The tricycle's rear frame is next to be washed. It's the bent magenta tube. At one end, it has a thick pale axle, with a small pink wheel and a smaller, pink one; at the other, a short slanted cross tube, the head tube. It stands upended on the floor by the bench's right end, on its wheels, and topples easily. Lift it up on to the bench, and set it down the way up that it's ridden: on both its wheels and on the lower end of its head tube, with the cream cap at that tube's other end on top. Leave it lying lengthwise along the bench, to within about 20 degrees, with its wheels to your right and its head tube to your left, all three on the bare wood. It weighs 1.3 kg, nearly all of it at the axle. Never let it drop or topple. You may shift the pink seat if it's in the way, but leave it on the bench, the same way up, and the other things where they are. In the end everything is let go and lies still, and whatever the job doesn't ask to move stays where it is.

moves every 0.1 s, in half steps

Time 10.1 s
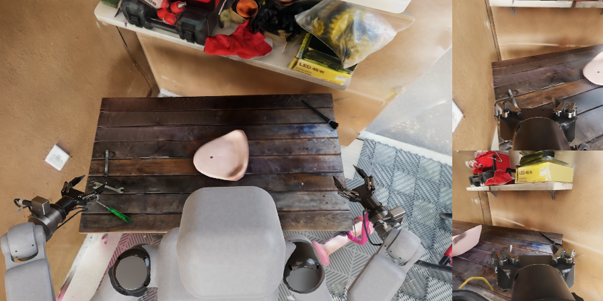C569 R598743329461526588591500540088e575749193 L374747319526560576595498469089e385707178

L511500507500502500500
L521500511499506498500
L530498515499508498500e477456510
L530500515499508498500e477444510
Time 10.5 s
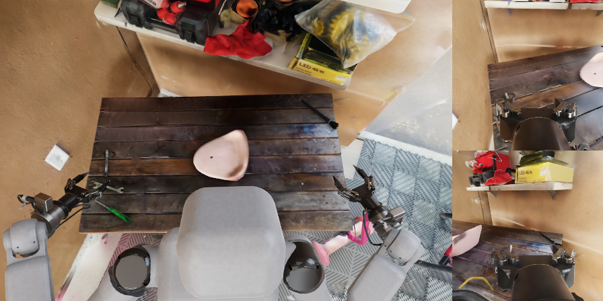C569 R598743329461526588591500540088e575749193 L377746321529559575594497466089e382704179

L529504511496508501500
L526502510497506500500
L526498513499508498495e481462515
L527500515499508498495e478454517
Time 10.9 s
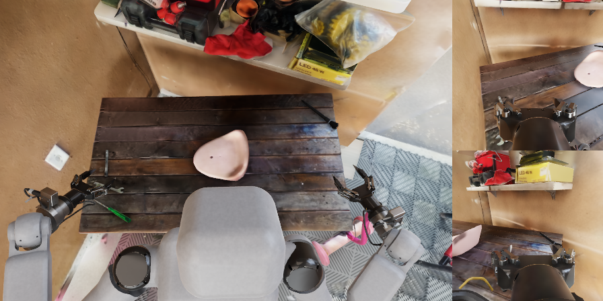C569 R598743329461526588591500540088e575749193 L382746323533560573592496461088e379698181

L524504511497508500500
L526502513497508500500
L528498516497508500500e479472522
L528498516499508498500e479470522
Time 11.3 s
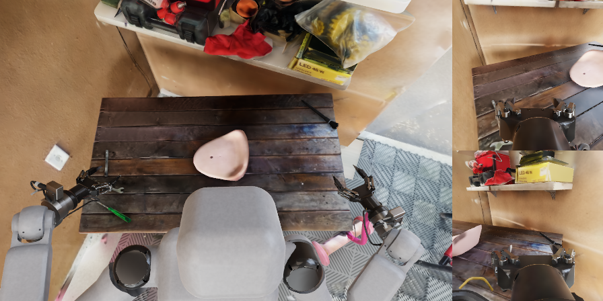C569 R598743329461526588591500540088e575749193 L388746327538561570590495456084e374693185

L528502513497508500500
L523502513497508500500
L526500513500508500500
L524500514500508500500
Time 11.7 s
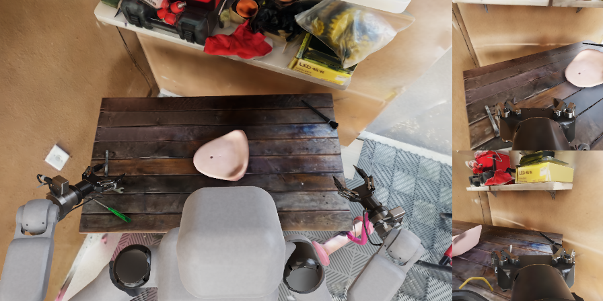C569 R598743329461526588591500540088e575749193 L392747329541562567587494452084e371691190

L527500515499508498500
L527500515499508498500
L525498516499508498500e479490529
L525498516497510500500e478488530
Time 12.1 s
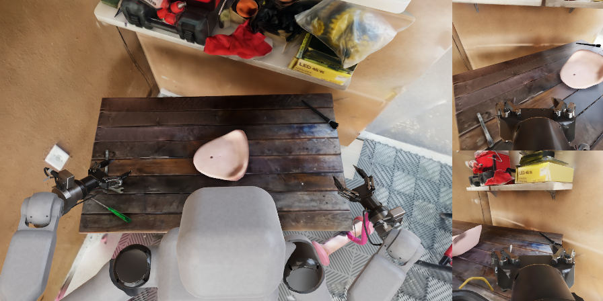C569 R598743329461526588591500540088e575749193 L398746332546562564584493446084e367690194

L525500516497510500500
L521500514499508498500
L523500513499506498494
L524500514498508501494
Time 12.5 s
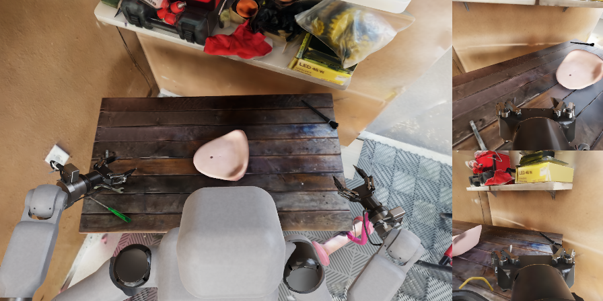C569 R598743329461526588591500540088e575749193 L402747334549562561581492443083e364690199

L527500515498508501500
L525500516499508498500
L525500516499508498500
L525500516497510500500
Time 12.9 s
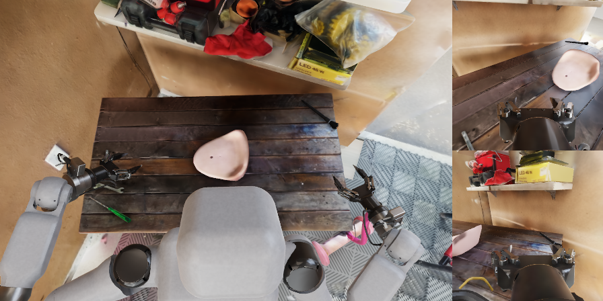C569 R598743329461526588591500540088e575749193 L408747337553563557577491437079e360690206

L525500516497510500500
L522498515500508500500
L521500514500508500500
L522500515500508500500
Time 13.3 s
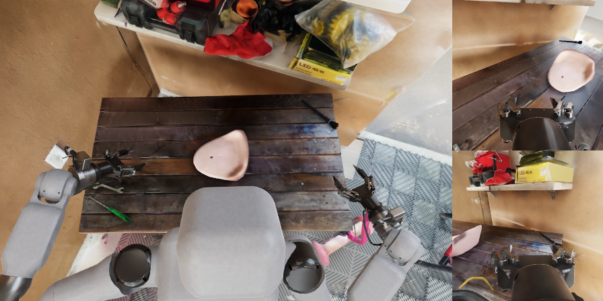C569 R598743329461526588591500540088e575749193 L412747340556563553574490433079e357690211

L525500516499508498500
L525500516497508500500
L525500516497508500500
L526498517500510500500
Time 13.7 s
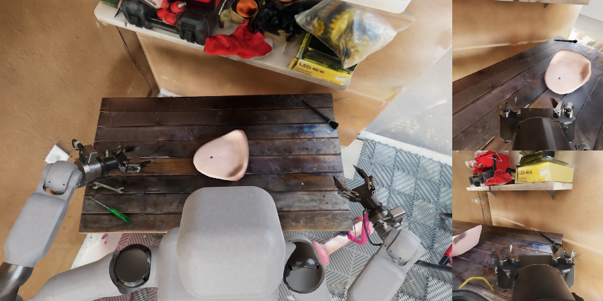C569 R598743329461526588591500540088e575749193 L418747343560564548569489429079e355690219

L525498516500510500500
L521498514500508500500
L521500514497508500495
L522500515497508500495
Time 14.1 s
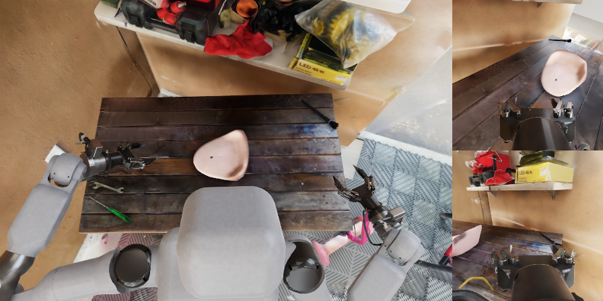C569 R598743329461526588591500540088e575749193 L422747345562564544565488425078e353691225

L525498519500508500500
L525500516500508500500
L525500516498510501500
L525500516498510501500
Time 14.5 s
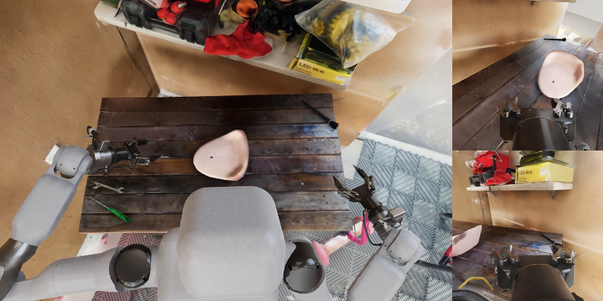C569 R598743329461526588591500540088e575749193 L427748348565565540561487421075e351691233

L525498519500508500500
L521500514499506498500
L521500514499508498500
L522500515497508500500
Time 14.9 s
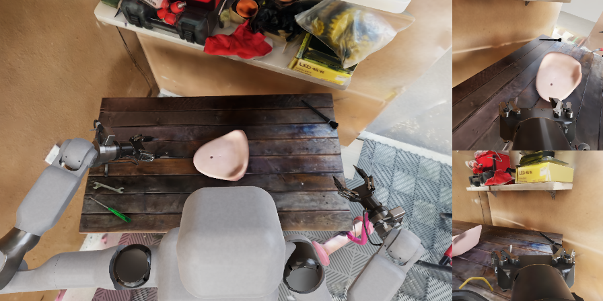C569 R598743329461526588591500540088e575749193 L432748351568565535556486418075e351691241

L525502516498508501500
L525500516500510500500
L525500516500510500500
L525500519498508501500
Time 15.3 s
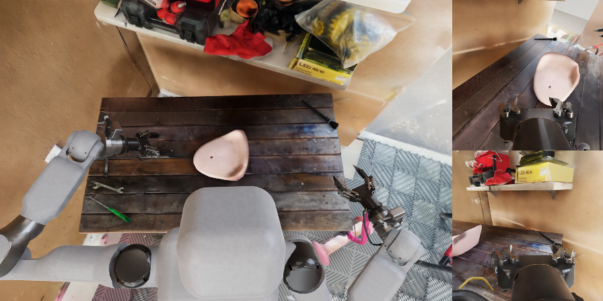C569 R598743329461526588591500540088e575749193 L437748354570565530551485415075e350692248

L525500516498508501500
L521500514500508500500
L521502514500508500495
L522502515498508501495
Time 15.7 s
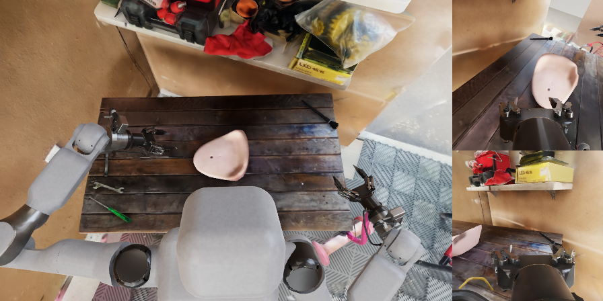C569 R598743329461526588591500540088e575749193 L442748357571566525545485412072e351692257

L525502516498508501500e506486543
L525502516498508501500e508482542
L524502514498508501500
L525502516499510498500
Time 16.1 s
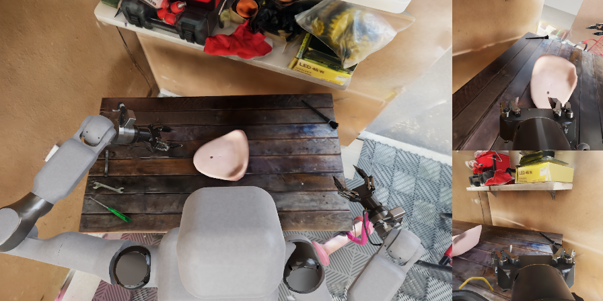C569 R598743329461526588591500540088e575749193 L448748360572566520540484410071e353690265

L525502516499510498500
L520506512498506501500
L521506511498506501500
L523506513498508501500
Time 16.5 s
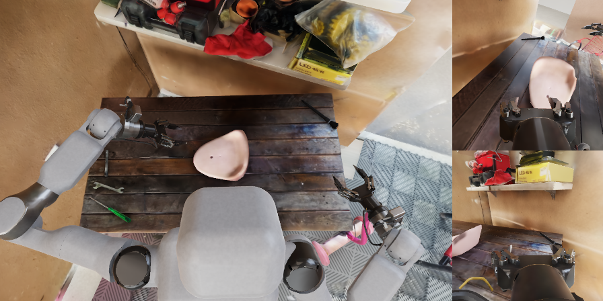C569 R598743329461526588591500540088e575749193 L452749362573566516535483408071e355689272

L526506513498510501500e516480543
L524506514498508501500e518478542
L524506514498508501500
L524504514497508500500
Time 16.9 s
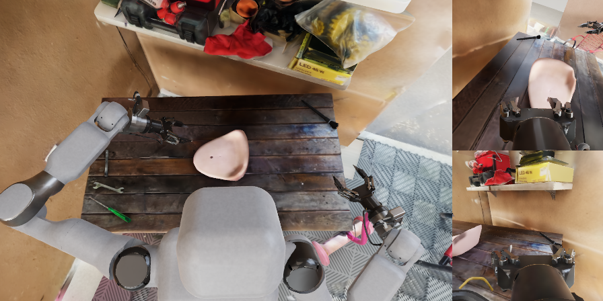C569 R598743329461526588591500540088e575749193 L457749365574567511530483406071e357686279

L526504513497508500500
L521506514498506501500
L521506511498508501494
L524506511498508501494e520480535
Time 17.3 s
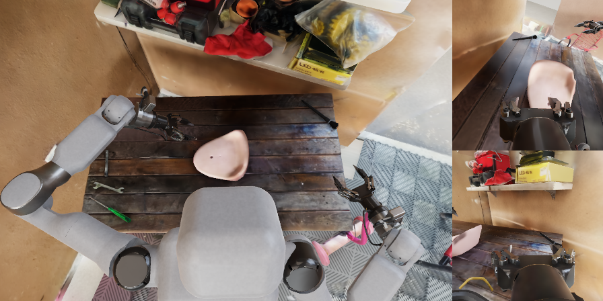C569 R598743329461526588591500540088e575749193 L462750367574567505524481405068e361685287

L526508513498508501495e524478537
L524508514498508501500
L524506514498506501500
L526506513498506501500
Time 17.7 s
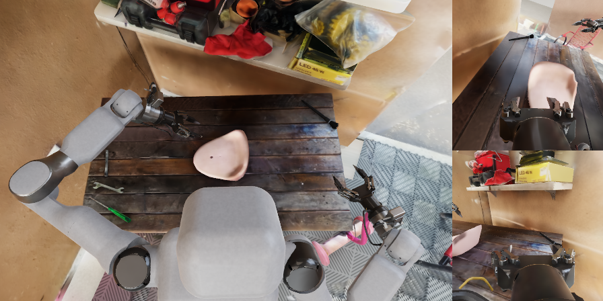C569 R598743329461526588591500540088e575749193 L468751370574567501519481404065e366683294

L526506510497508500500
L521506511499508498500
L521506511500506500500e525486529
L524508511500506503500e526482530
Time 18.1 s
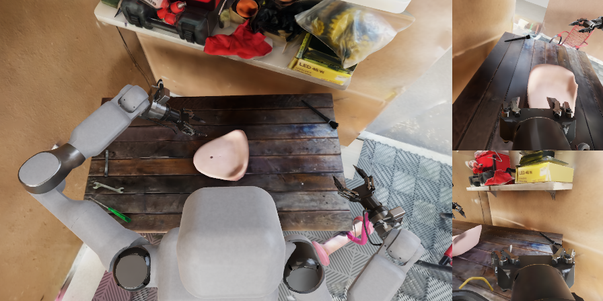C569 R598743329461526588591500540088e575749193 L472752371574567497514480403065e370682299

L526508510500506503500
L526508510500506500500
L526508510499506498500
L525508509498508501500
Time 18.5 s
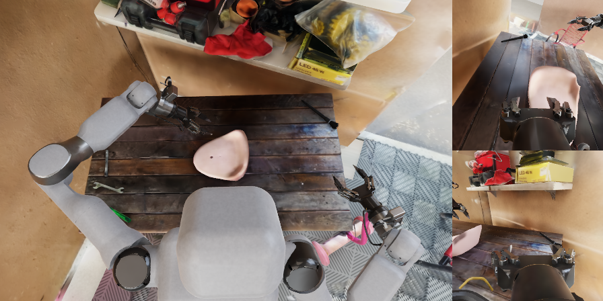C569 R598743329461526588591500540088e575749193 L477753373574567494510480403065e375681305

L523506510498506501500
L520504510500504500500
L513504507500504500500
L515504506500504500494
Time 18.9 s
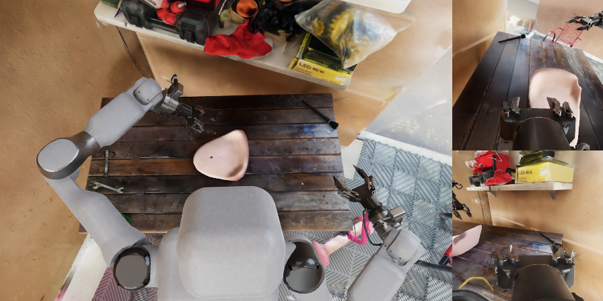C569 R598743329461526588591500540088e575749193 L481754375573568490506479402064e379681309

L515504506500504500494
L515506503500502500495
L514504504
L512504503500502500500e514492512
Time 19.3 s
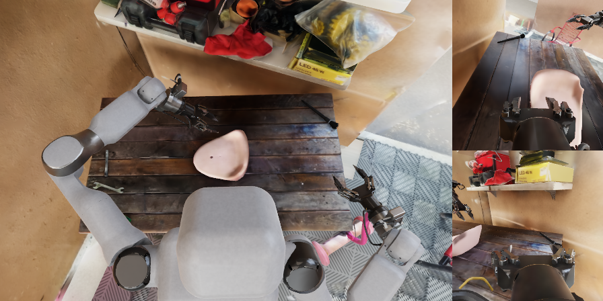C569 R598743329461526588591500540088e575749193 L484755376573568489505480402059e381682311

L512502503e514492512
L508504504498502501500
L507504502
L508506501500502500500
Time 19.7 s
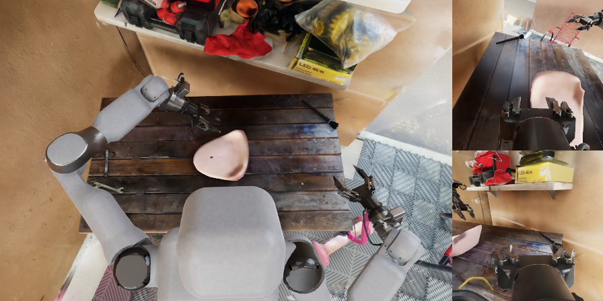C569 R598743329461526588591500540088e575749193 L486755376573568488503479402059e384681313

L508506501
L510506503500502500500
L508504504
L510504503500502500500
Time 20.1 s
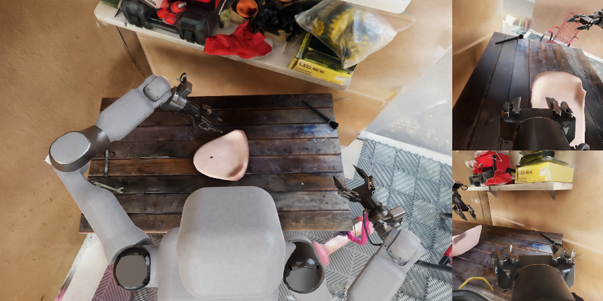C569 R598743329461526588591500540088e575749193 L488756377573568487502479402059e385681314

L510504503
L511504501500504500500
L507502502
hold
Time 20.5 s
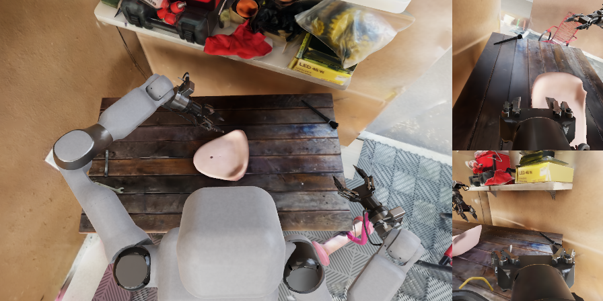C569 R598743329461526588591500540088e575749193 L489757377572568486501479402059e387682316

hold
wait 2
L508510497497500500500
L515518493496500501500
L521524491493502501500
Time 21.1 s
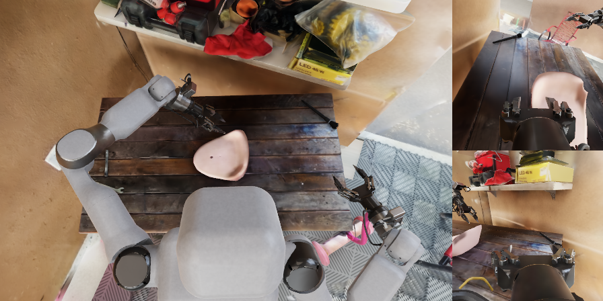C569 R598743329461526588591500540088e575749193 L491759376572568484500477403059e388683317

L521522494493502501500
L515522496493500501500
L513520494496500501495
L515520493496500501495
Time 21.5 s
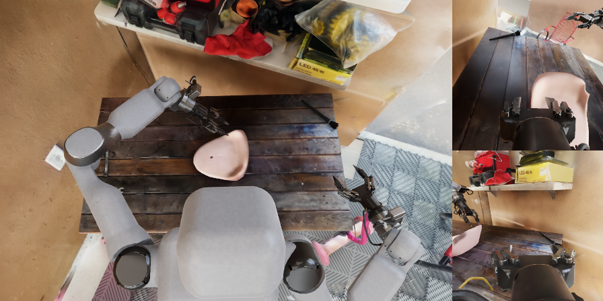C569 R598743329461526588591500540088e575749193 L495763375572567481499474403057e391685319

L518520494
L515520496
L512516496497500500500
L508510497
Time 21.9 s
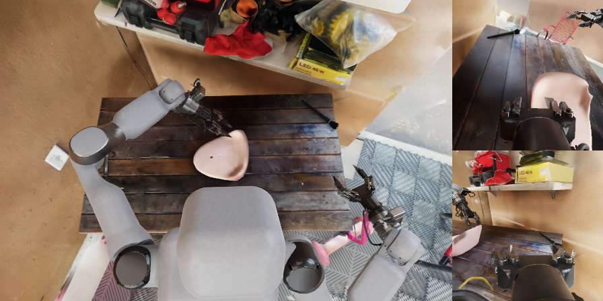C569 R598743329461526588591500540088e575749193 L498766374572567480499473404055e393687321

L508510497
L509510495
L512512496497500500500
L511510494
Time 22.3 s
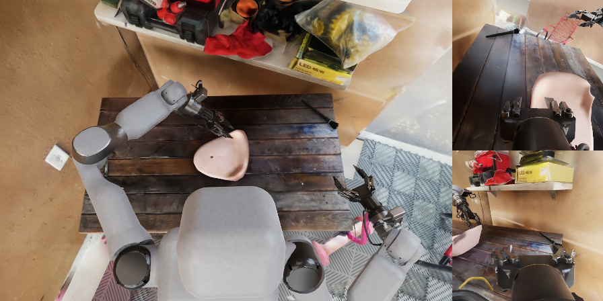C569 R598743329461526588591500540088e575749193 L500767374572566480499472404055e394688321

L508510497
L506510498
L508512497
L506510498
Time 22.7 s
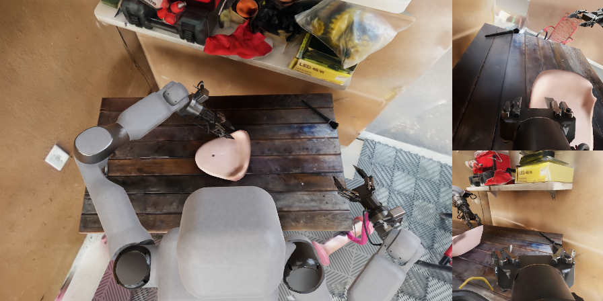C569 R598743329461526588591500540088e575749193 L501768373572566479499471404055e395688322

L505510496498500501494
L505510496498500501494
L508512497498500501495
L508512497
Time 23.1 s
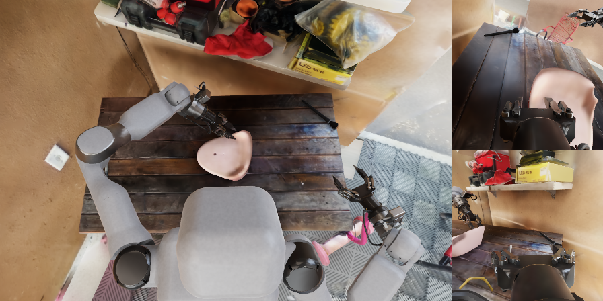C569 R598743329461526588591500540088e575749193 L502770373572566479499471404050e396689322

L506512498
L505512496
L505512496
L505510496
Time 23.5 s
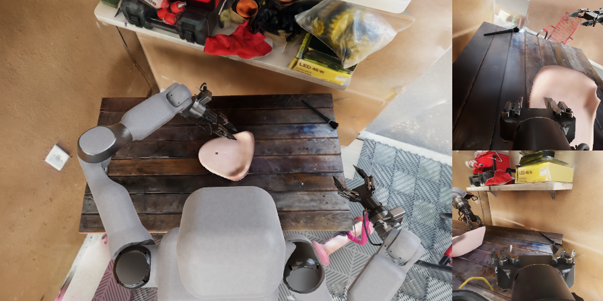C569 R598743329461526588591500540088e575749193 L504771373572566479499471404049e397690323

L502508496500500500460
L500506497500500500460
L499506498498500501462
L497506500500500503481
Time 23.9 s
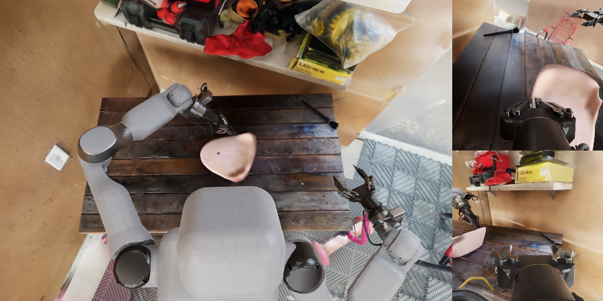C569 R598743329461526588591500540088e575749193 L504771373572566479499471404003e397690323

L498508497500500503495
L498506497
L498506497
L498504497
L498504497
L498504497
L496504498
L496504498
L496504498
L496504498
L497504500
L499504498
L497504500
L497504500
L497504500
L497504500
L497504500
R494502502499498498500 L489496499
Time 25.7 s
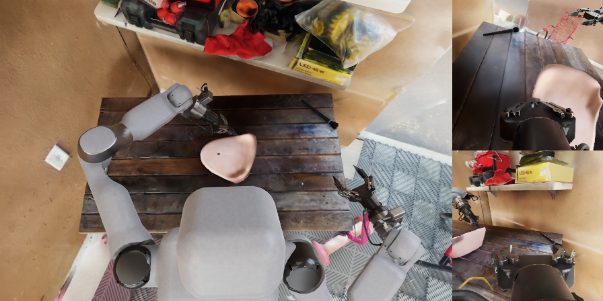C569 R598743329461527588591500540088e575749193 L504771372572566479499471404000e397690323

R487504503496494498500 L480488500
R482504504496492498500 L476480501
R482506504496492498500 L481470508503498498500
R482506504496492498500e525472490 L482468509
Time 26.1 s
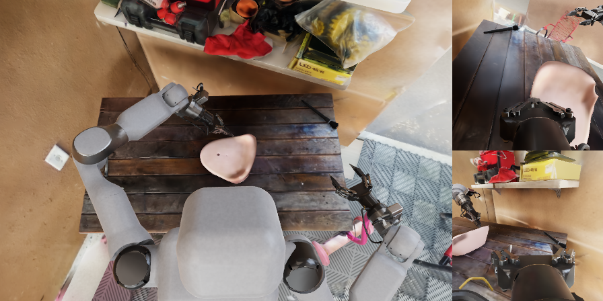C569 R595744330457529586589500545088e578748193 L499769372571567479500470405000e394688321

R482506504495492497500e529466488 L481468508
R488508501496494498500 L488472507
R487504503496494498500 L485474504500496497514
R482504504496492498500 L483474501500496497508
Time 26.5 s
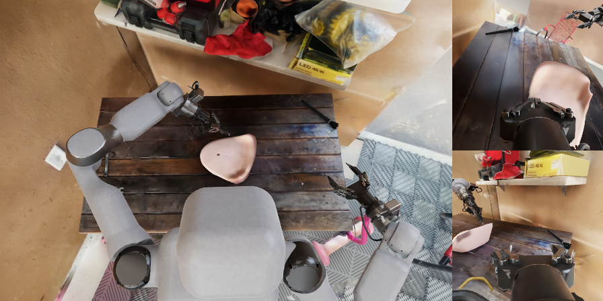C569 R593745331454532583588500548088e581744192 L496767372571567479500470405001e391686319

R480506503495492497500 L478472502503496498507
R480508503495492497500e526474497 L480472500503496498500
R480508503495490497500e529470498 L479472499
R481508502495490497500 L477474500503496498500
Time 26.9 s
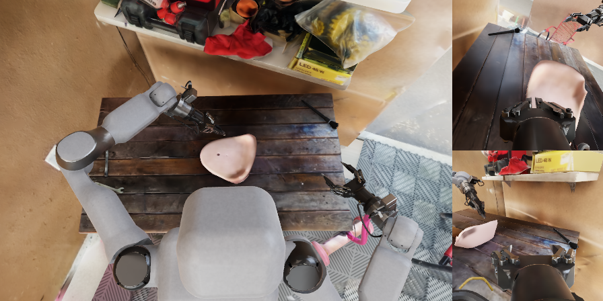C569 R588746332450536579584500554088e587739192 L490763370572567482503471404008e386684315

R482506504496492498500 L477472500503496498500
R485506504496494498500 L482474499
R484508502496492498500 L483476498503496498511
R481508502495492497500e527474502 L479478496503496498511
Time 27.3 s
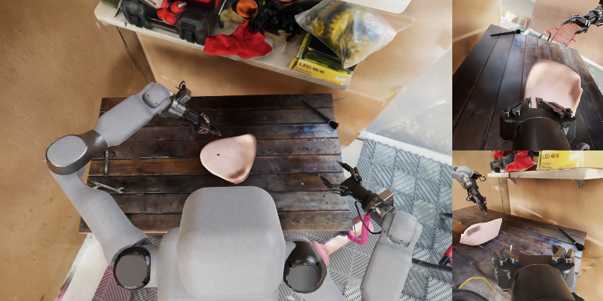C569 R585747332446539575581500558088e590737194 L486760369573567484505472404013e381683311

R482508504495492497500e528470503 L475476494503496498508
R480508503495490497500 L478476494503496498500
R481506505495490497500 L478476494503494498500
R482508504495492497500 L478478494503494498500e477480475
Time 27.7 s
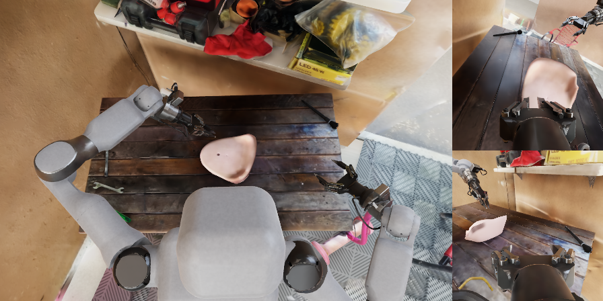C569 R581748333443542570577500563088e595733195 L480758367574566487508472404018e376681306

R484510502495492497500 L478476494503496498500e480478475
R484508502495492497500 L479478496504496499500
R484508502495494497500e523474507 L479478496503496498512
R484508502495494497500e523472507 L479480493503496498512
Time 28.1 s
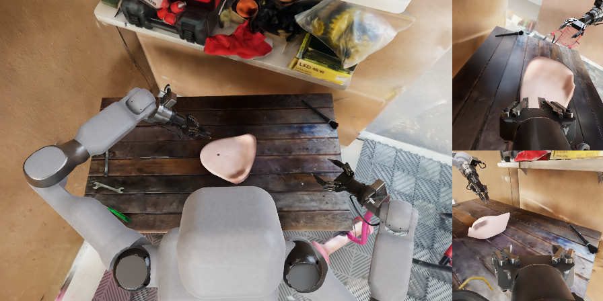C569 R579749334441546567575500566088e599730197 L476756365574566489510473404021e373679302

R478508502496490495500 L478480492503496498509
R480506503496490495500 L478480492505494496500
R481508502495492497500 L477480493506494498500
R482508504495492497500 L477480493504496499500e481488469
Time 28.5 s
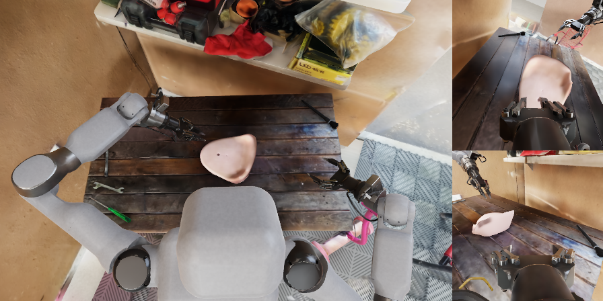C569 R575751335438549561570500571088e603727200 L471754363574566493514475404029e367679295

R480508503496490495500 L479478493503496498500
R482508504496492495500e523474513 L481480495503496498500
R484508502496492495500e523472513 L479482493503494498510
R481508502495492497500 L479482493503494498510
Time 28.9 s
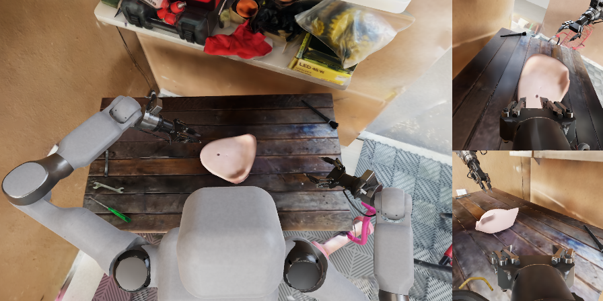C569 R571752336436553556566500575088e608723203 L466752360575566496517475405034e364678290

R480508503496492495500 L477482490503494498507
R481508502496492495500 L478482492504494499500
R481508502496492495500 L478480492504496499500
R482508504496492495500 L478480492504496499500
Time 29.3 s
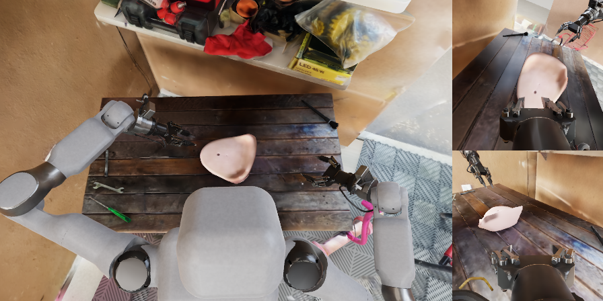C569 R568754336435556551562500578088e611720207 L461751357575566500520477405038e360678283

R481508505496492495500e523472523 L477482490503494498500
R482508504496492495500e522470521 L479482493505494496500e487490467
R481508502496492495500 L479484493506496498510e488490466
R482506504496492495500 L478482492504496499510
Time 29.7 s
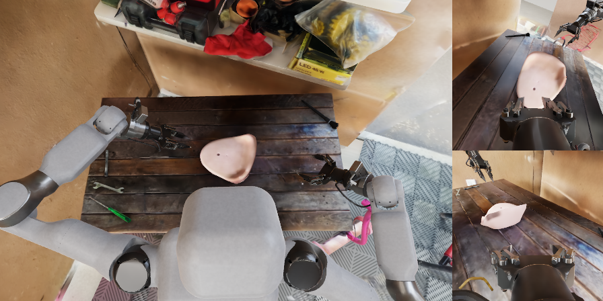C569 R565755337435559547559500581088e614716210 L457750355575566503523478405041e358677277

R480508503496492495500 L477482490503494498507
R480510503496492495500 L477482490503494498500
R480510503496492495500 L477484490504494499500
R481506505496490495500 L479482489504494499500
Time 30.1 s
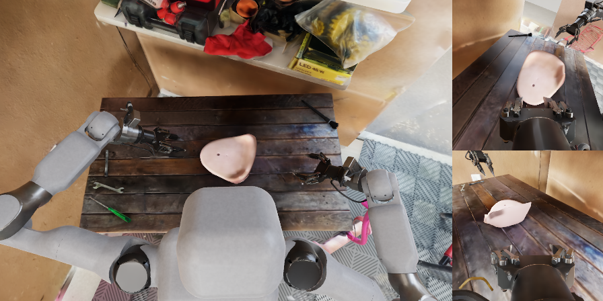C569 R560757338434563541553500585088e618713216 L451748352575566507527479406047e355679269

R481506505496490495500e519472528 L479482489504494499500
R485508504498494494500e516472523 L481484492503496498500
R485510504498494494500 L480484490505496496509
R480508503496492495500 L477484490506494498509
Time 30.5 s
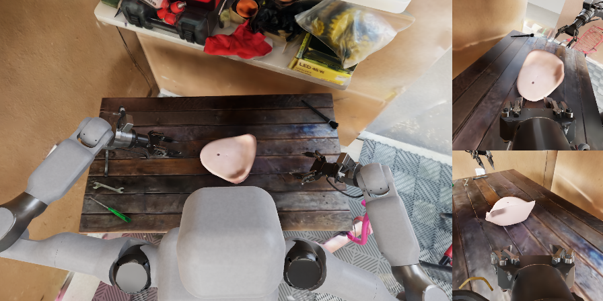C569 R558758339434566537549500587088e621709220 L447748349575565510530480407050e353681262

R480508503496492495500 L477484490504494499506
R480508503496492495500 L479484489504496499500e493508462
R481508505498492494500 L477484490504494499500
R481508505499492496500 L477484490504494499500
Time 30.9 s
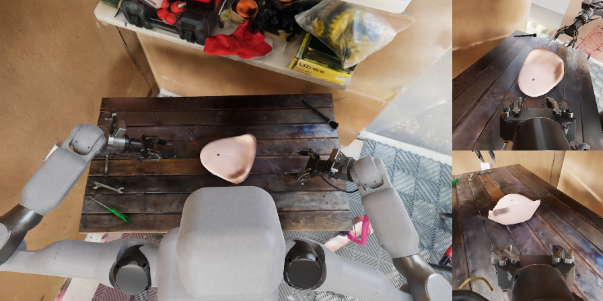C569 R553760340435569531543500590088e624706227 L442746346574566514534481408055e351685253

R481508505498492497500 L477482490505494496500
R481508505496492495500 L480484490505496496500
R482506506498494494500 L478486492504494499508
R482508506499494496500 L478484492504494499508
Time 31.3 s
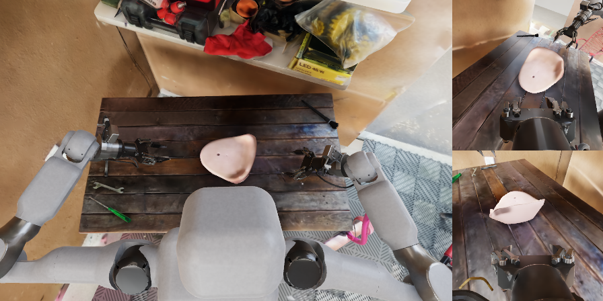C569 R549762341436572527539500592088e625702233 L437746343574565518537482409059e351689246

R480508503499492496500 L479482489506494498506
R480508503499492496500 L477482490504494499500
R481508505499494496500 L477482490504496499500
R481508505498494497500 L475480491507496499500
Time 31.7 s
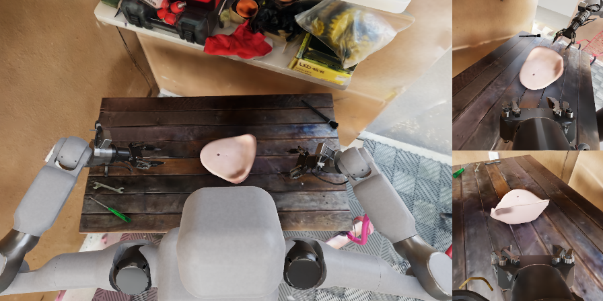C569 R546763341437574524535500594088e627700238 L433745340573565520540483410063e351693239

R480508503496492495500e507474538 L475482491506494498500
R484508505498494494500 L481482492506494498500
R484508505499494496500 L478484492504494499508
R482508504498494497500 L477484490504494499508
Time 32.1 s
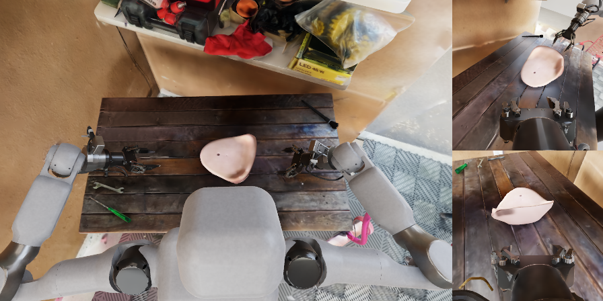C569 R541765342438576519530500595088e627695246 L428744336572565524544484412067e352699231

R481510502498494497500 L475484491506494501506
R482510504499496496500 L476484489507494499500
R481510502499496496500 L476482489506494498500
R478510502498494497500 L476484489504494499500
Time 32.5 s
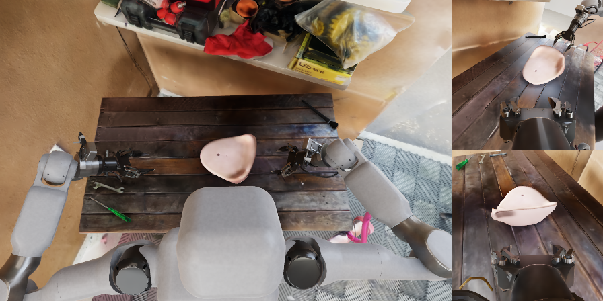C569 R538766343440578517527500596088e628693251 L424743333571564528547486413070e354703225

R478512502498494497500 L474484490504494499500e510504467
R484510502498494497500 L477486490504494499500e508498468
R486508501 L476488489504494499507
R485508504499496498500 L477488487506494501507
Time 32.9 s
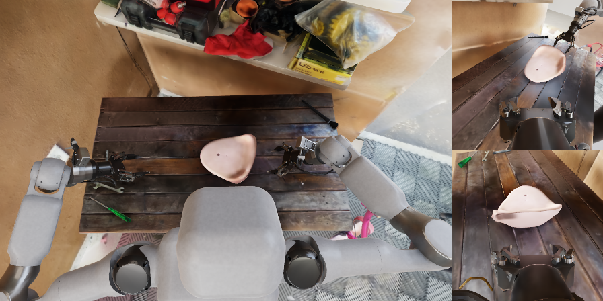C569 R534768344440579514523500597088e627690258 L419742330570564532551487415074e356704218

R484510502 L476488489506494501505
R482510504500496497500 L474486487504494499500e512494467
R483510501 L473486488504494499500e511486466
R483508501499496498500 L472488487506494501500
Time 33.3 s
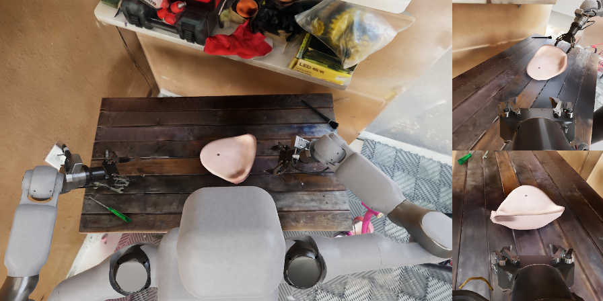C569 R531770345441580513521500598088e626688262 L414742327569563536554488417076e358704211

R482510499 L474488487506494501500
R484508502499496498500 L476488489503494500500
R493506501 L476488489503494500507e511482471
L474488487506494501507e512474467
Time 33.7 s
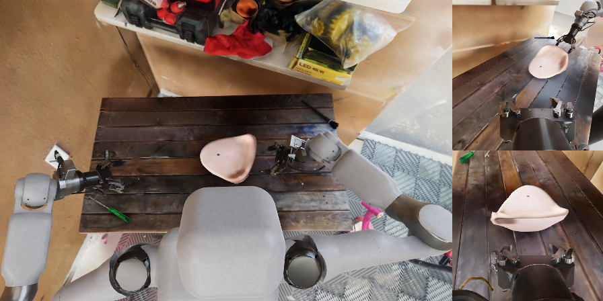C569 R528771345442581511519500598088e626686266 L410741324567563539557490419080e361704205

L473490485506494501506
L473490485504494499500
L474488487503494500500
L473488488504494502500e515476473
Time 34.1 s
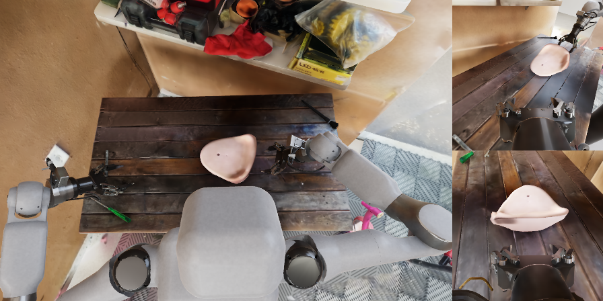C569 R529771345442581511519500598088e626686266 L406741320566563542560490421083e364703200

L474488490506494501500e515468473
L477492490503494500500
L479492493
L483490495504496502505
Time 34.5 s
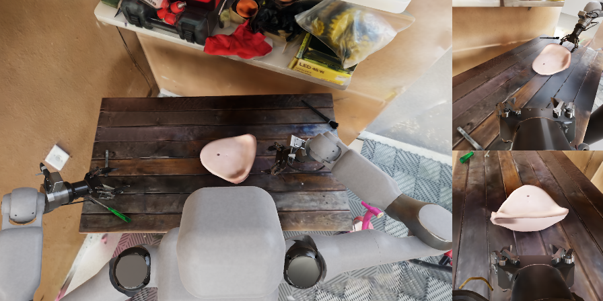C569 R529771345442581511519500598088e626686266 L402740318564562544562491422083e366699196

L481490495504496502505e510478484
L485488494e510470484
L483492495503496500500
L485490497
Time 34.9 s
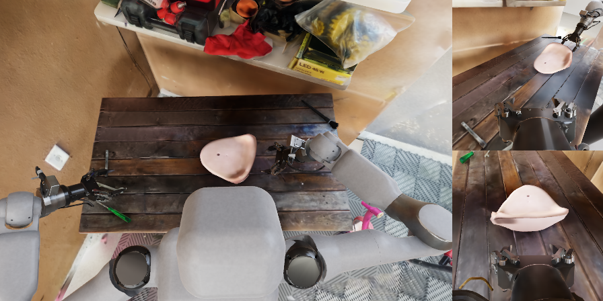C569 R529771345442581511519500598088e626686266 L399740316563563546564492424087e368695193

L488490497
L489490499503498500500e507482489
L487490500e509478488
L486490498503496500500
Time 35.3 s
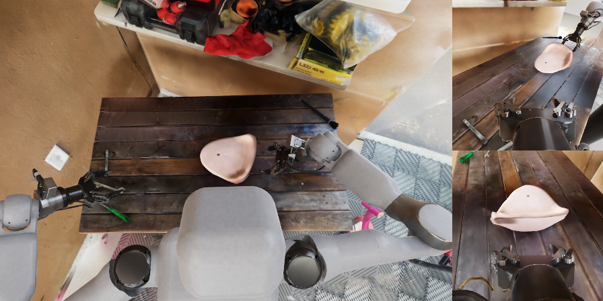C569 R529771345442581511519500598088e626686266 L398740315562562547565492424087e369693191

L488490497
L488490497
L489490499506498501500
L487490500
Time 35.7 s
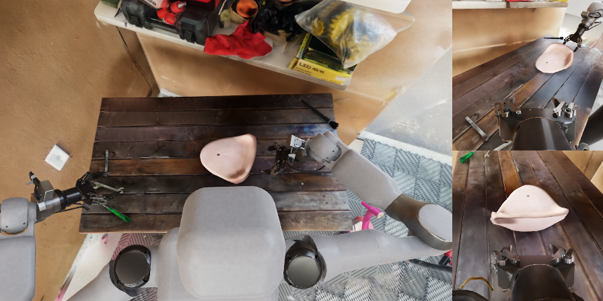C569 R529771345442581511519500598088e626686266 L396739314562562549566493425087e370692190

L489492499
Re500490503 L490492497503498500500
Re498490504 L489492499
R501498504 L493492501
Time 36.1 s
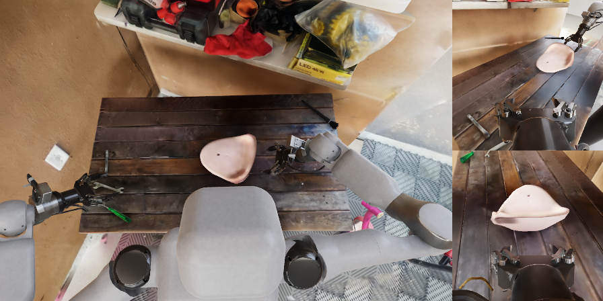C569 R528771344442581510519501598088e626685266 L395739313561562549567493426087e371692189

L495492504
L495492504
L495492504
L495492504
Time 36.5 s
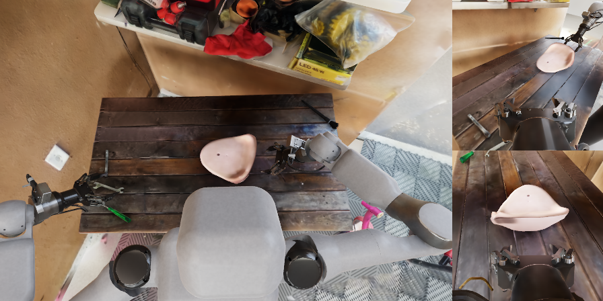C569 R529771345442581511519501598088e626685267 L394739313561562550567494426087e371692189

L497492502
L498494501
hold
hold
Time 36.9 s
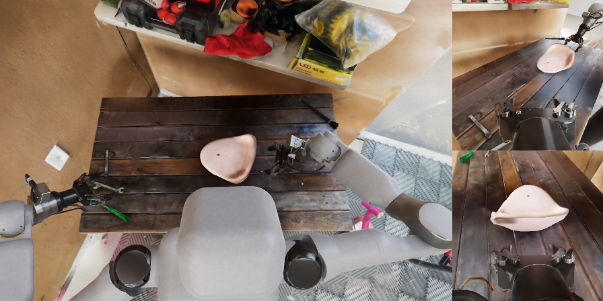C569 R528771345442581511519501598088e625685267 L394738313561561550567494426087e371693189

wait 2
R477504500500500500493
R457508501502498499493
R448512495499496498495
R451512496
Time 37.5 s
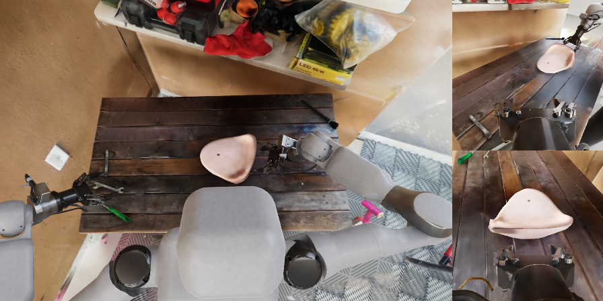C569 R522772346442581511518500598082e624683273 L394738313561561550567494426087e371693189

R455510497499502498500
R458506498500504500500
R453502499498506501500
R450502501498510501500
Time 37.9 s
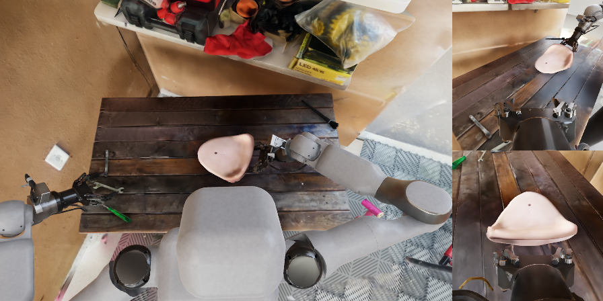C569 R512773348442580514523500597082e620680282 L394738313561561550567494426087e371693189

R440502504500516503500
R432502505500520503500e471480553
R429502507498520501500e462474565
R430500512501518502500
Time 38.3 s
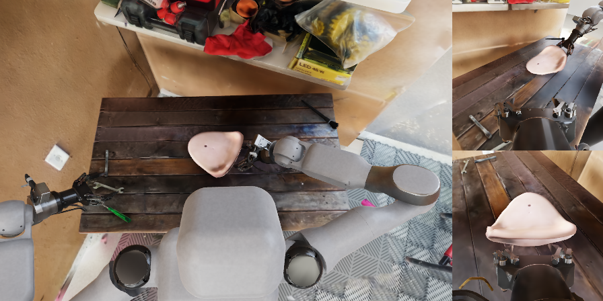C569 R500773351443579522537500593082e615677291 L394738313561561550567494426087e371693189

R455502505501510502500
R455502507498510501500
R445502523501516502500e450480562
R456500515501508502500e457474549
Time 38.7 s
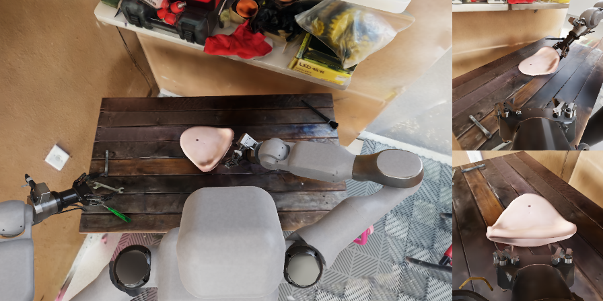C569 R488773354445578529547500588082e607676303 L394738313561561550567494426087e371693189

R463502521500506500500
R454500539501510502500
R461500525
R467502529e460486534
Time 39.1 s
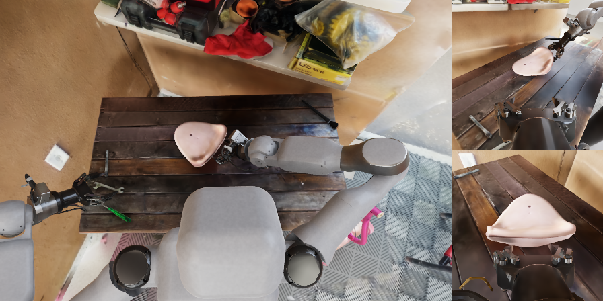C569 R481773360446578531551500586082e599674311 L394738313561561550567494426087e371693189

R457502542e448484541
R467496536
R470498539502498503500
R459502545500494503500
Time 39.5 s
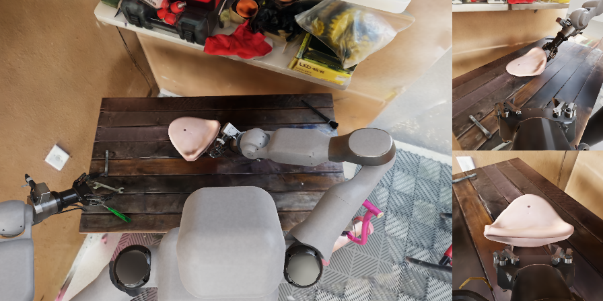C569 R473773367445577531549501587082e591672317 L394738313561561550567494426087e371693189

R470500536e465492523
R474500541503492500500
R464502548501484502500
R473500544501490502500
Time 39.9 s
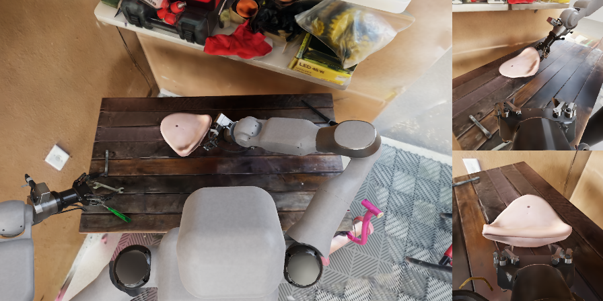C569 R466773375442577527542501591082e583671323 L394738313561561550567494426087e371693189

R476500547501490502500
R463502547501480502500
R473500544503488500500
R475498545501488502500
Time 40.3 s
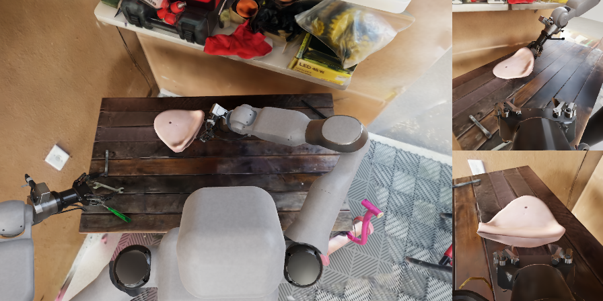C569 R461773382439576522534500594082e577672326 L394738313561561550567494426087e371693189

R460502547500478503500
R472500542501486502500
R477502541503490500500
R469502535501484502500
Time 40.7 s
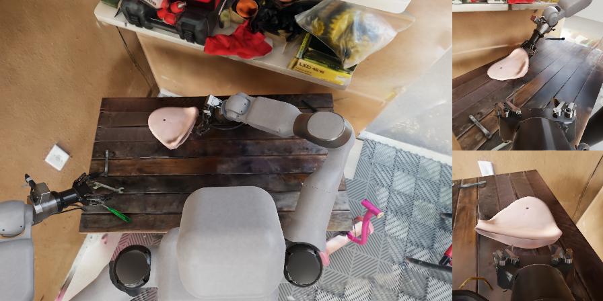C569 R453773389435575513520500598082e567674330 L394738313561561550567494426087e371693189

R469502535501486502500
R479502534500490500500
R479504524500492500500
R482502522501494502500
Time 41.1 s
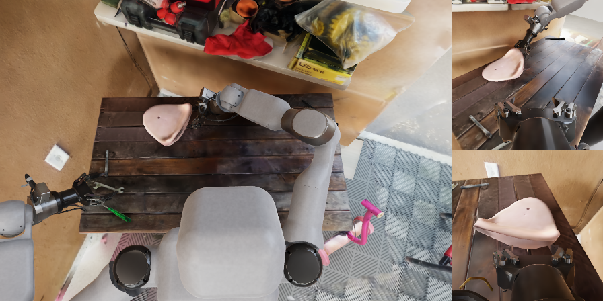C569 R448773394434575508512500599082e559677333 L394738313561561550567494426087e371693189

R487502516500494500500
R491502512
R492502509e498522504
R492504506500498500500e502526503
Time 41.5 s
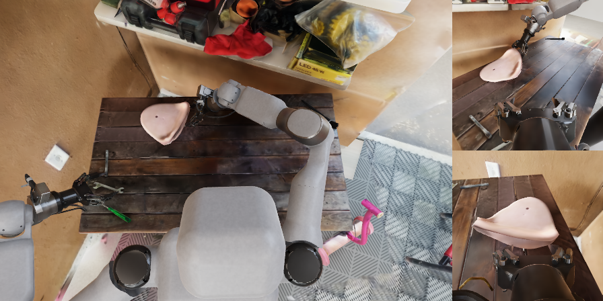C569 R445773397434575507510500600082e556679334 L394738313561561550567494426087e371693189

R491502505
R493502508500498500500
R490502503
R491504505498496501500
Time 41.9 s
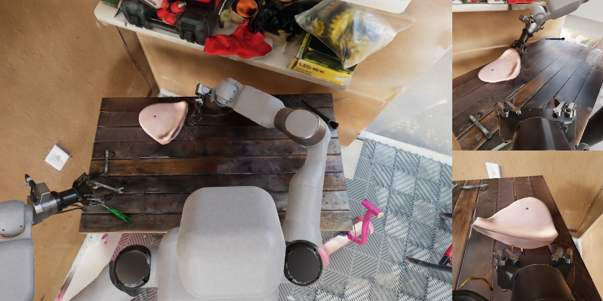C569 R443773398433574505508500600082e554681335 L394738313561561550567494426087e371693189

R494504502
R500504503
Re507508499
Re507508499
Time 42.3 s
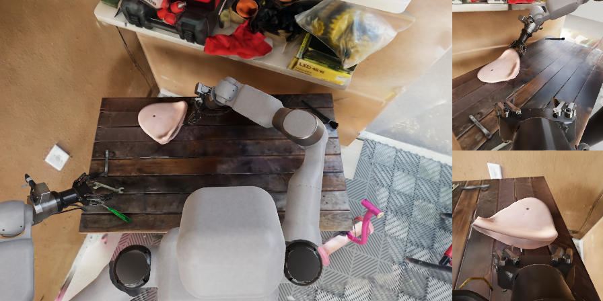C569 R443773398433574505507500600082e553682335 L394738313561561550567494426087e371693189

hold
R504502499
R504502499
hold
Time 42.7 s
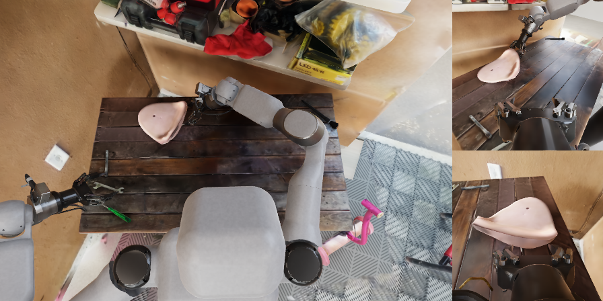C569 R443773398433574505507500600082e555683335 L394738313561561550567494426087e371693189

hold
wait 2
R524492486501502502500
R549482472
R546480474
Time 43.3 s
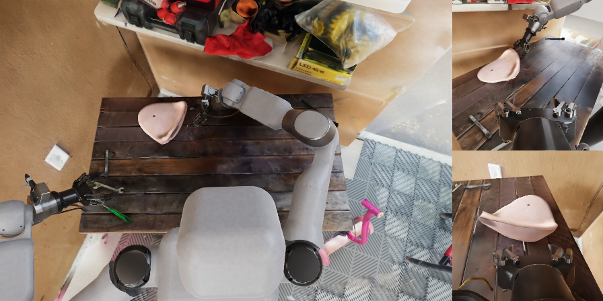C569 R449772396433574506509500600082e561681334 L394738313561561550567494426087e371693189

R542482469501500502506
R552482466501504502506
R564480468500506503505
R535486473e550496479
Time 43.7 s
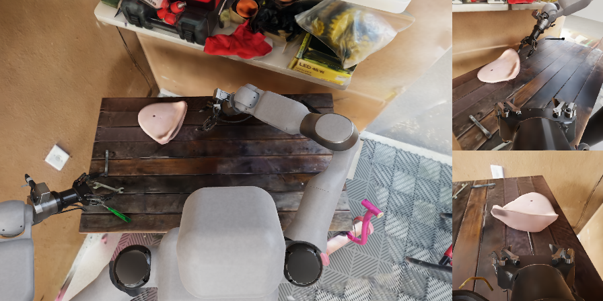C569 R459768390432573508511500599087e573677329 L394738313561561550567494426087e371693189

R537488476500502503500
R548482470501504504500
R565480469502506503500
R537486476
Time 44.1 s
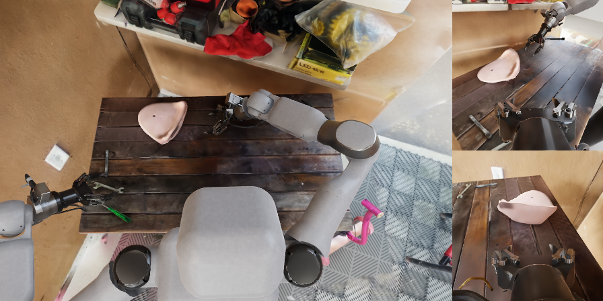C569 R470765385431571510515500599087e587676321 L394738313561561550567494426087e371693189

R536488474500504503500
R550484473501506504500
R566482471501508504500
R537488479
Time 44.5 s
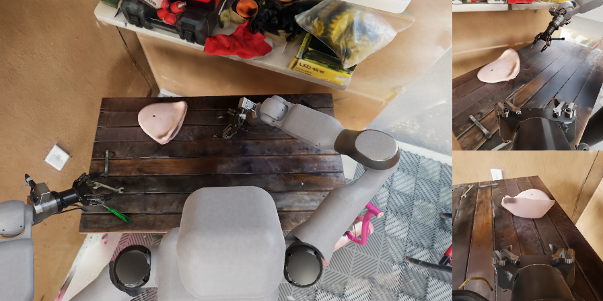C569 R481763380430570513519501598087e597675313 L394738313561561550567494426087e371693189

R535488477501504502500
R550484473502506503500
R566484471501508504500
R540490479
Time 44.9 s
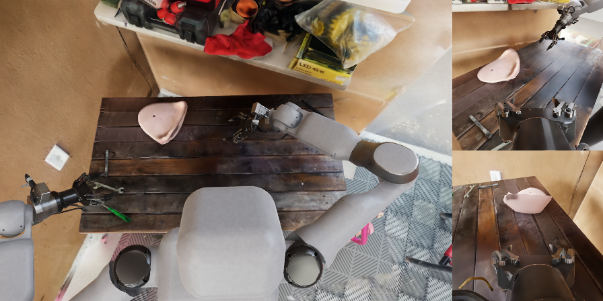C569 R490761376429569517523500597087e605675305 L394738313561561550567494426087e371693189

R538488478502506503500
R550486473502508503500
R565486469501508504500
R538490480
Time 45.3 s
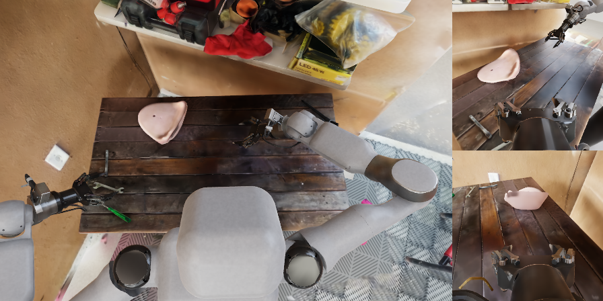C569 R501759371428567521528500596087e615677292 L394738313561561550567494426087e371693189

R539490482501506502500
R551488475502508503500e538524429
R565488469502510503500e543530413
R538492478501506502500
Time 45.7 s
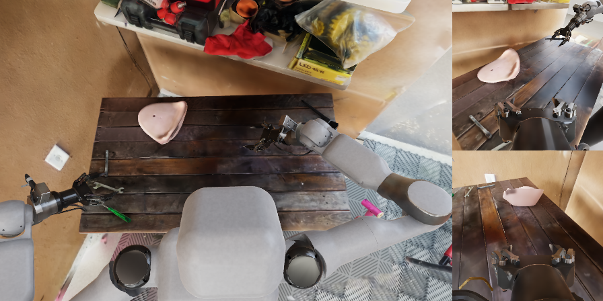C569 R512757366429565526534500594087e622681279 L394738313561561550567494426087e371693189

R537490479501506502500
R553490474502508503500
R566490471501510504500
R538492480
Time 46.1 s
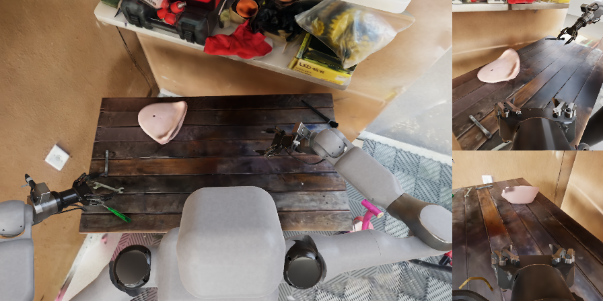C569 R522756361429564529538500592087e626686266 L394738313561561550567494426087e371693189

R538492483501506502500
R554492475501508502500
R566492471502512503500
R538492483504506502500
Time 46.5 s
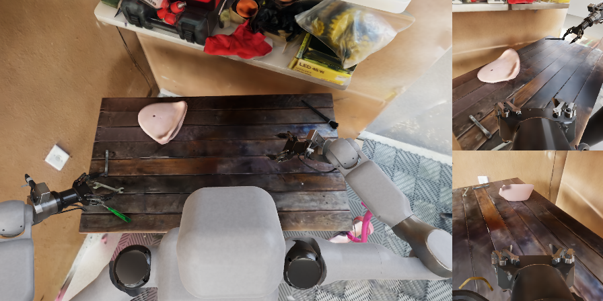C569 R533755356430563534544500590087e627694249 L394738313561561550567494426087e371693189

R538492483502506503500
R553490476502508503500
R567494472501512502500
R539492485503506500500
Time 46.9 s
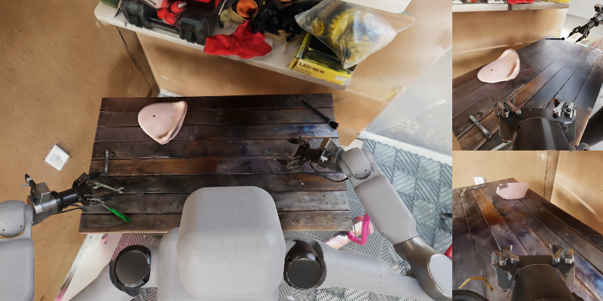C569 R544754351432562538549500587087e626701236 L394738313561561550567494426087e371693189

R539494485503508500500
R554496475503510500500
R566498471501512502500
R541498481501506502500
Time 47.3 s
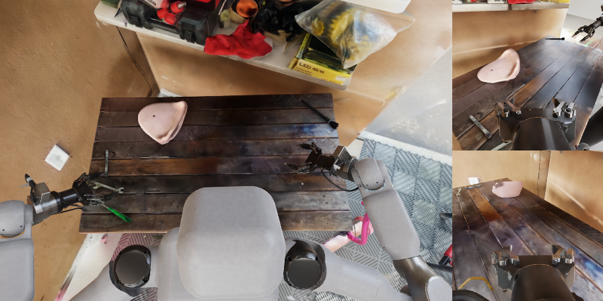C569 R553753347434561543554499584087e623706225 L394738313561561550567494426087e371693189

R542500482501506502500
R557500476503510500500
R572502472503514500500
R545500483501508502500e485498461
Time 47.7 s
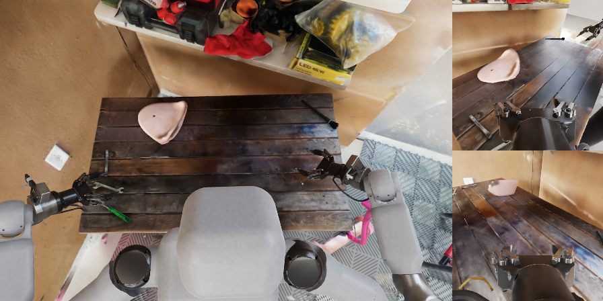C569 R564754341436560548559498581087e618709213 L394738313561561550567494426087e371693189

R545502483500508500500e486494466
R557504476502510499500
R571506470503512500500
R545504483501508502500
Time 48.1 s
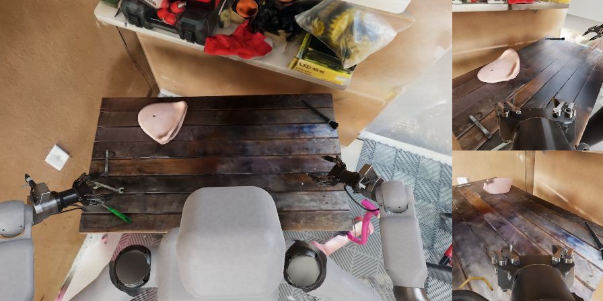C569 R575754336439560552564498577087e614709205 L394738313561561550567494426087e371693189

R546506481502510499500
R556508474502510499500
R568510467500512500500
R546506481500508500500
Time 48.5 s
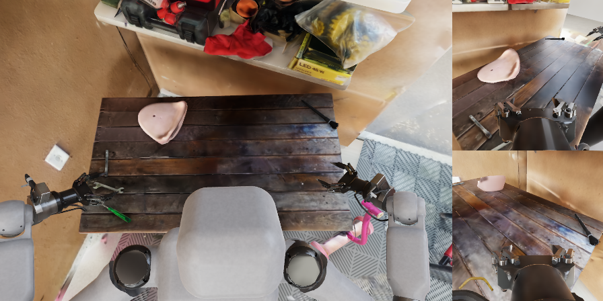C569 R585756331443560556569497573087e609710199 L394738313561561550567494426087e371693189

R548508480502510499500
R556510471502512499500
R570516466500514497500
R544510481500508497500
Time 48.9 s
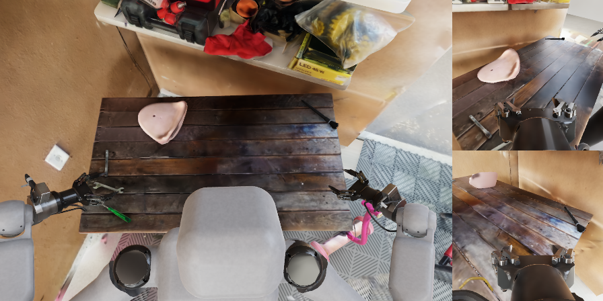C569 R595758326448560561574496567087e605711193 L394738313561561550567494426087e371693189

R544510478500508500500
R553514471502510499500
R568520464500514497500
R544512478499510498500
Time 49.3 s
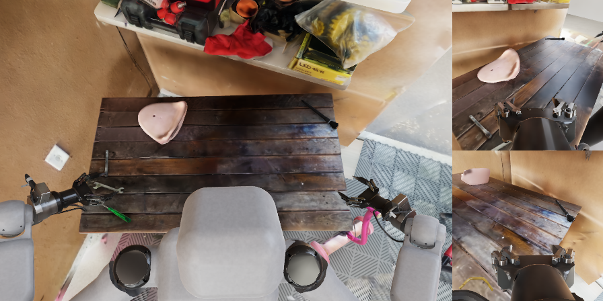C569 R605761320453560564578495562087e601711189 L394738313561561550567494426087e371693189

R544514478499510498500
R553520471500510497500
R566526461500514497500
R543518477499510498500
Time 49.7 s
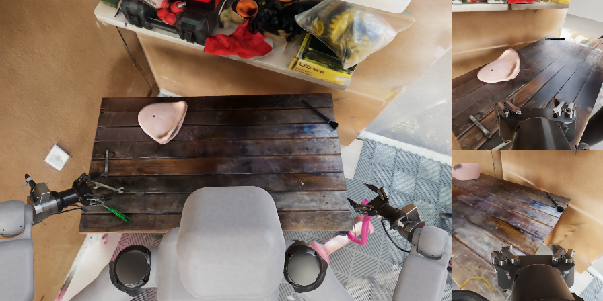C569 R614764315458561567582494557087e598711187 L394738313561561550567494426087e371693189

R540520476499510498500
R549524472500510497500
R563532461499514496500
R541522475499510498500
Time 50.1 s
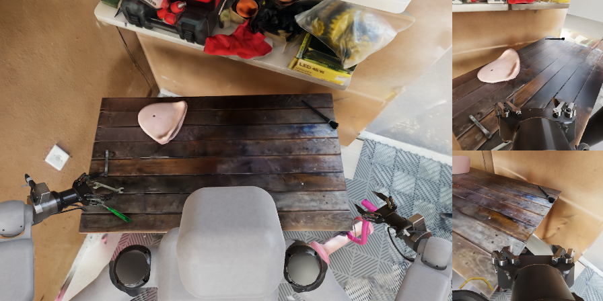C569 R624769309465562570586493551087e595712184 L394738313561561550567494426087e371693189

R539524475499510498500
R546530471498510497500
R557538463498514497500
R538524478500510497500
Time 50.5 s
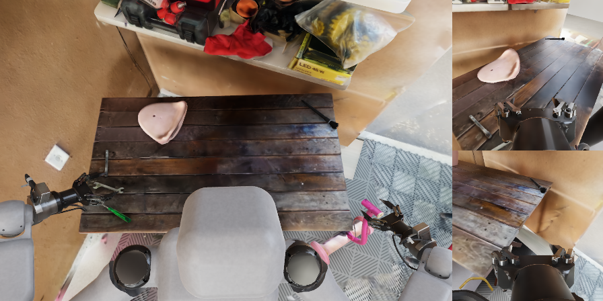C569 R632774304470564571589492545087e594712183 L394738313561561550567494426087e371693189

R537526476500510497500
R543534471499510496500
R553544461498514497500
R535528477499510498500
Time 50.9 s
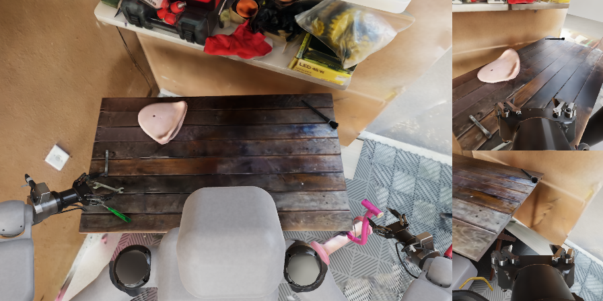C569 R640781297477566572592490538087e592714182 L394738313561561550567494426087e371693189

R531530478498510497500
R539540475496510495500
R546550464496514495500
R531532478499510498500
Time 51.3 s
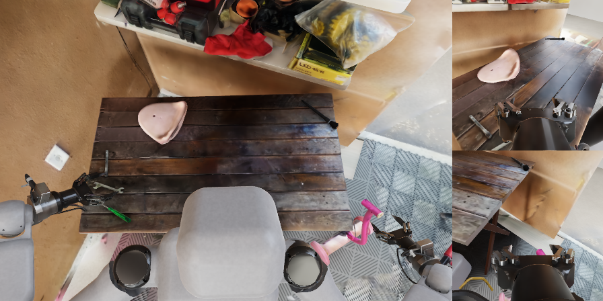C569 R648789291485568572594488531087e591715182 L394738313561561550567494426087e371693189

R525536477499508498500
R534546476498510497500
R541556468496514495500
R527536479498510497500
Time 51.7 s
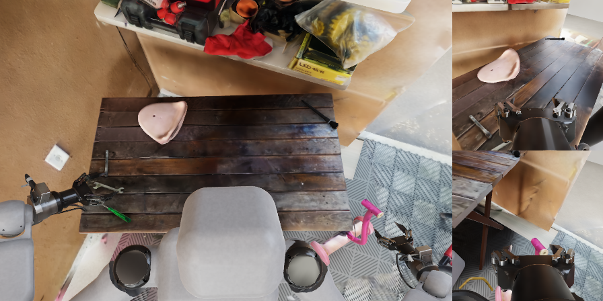C569 R654798286491570571596487525087e590718182 L394738313561561550567494426087e371693189

R521540481498508497500
R528552481496510495500
R532564472495512497500
R521540481498508497500
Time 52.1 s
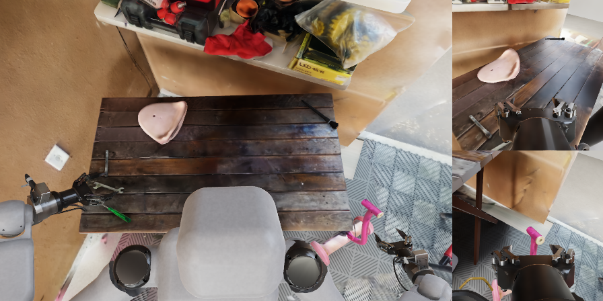C569 R658806282497572570597485520087e589721183 L394738313561561550567494426087e371693189

R519542485498508497500
R523556484498510497500
R524568481495510497500
R516544488496508498500
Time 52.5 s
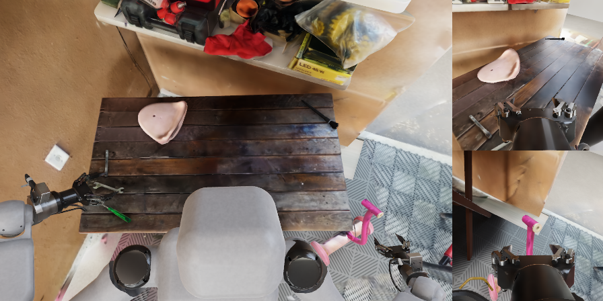C569 R663818278504574567598483514087e589725185 L394738313561561550567494426087e371693189

R513546494496506498500
R516556498498508497500
R514560499498508497500e498536520
R512546499498506497500
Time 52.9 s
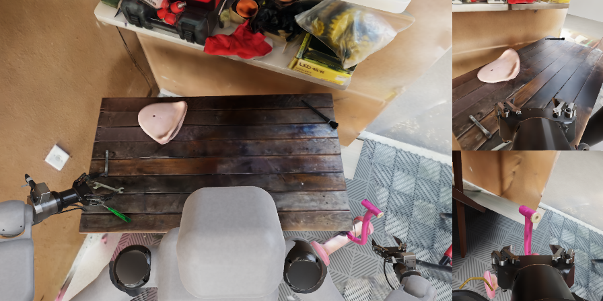C569 R666828278509575565598481509087e589730187 L394738313561561550567494426087e371693189

R509536505
R506530511499504498500
R506524513
R504518512
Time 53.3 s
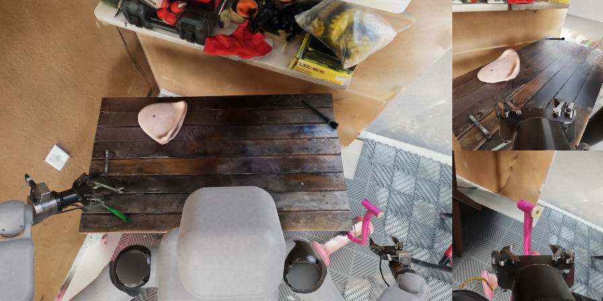C569 R666834279511576564598480507087e589733190 L394738313561561550567494426087e371693189

R506514508
R505512509
R503510508
R503510508499502498500
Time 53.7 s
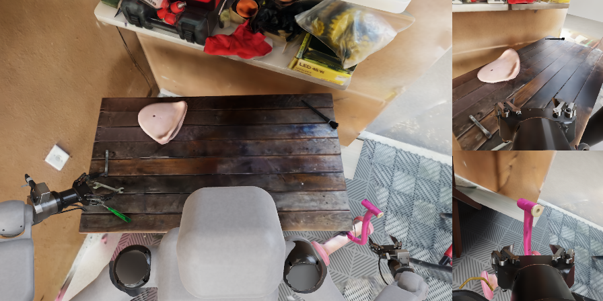C569 R667836280511576564598480507087e590735191 L394738313561561550567494426087e371693189

R505510509
R501508512
R503504508
R504502502
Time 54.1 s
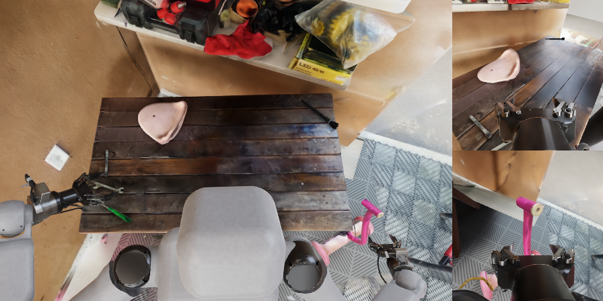C569 R667838280512577563598480506087e590736192 L394738313561561550567494426087e371693189

hold
R501500504
R501500504
hold
hold
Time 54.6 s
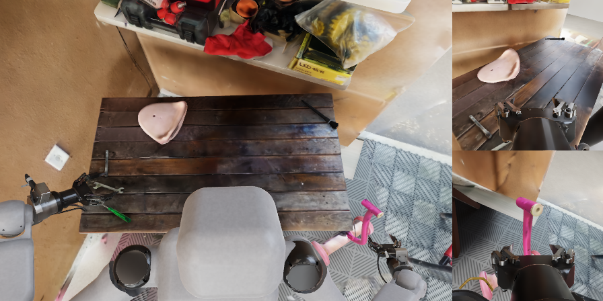C569 R667838281512576563598480506087e590736193 L394738313561561550567494426087e371693189

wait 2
R500518523501496502500
R499536547500494503500
R499532544
R501536540500496503500
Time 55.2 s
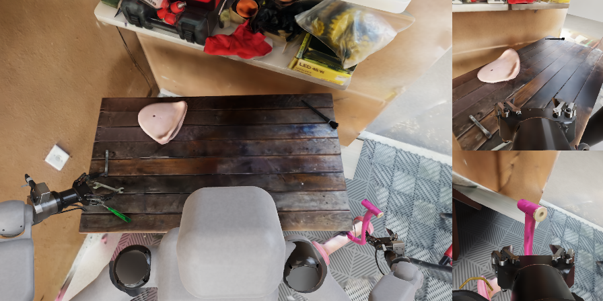C569 R667843289509576564598481510087e594740199 L394738313561561550567494426087e371693189

R502548542
R502542542500496500500
R501542537500498500494
R504542535498498501494
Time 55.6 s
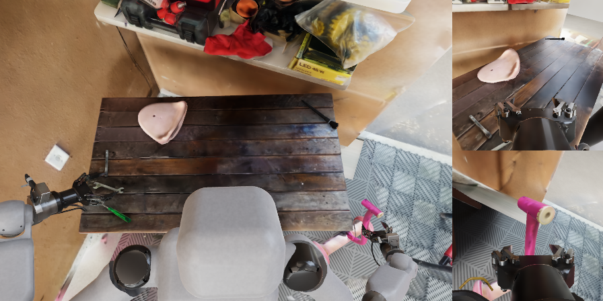C569 R668851296507576564597481512086e596745208 L394738313561561550567494426087e371693189

R502538534500498503495
R503528523
R501524517500502500495
R501520514500500500495
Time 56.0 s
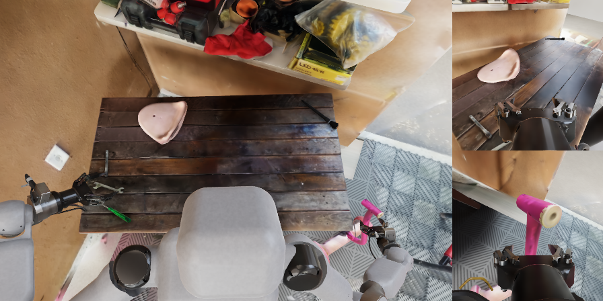C569 R668857302506576564597481513080e598749216 L394738313561561550567494426087e371693189

R501518514
R502516509
R501512507
R501510507
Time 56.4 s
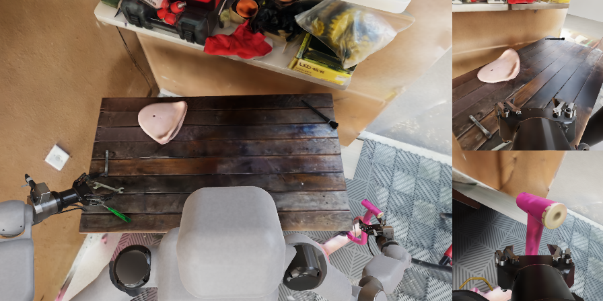C569 R668860304506576564597482513078e598751220 L394738313561561550567494426087e371693189

R501508507
R501508507
R501510507
R501506504
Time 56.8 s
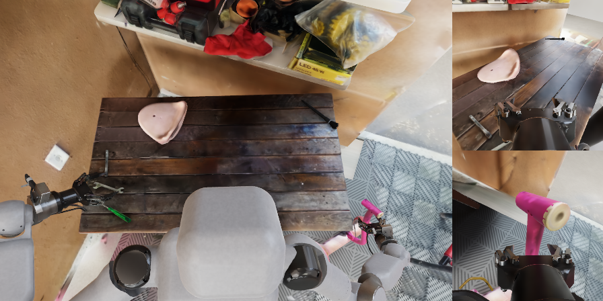C569 R668862306506576564597482513078e599751223 L394738313561561550567494426087e371693189

R501504502500500500460
R500502500500500500460
R500500500500500500460
R500500500500500500460
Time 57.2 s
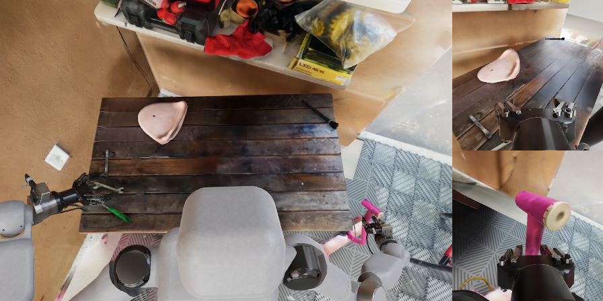C569 R669862306506576564597481513033e599752223 L394738313561561550567494426087e371693189

R500500500500500500463
R497500500498500501472
R497500500500500500472
R497500500500500500472
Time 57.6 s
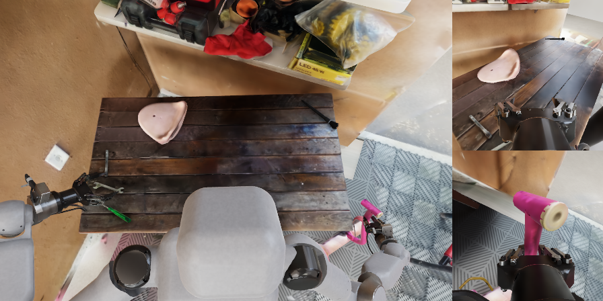C569 R668862306506577564597481513028e599752223 L394738313561561550567494426087e371693189

hold
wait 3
R499496496504500502490
R499492493505500503490
R498480484514500504490
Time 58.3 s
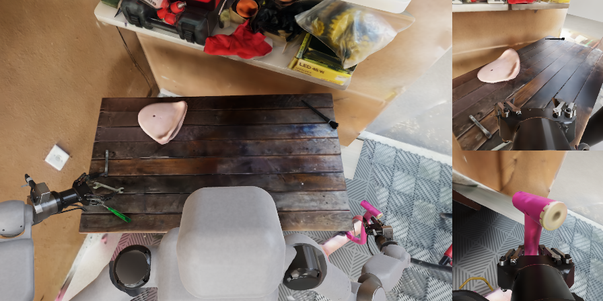C569 R668861305505576565598483513028e598752223 L394738313561561550567494426087e371693189

R494470477519500505490
R493460472520500502490
R490454475520500500490
R485448484519498498490
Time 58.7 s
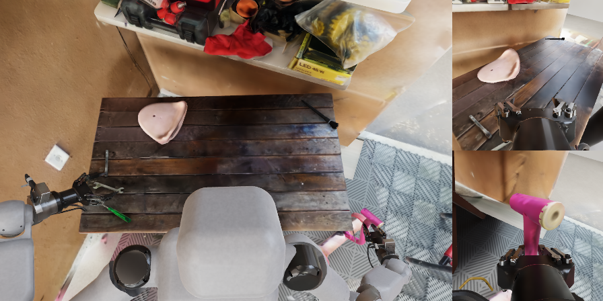C569 R664856297502567574598484512027e595751215 L394738313561561550567494426087e371693189

R483442491518498496490
R491436502516498495490
R501434507515498496490
R519434518512500496490
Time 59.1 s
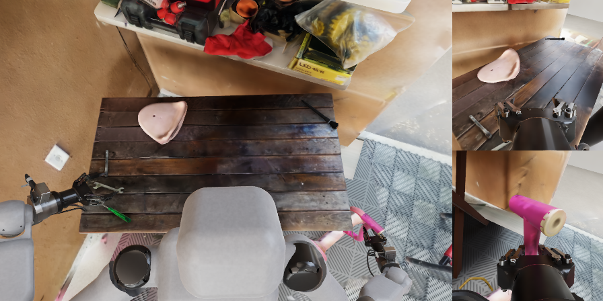C569 R660848294501562579598483512027e592748206 L394738313561561550567494426087e371693189

R533436522510502497490
R555426531509502498490
R571416538508502497490
R578396541509504495490
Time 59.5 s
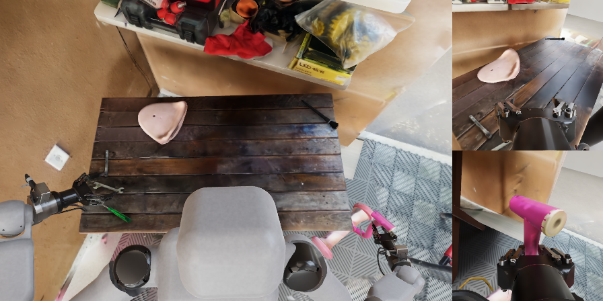C569 R667839296502561579598483511027e595745206 L394738313561561550567494426087e371693189

R573386534512506496490
R563378535513502497490
R557374537513502497490
R555366538513502497490
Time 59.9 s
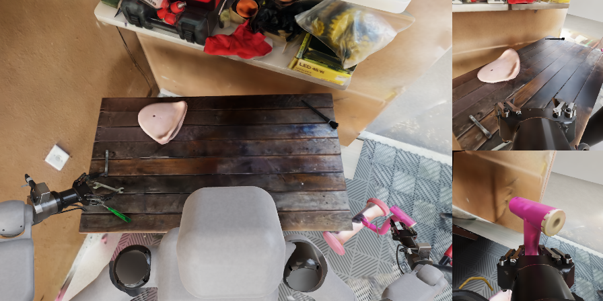C569 R680817299505557582598483506027e600738205 L394738313561561550567494426087e371693189

R552364538513502497490
R550362537513502497490
R546362535515502496490
R540360535515502496490
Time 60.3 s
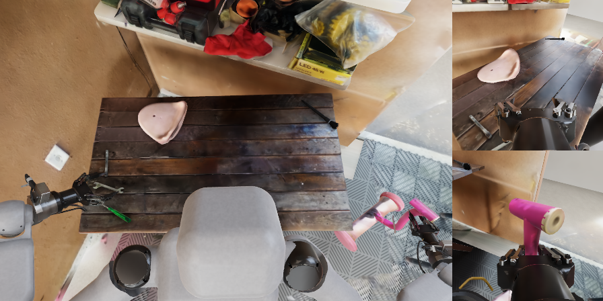C569 R688795303507552585598483503027e603732203 L394738313561561550567494426087e371693189

R537358534515500496490
R533358535515500496490
R532358534515502496490e514478504
R528358532515500496490e515480506
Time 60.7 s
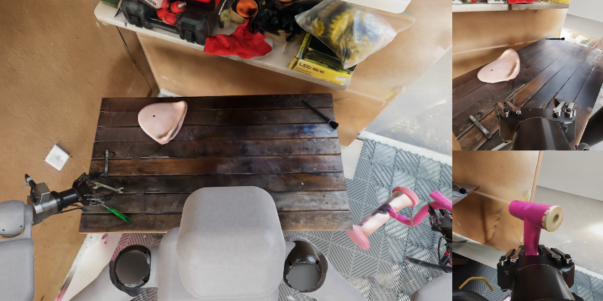C569 R694775305508548587598482500027e605727202 L394738313561561550567494426087e371693189

R525354531516498498490
R523354530518500496490
R522356528518500496490
R517356528518500496490
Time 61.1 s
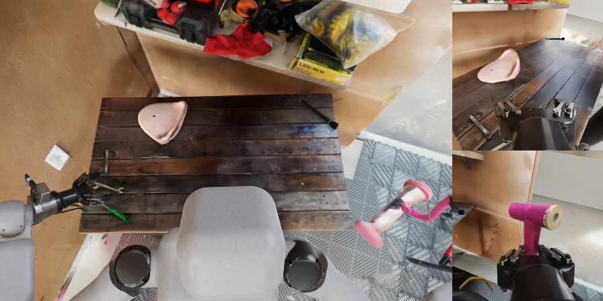C569 R699749309509541591598482499026e609721203 L394738313561561550567494426087e371693189

R513352530518498496490
R510354525518498496490
R508352527518498496490
R506354523519498498490
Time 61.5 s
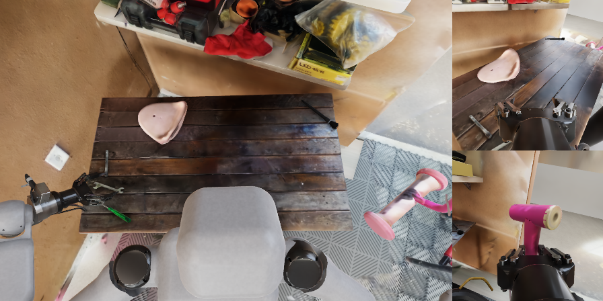C569 R701725312509534594598482498026e612716205 L394738313561561550567494426087e371693189

R501354524519496498490
R497354522520496497490
R496354521520496497490
R489356519522496498490
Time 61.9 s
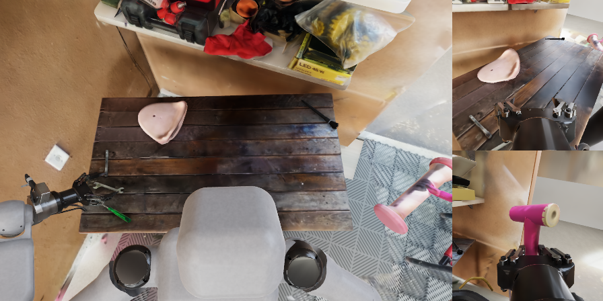C569 R700701315507525597598481498026e615711209 L394738313561561550567494426087e371693189

R482356519522494498490
R475358520522492498490
R470356521522492498490
R462362520522490498490e511472514
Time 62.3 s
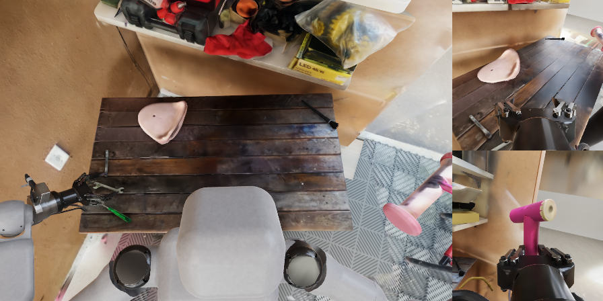C569 R696677318503515599598481500026e618707212 L394738313561561550567494426087e371693189

R454364519523488497490e510474513
R450382517522488498490
R444396516520488500490
R453422511517490499490
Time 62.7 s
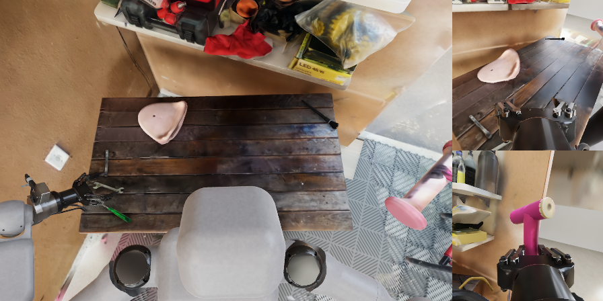C569 R688659321496505600598482504027e619704214 L394738313561561550567494426087e371693189

R466440509513492497490
R484462502509496498490e500490497
R490472500507498499490e499490496
R493478498506498498490
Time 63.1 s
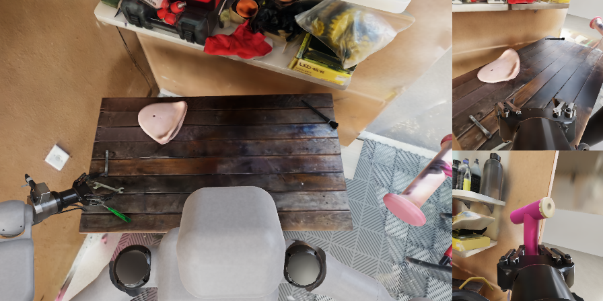C569 R685655322494502600598481506026e619703214 L394738313561561550567494426087e371693189

R496480498
R496480498506498498490
R496478498506498501490
R496482498
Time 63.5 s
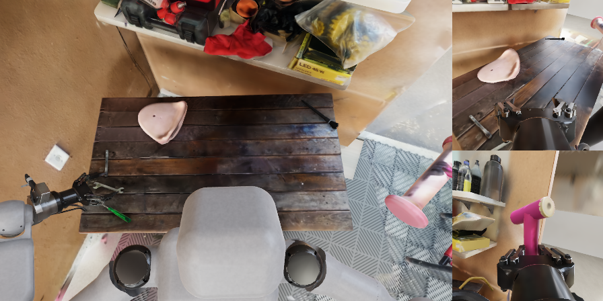C569 R685654321494501600598481506026e619702214 L394738313561561550567494426087e371693189

R496490501
hold
hold
hold
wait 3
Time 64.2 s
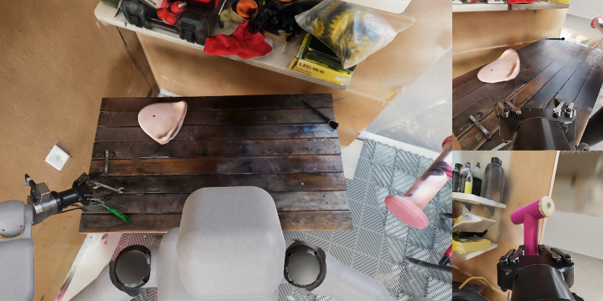C569 R684653322493500600598481507026e620702214 L394738313561561550567494426087e371693189

R486484501504498499490
R470470503507496499490
R444464506508490501490
R431468506508488501490
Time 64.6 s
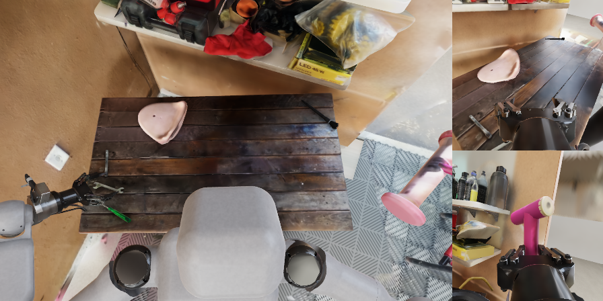C569 R679648322490496599598481509026e619704214 L394738313561561550567494426087e371693189

R439476507507490499490
R439486507506490498490e487506477
R434490506506490501490e486506473
R425494508503488500490
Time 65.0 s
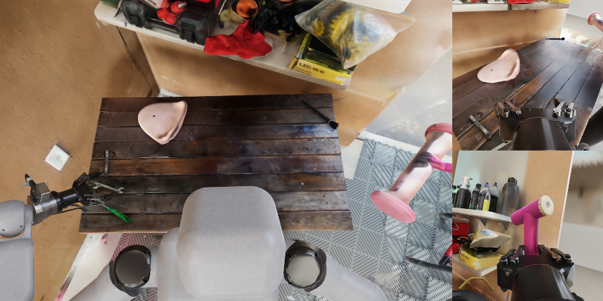C569 R664643324482489598597481516026e617707210 L394738313561561550567494426087e371693189

R448498508502490499490
R450496504504492499490
R440500504504490502490
R424498507503486500490e487508480
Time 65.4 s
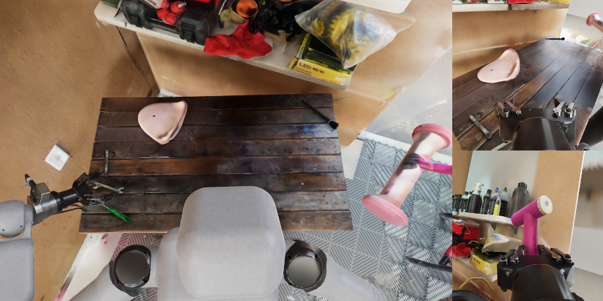C569 R653641325475486596596481522026e616710209 L394738313561561550567494426087e371693189

R448500505502490499490e491496482
R452504507502492499490
R442506507503492500490
R422502508503486500490
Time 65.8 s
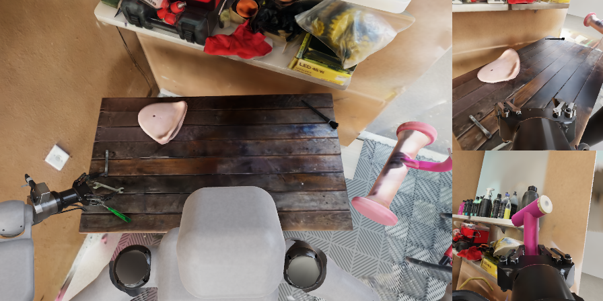C569 R641641326468484593594480529026e614711206 L394738313561561550567494426087e371693189

R447502506502490499490
R454506506500492500490e490496485
R444506506501490502490e490498480
R426508510501486502490
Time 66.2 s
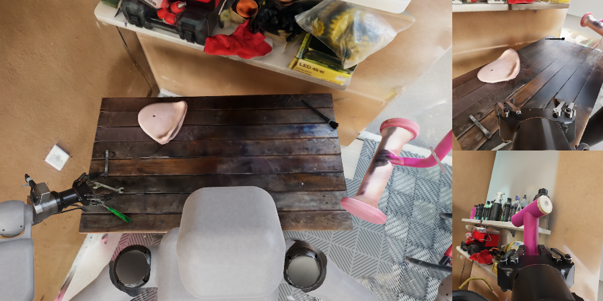C569 R629641327461482590591481536026e613711204 L394738313561561550567494426087e371693189

R451508508502492499490
R452504504502492499490
R444504506503490500490
R426506510503486500490
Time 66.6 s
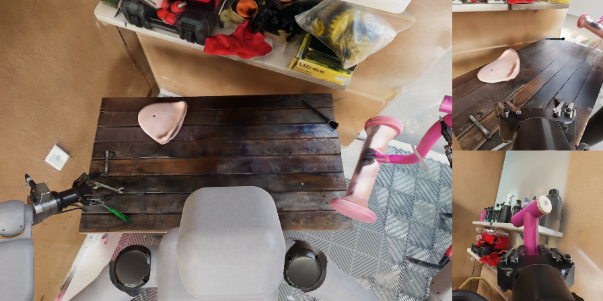C569 R617641329454481587588481543026e612713204 L394738313561561550567494426087e371693188

R451506506500492500490e494494489
R454506506502492499490e496492488
R443510509502490499490
R427512511500486500490
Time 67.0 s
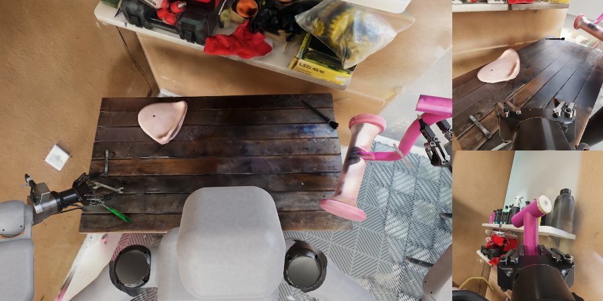C569 R605642330447480583585480549026e612713203 L394738313561561550567494426087e371693188

R451508506500492500490
R453510509500492500490
R443514512501490502490
R427516511501486502490
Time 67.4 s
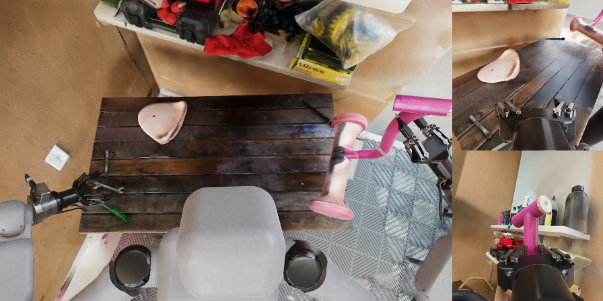C569 R594644332442479579581481555026e612713204 L394738313561561550567494426087e371693188

R452512507502490499490
R456514509502492499490
R446518512502490499490
R431520513500486500490
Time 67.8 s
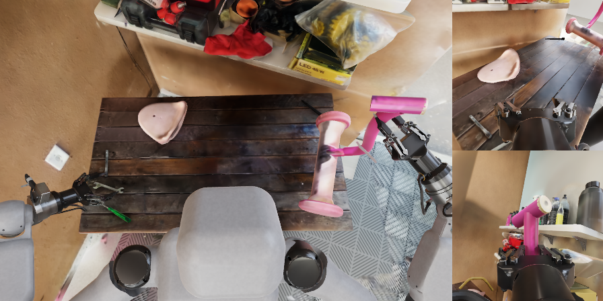C569 R582646334436479574577480561026e612714205 L394738313561561550567494426087e371693188

R431518513500486500490
R433518515500486500490
R447516511500488500490
R446516512500490497490
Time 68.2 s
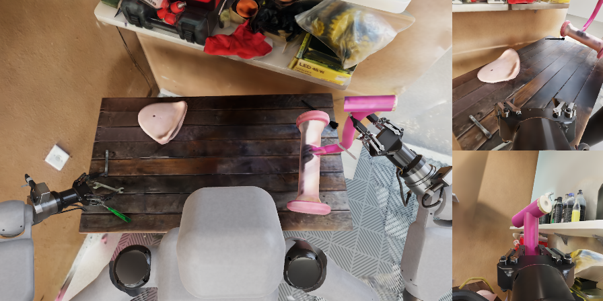C569 R570649337429479567571481568026e614713208 L394738313561561550567494426087e371693188

R441516519501492494490
R459512512501496494490
R461512512499498493490
R455512517500500490490
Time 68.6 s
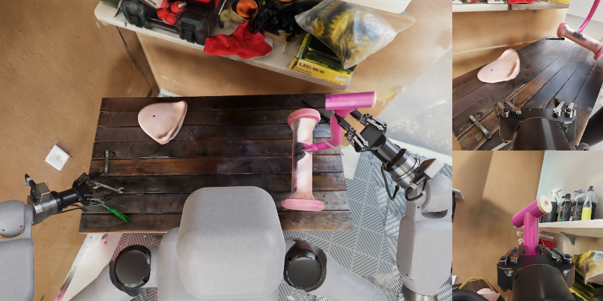C569 R562651339427481565568479570026e616711211 L394738313561561550567494426087e371693188

R436514515500498487490
R429514513500500487490
R431516519500500487505
R430518522500498487500e518490539
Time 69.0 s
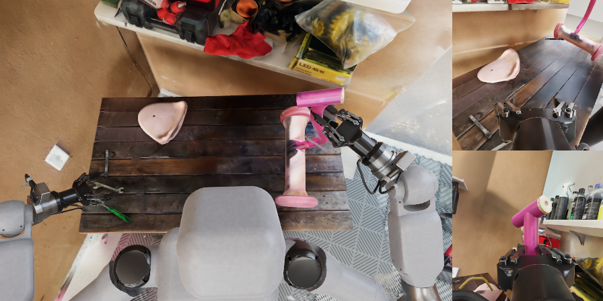C569 R546653343425488564565473571026e620708217 L394738313561561550567494426087e371693188

R449518520500500490500e513494533
R453518521501500492500
R449522530498500491500
R442528533498498491500
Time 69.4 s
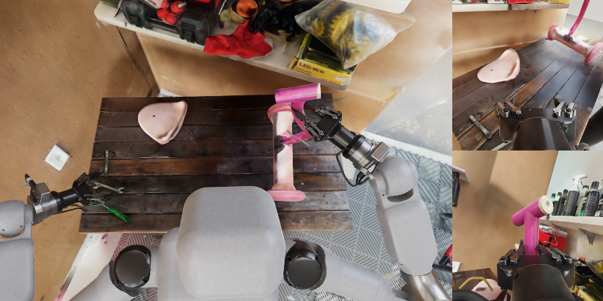C569 R536656347424492564563471572026e623706224 L394738313561561550567494426087e371693188

R443534534497496490500
R442538533497496490500
R440542534495496491500
R462536522497498492500
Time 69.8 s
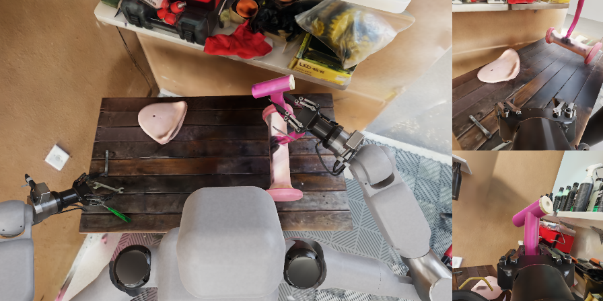C569 R523660354421496562559468574027e626699236 L394738313561561550567494426087e371693188

R461538518497498492500
R449544522497498490500
R436550522496496488500
R461538515495496491500
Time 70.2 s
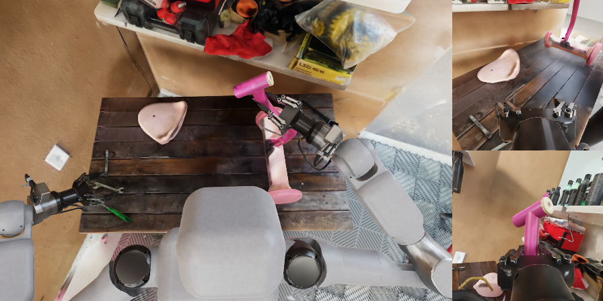C569 R513666357420501560556467576027e627695245 L394738313561561550567494426087e371693188

R462538510497496490500
R451542513500498487500
R437546511502496486500
R457538503500496490490
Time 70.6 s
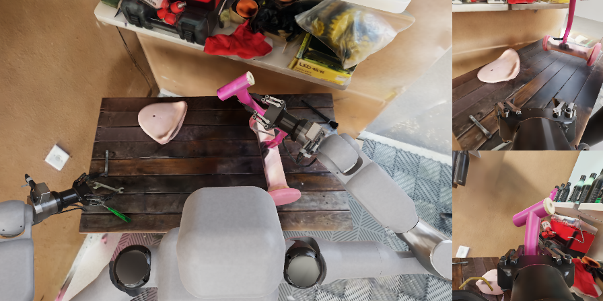C569 R503670359418505558552463577028e627691255 L394738313561561550567494426087e371693188

R459542499499498488490
R447552501499498486504
R436560499499496483500
R462554504496498485500
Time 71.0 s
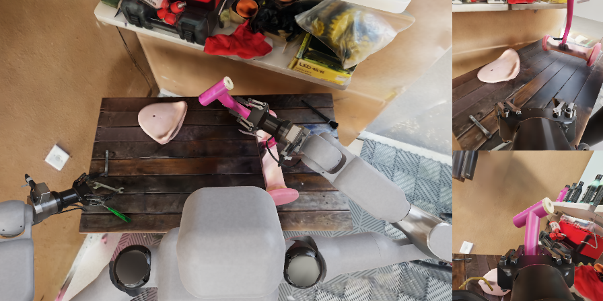C569 R491673357417508555547458577028e626687265 L394738313561561550567494426087e371693188

R465558504496498485500
R454568503496498482500
R444576500498498481500
R470566503496500485500
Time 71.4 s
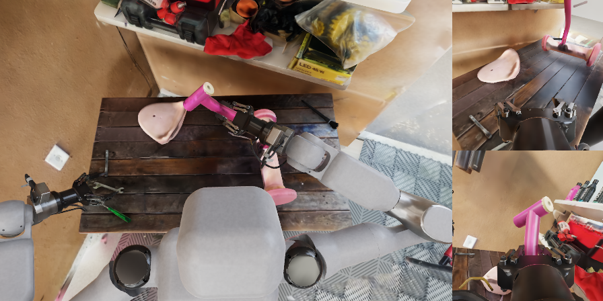C569 R481678357417513554542453577027e623684275 L394738313561561550567494426087e371693188

R470570501493498485500
R457578501496496482500
R448586498497496480500
R471570502496498485500
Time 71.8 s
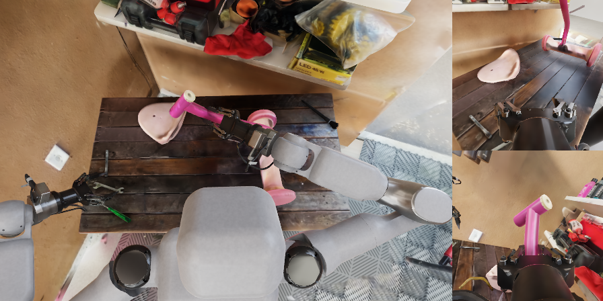C569 R472685356416518551537450578027e620681284 L394738313561561550567494426087e371693188

R472568499496498485500
R462574500498496484500
R453580496499494483500
R476560501499498488500e478482533
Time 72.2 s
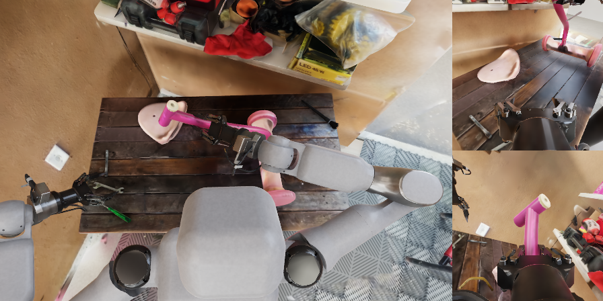C569 R463694354415524548530447579027e614679294 L394738313561561550567494426087e371693188

R477562503497498487500e476482531
R467568500500496484500
R458576498500494484500
R477558500499498488500
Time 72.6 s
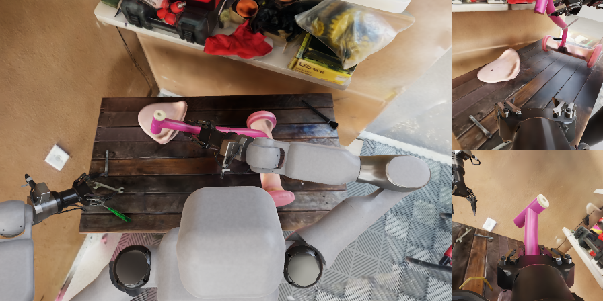C569 R454704352415530544522445580026e607676303 L394738313561561550567494426087e371693188

R480558500500498487500
R472568499502496486500
R463580496500494484500
R481558502501496489500e470488526
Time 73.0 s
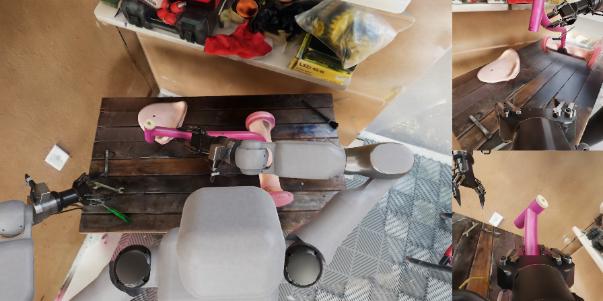C569 R447713350416535541516443581026e600676311 L394738313561561550567494426087e371693188

R483560501501496489500e470488523
R477570500502496486500
R471580495502492486500
R484560500501496489500
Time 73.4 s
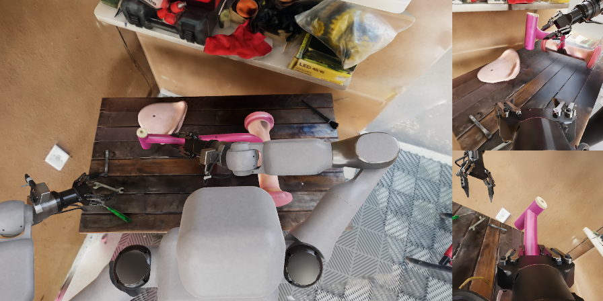C569 R440723349416539538508441580026e592674317 L394738313561561550567494426088e371693188

R489564499500496487500
R482576496502494486500
R478590494500492484500
R492566499500496487500e468496520
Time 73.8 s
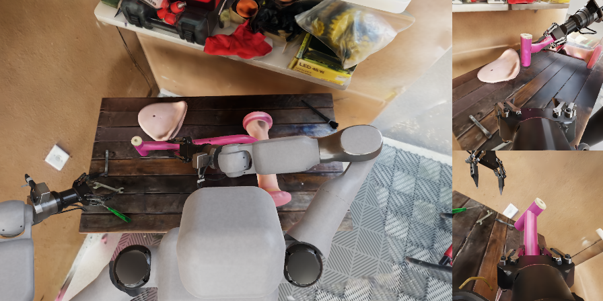C569 R435732347417543534502440580026e586675322 L394738313561561550567494426088e371693188

R496568498500496487500e468494518
R492578496502494486500
R488592494500494484500
R496568498499496488500
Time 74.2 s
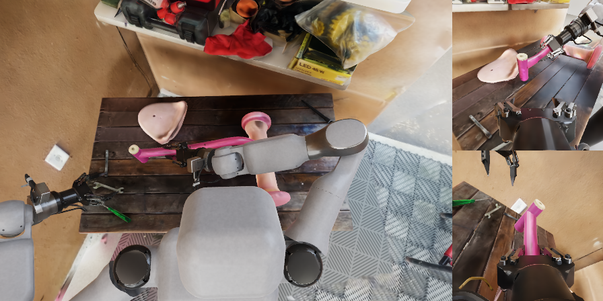C569 R431744345418549530493440580026e577675327 L394738313561561550567494426088e371693188

R500570497500496487500
R500580497500494484500
R498588494499494483500
R503568500500496487500
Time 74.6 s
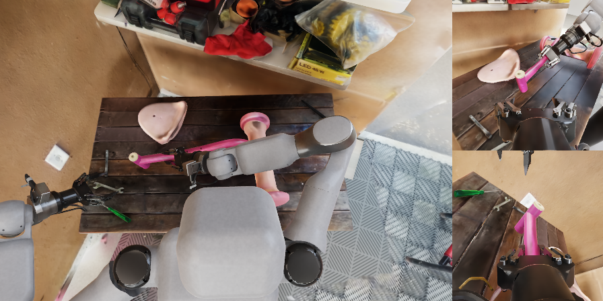C569 R428754343421554527487441579026e571677330 L394738313561561550567494426088e371693188

R507558499500498490500
R510554500500498490500
R510552500500498490500e481502508
R511546501501498492500e484500505
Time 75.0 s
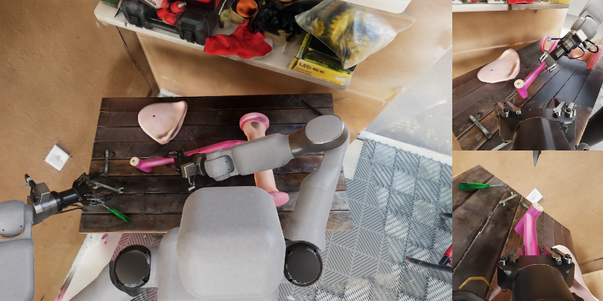C569 R427762342422558525482442579027e567678331 L394738313561561550567494426088e371693188

R512538503501498492500
R511534504502498493500
R511530504502498493500
R510530503501500494500
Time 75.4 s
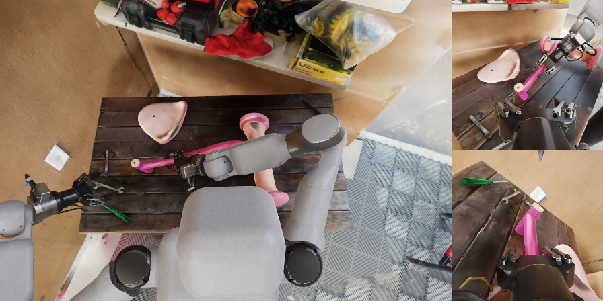C569 R427765342424560524480442579026e565678332 L394738313561561550567494426088e371693188

R511530501501500494500
R511530501501498494500
R511528501501498494500
R512524503
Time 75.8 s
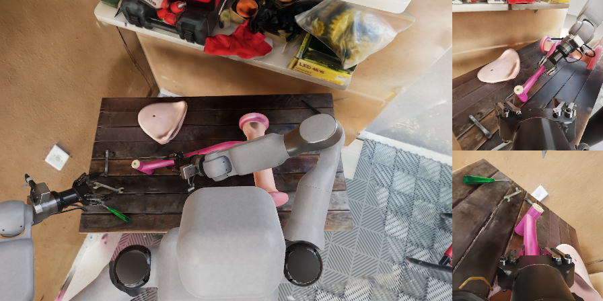C569 R427767342424560524479442579026e564679332 L394738313561561550567494426088e371693188

R512520503
R512518503
R512520503
R510516503
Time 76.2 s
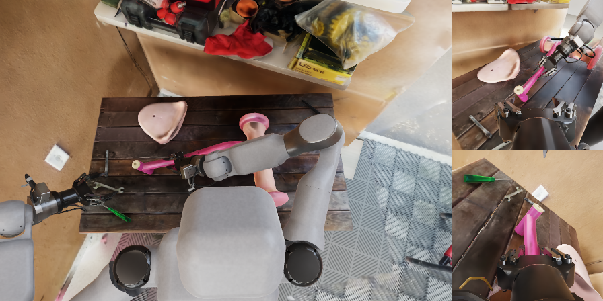C569 R427768342424560524478442578026e564679332 L394738313561561550567494426088e371693188

R510516503
R510516503
R510516503
R510516503
R510516503
R510516503
R510516503
R510516503
R510516503
R506508501500500497522
R501502502500500500522
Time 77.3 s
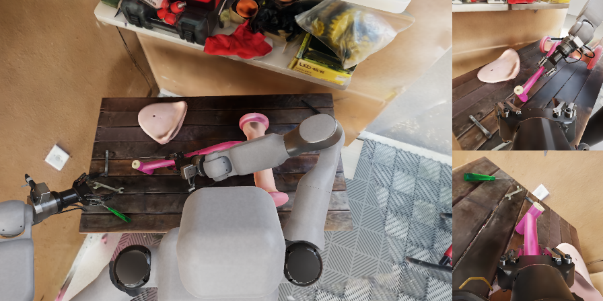C569 R427768342424561524478442578037e564679332 L394738313561561550567494426088e371693188

R498498501501500502529
R498498501500500500517
R500502500500500500510
hold
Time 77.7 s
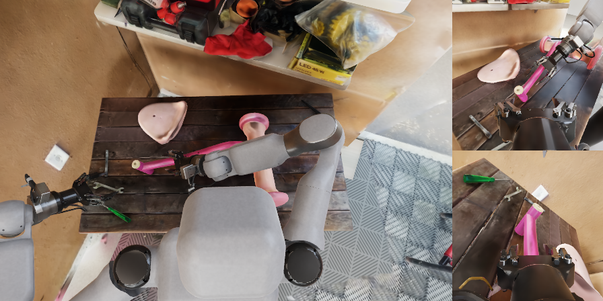C569 R427768342424561524479442579059e564679332 L394738313561561550567494426088e371693188

hold
hold
hold
R529476492500500500509
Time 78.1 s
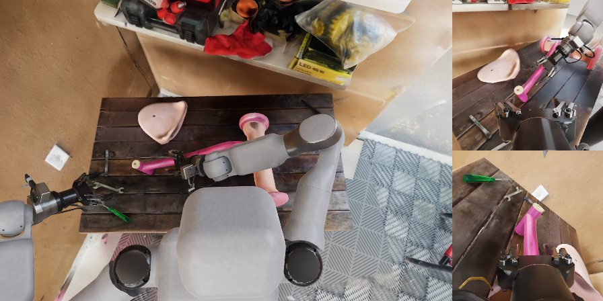C569 R428767342424560524479442579060e566678331 L394738313561561550567494426088e371693188

R553448484500500500509
R560418479496498501518
R553404474491494502514
R533402484491494505517
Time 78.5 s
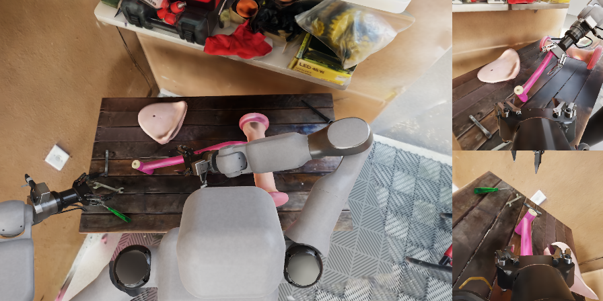C569 R438754339424561521478445580077e578670325 L394738313561561550567494426088e371693188

R517414489491496505511
R505450496497498502507
R500480500
R499498496
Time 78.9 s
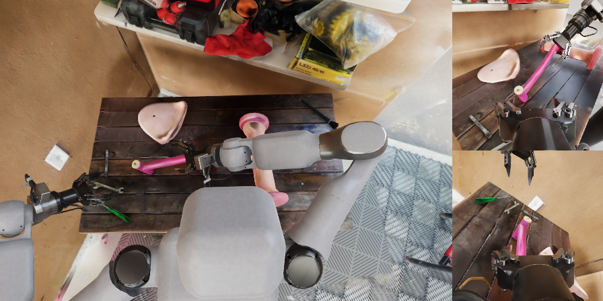C569 R440744338422561517477447582087e584665320 L394738313561561550567494426088e371693188

R499498496
R499498496
hold
hold
hold
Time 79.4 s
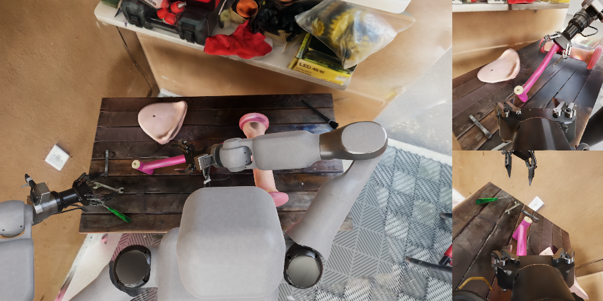C569 R440744338422561517477447582087e584665320 L394738313561561550567494426088e371693188

hold
hold
hold
hold
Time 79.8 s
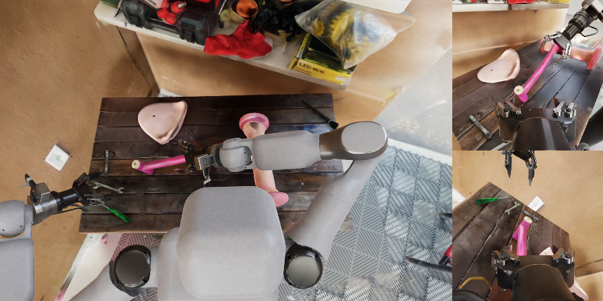C569 R440744338422561517477447582087e584665320 L394738313561561550567494426088e371693188

hold
hold
hold
hold
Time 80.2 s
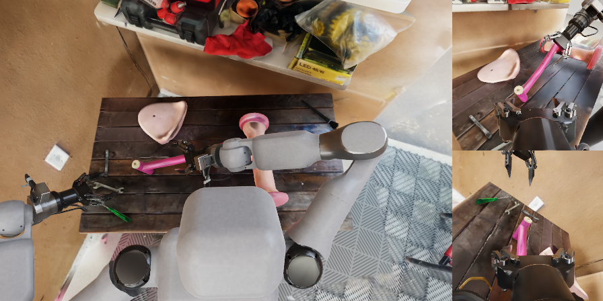C569 R440744338422561517477447582087e584665320 L394738313561561550567494426088e371693188

hold
hold
hold
hold
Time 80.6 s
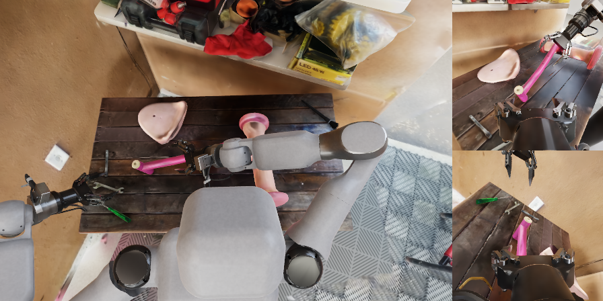C569 R440744338422561517477447582087e584665320 L394738313561561550567494426088e371693188

done
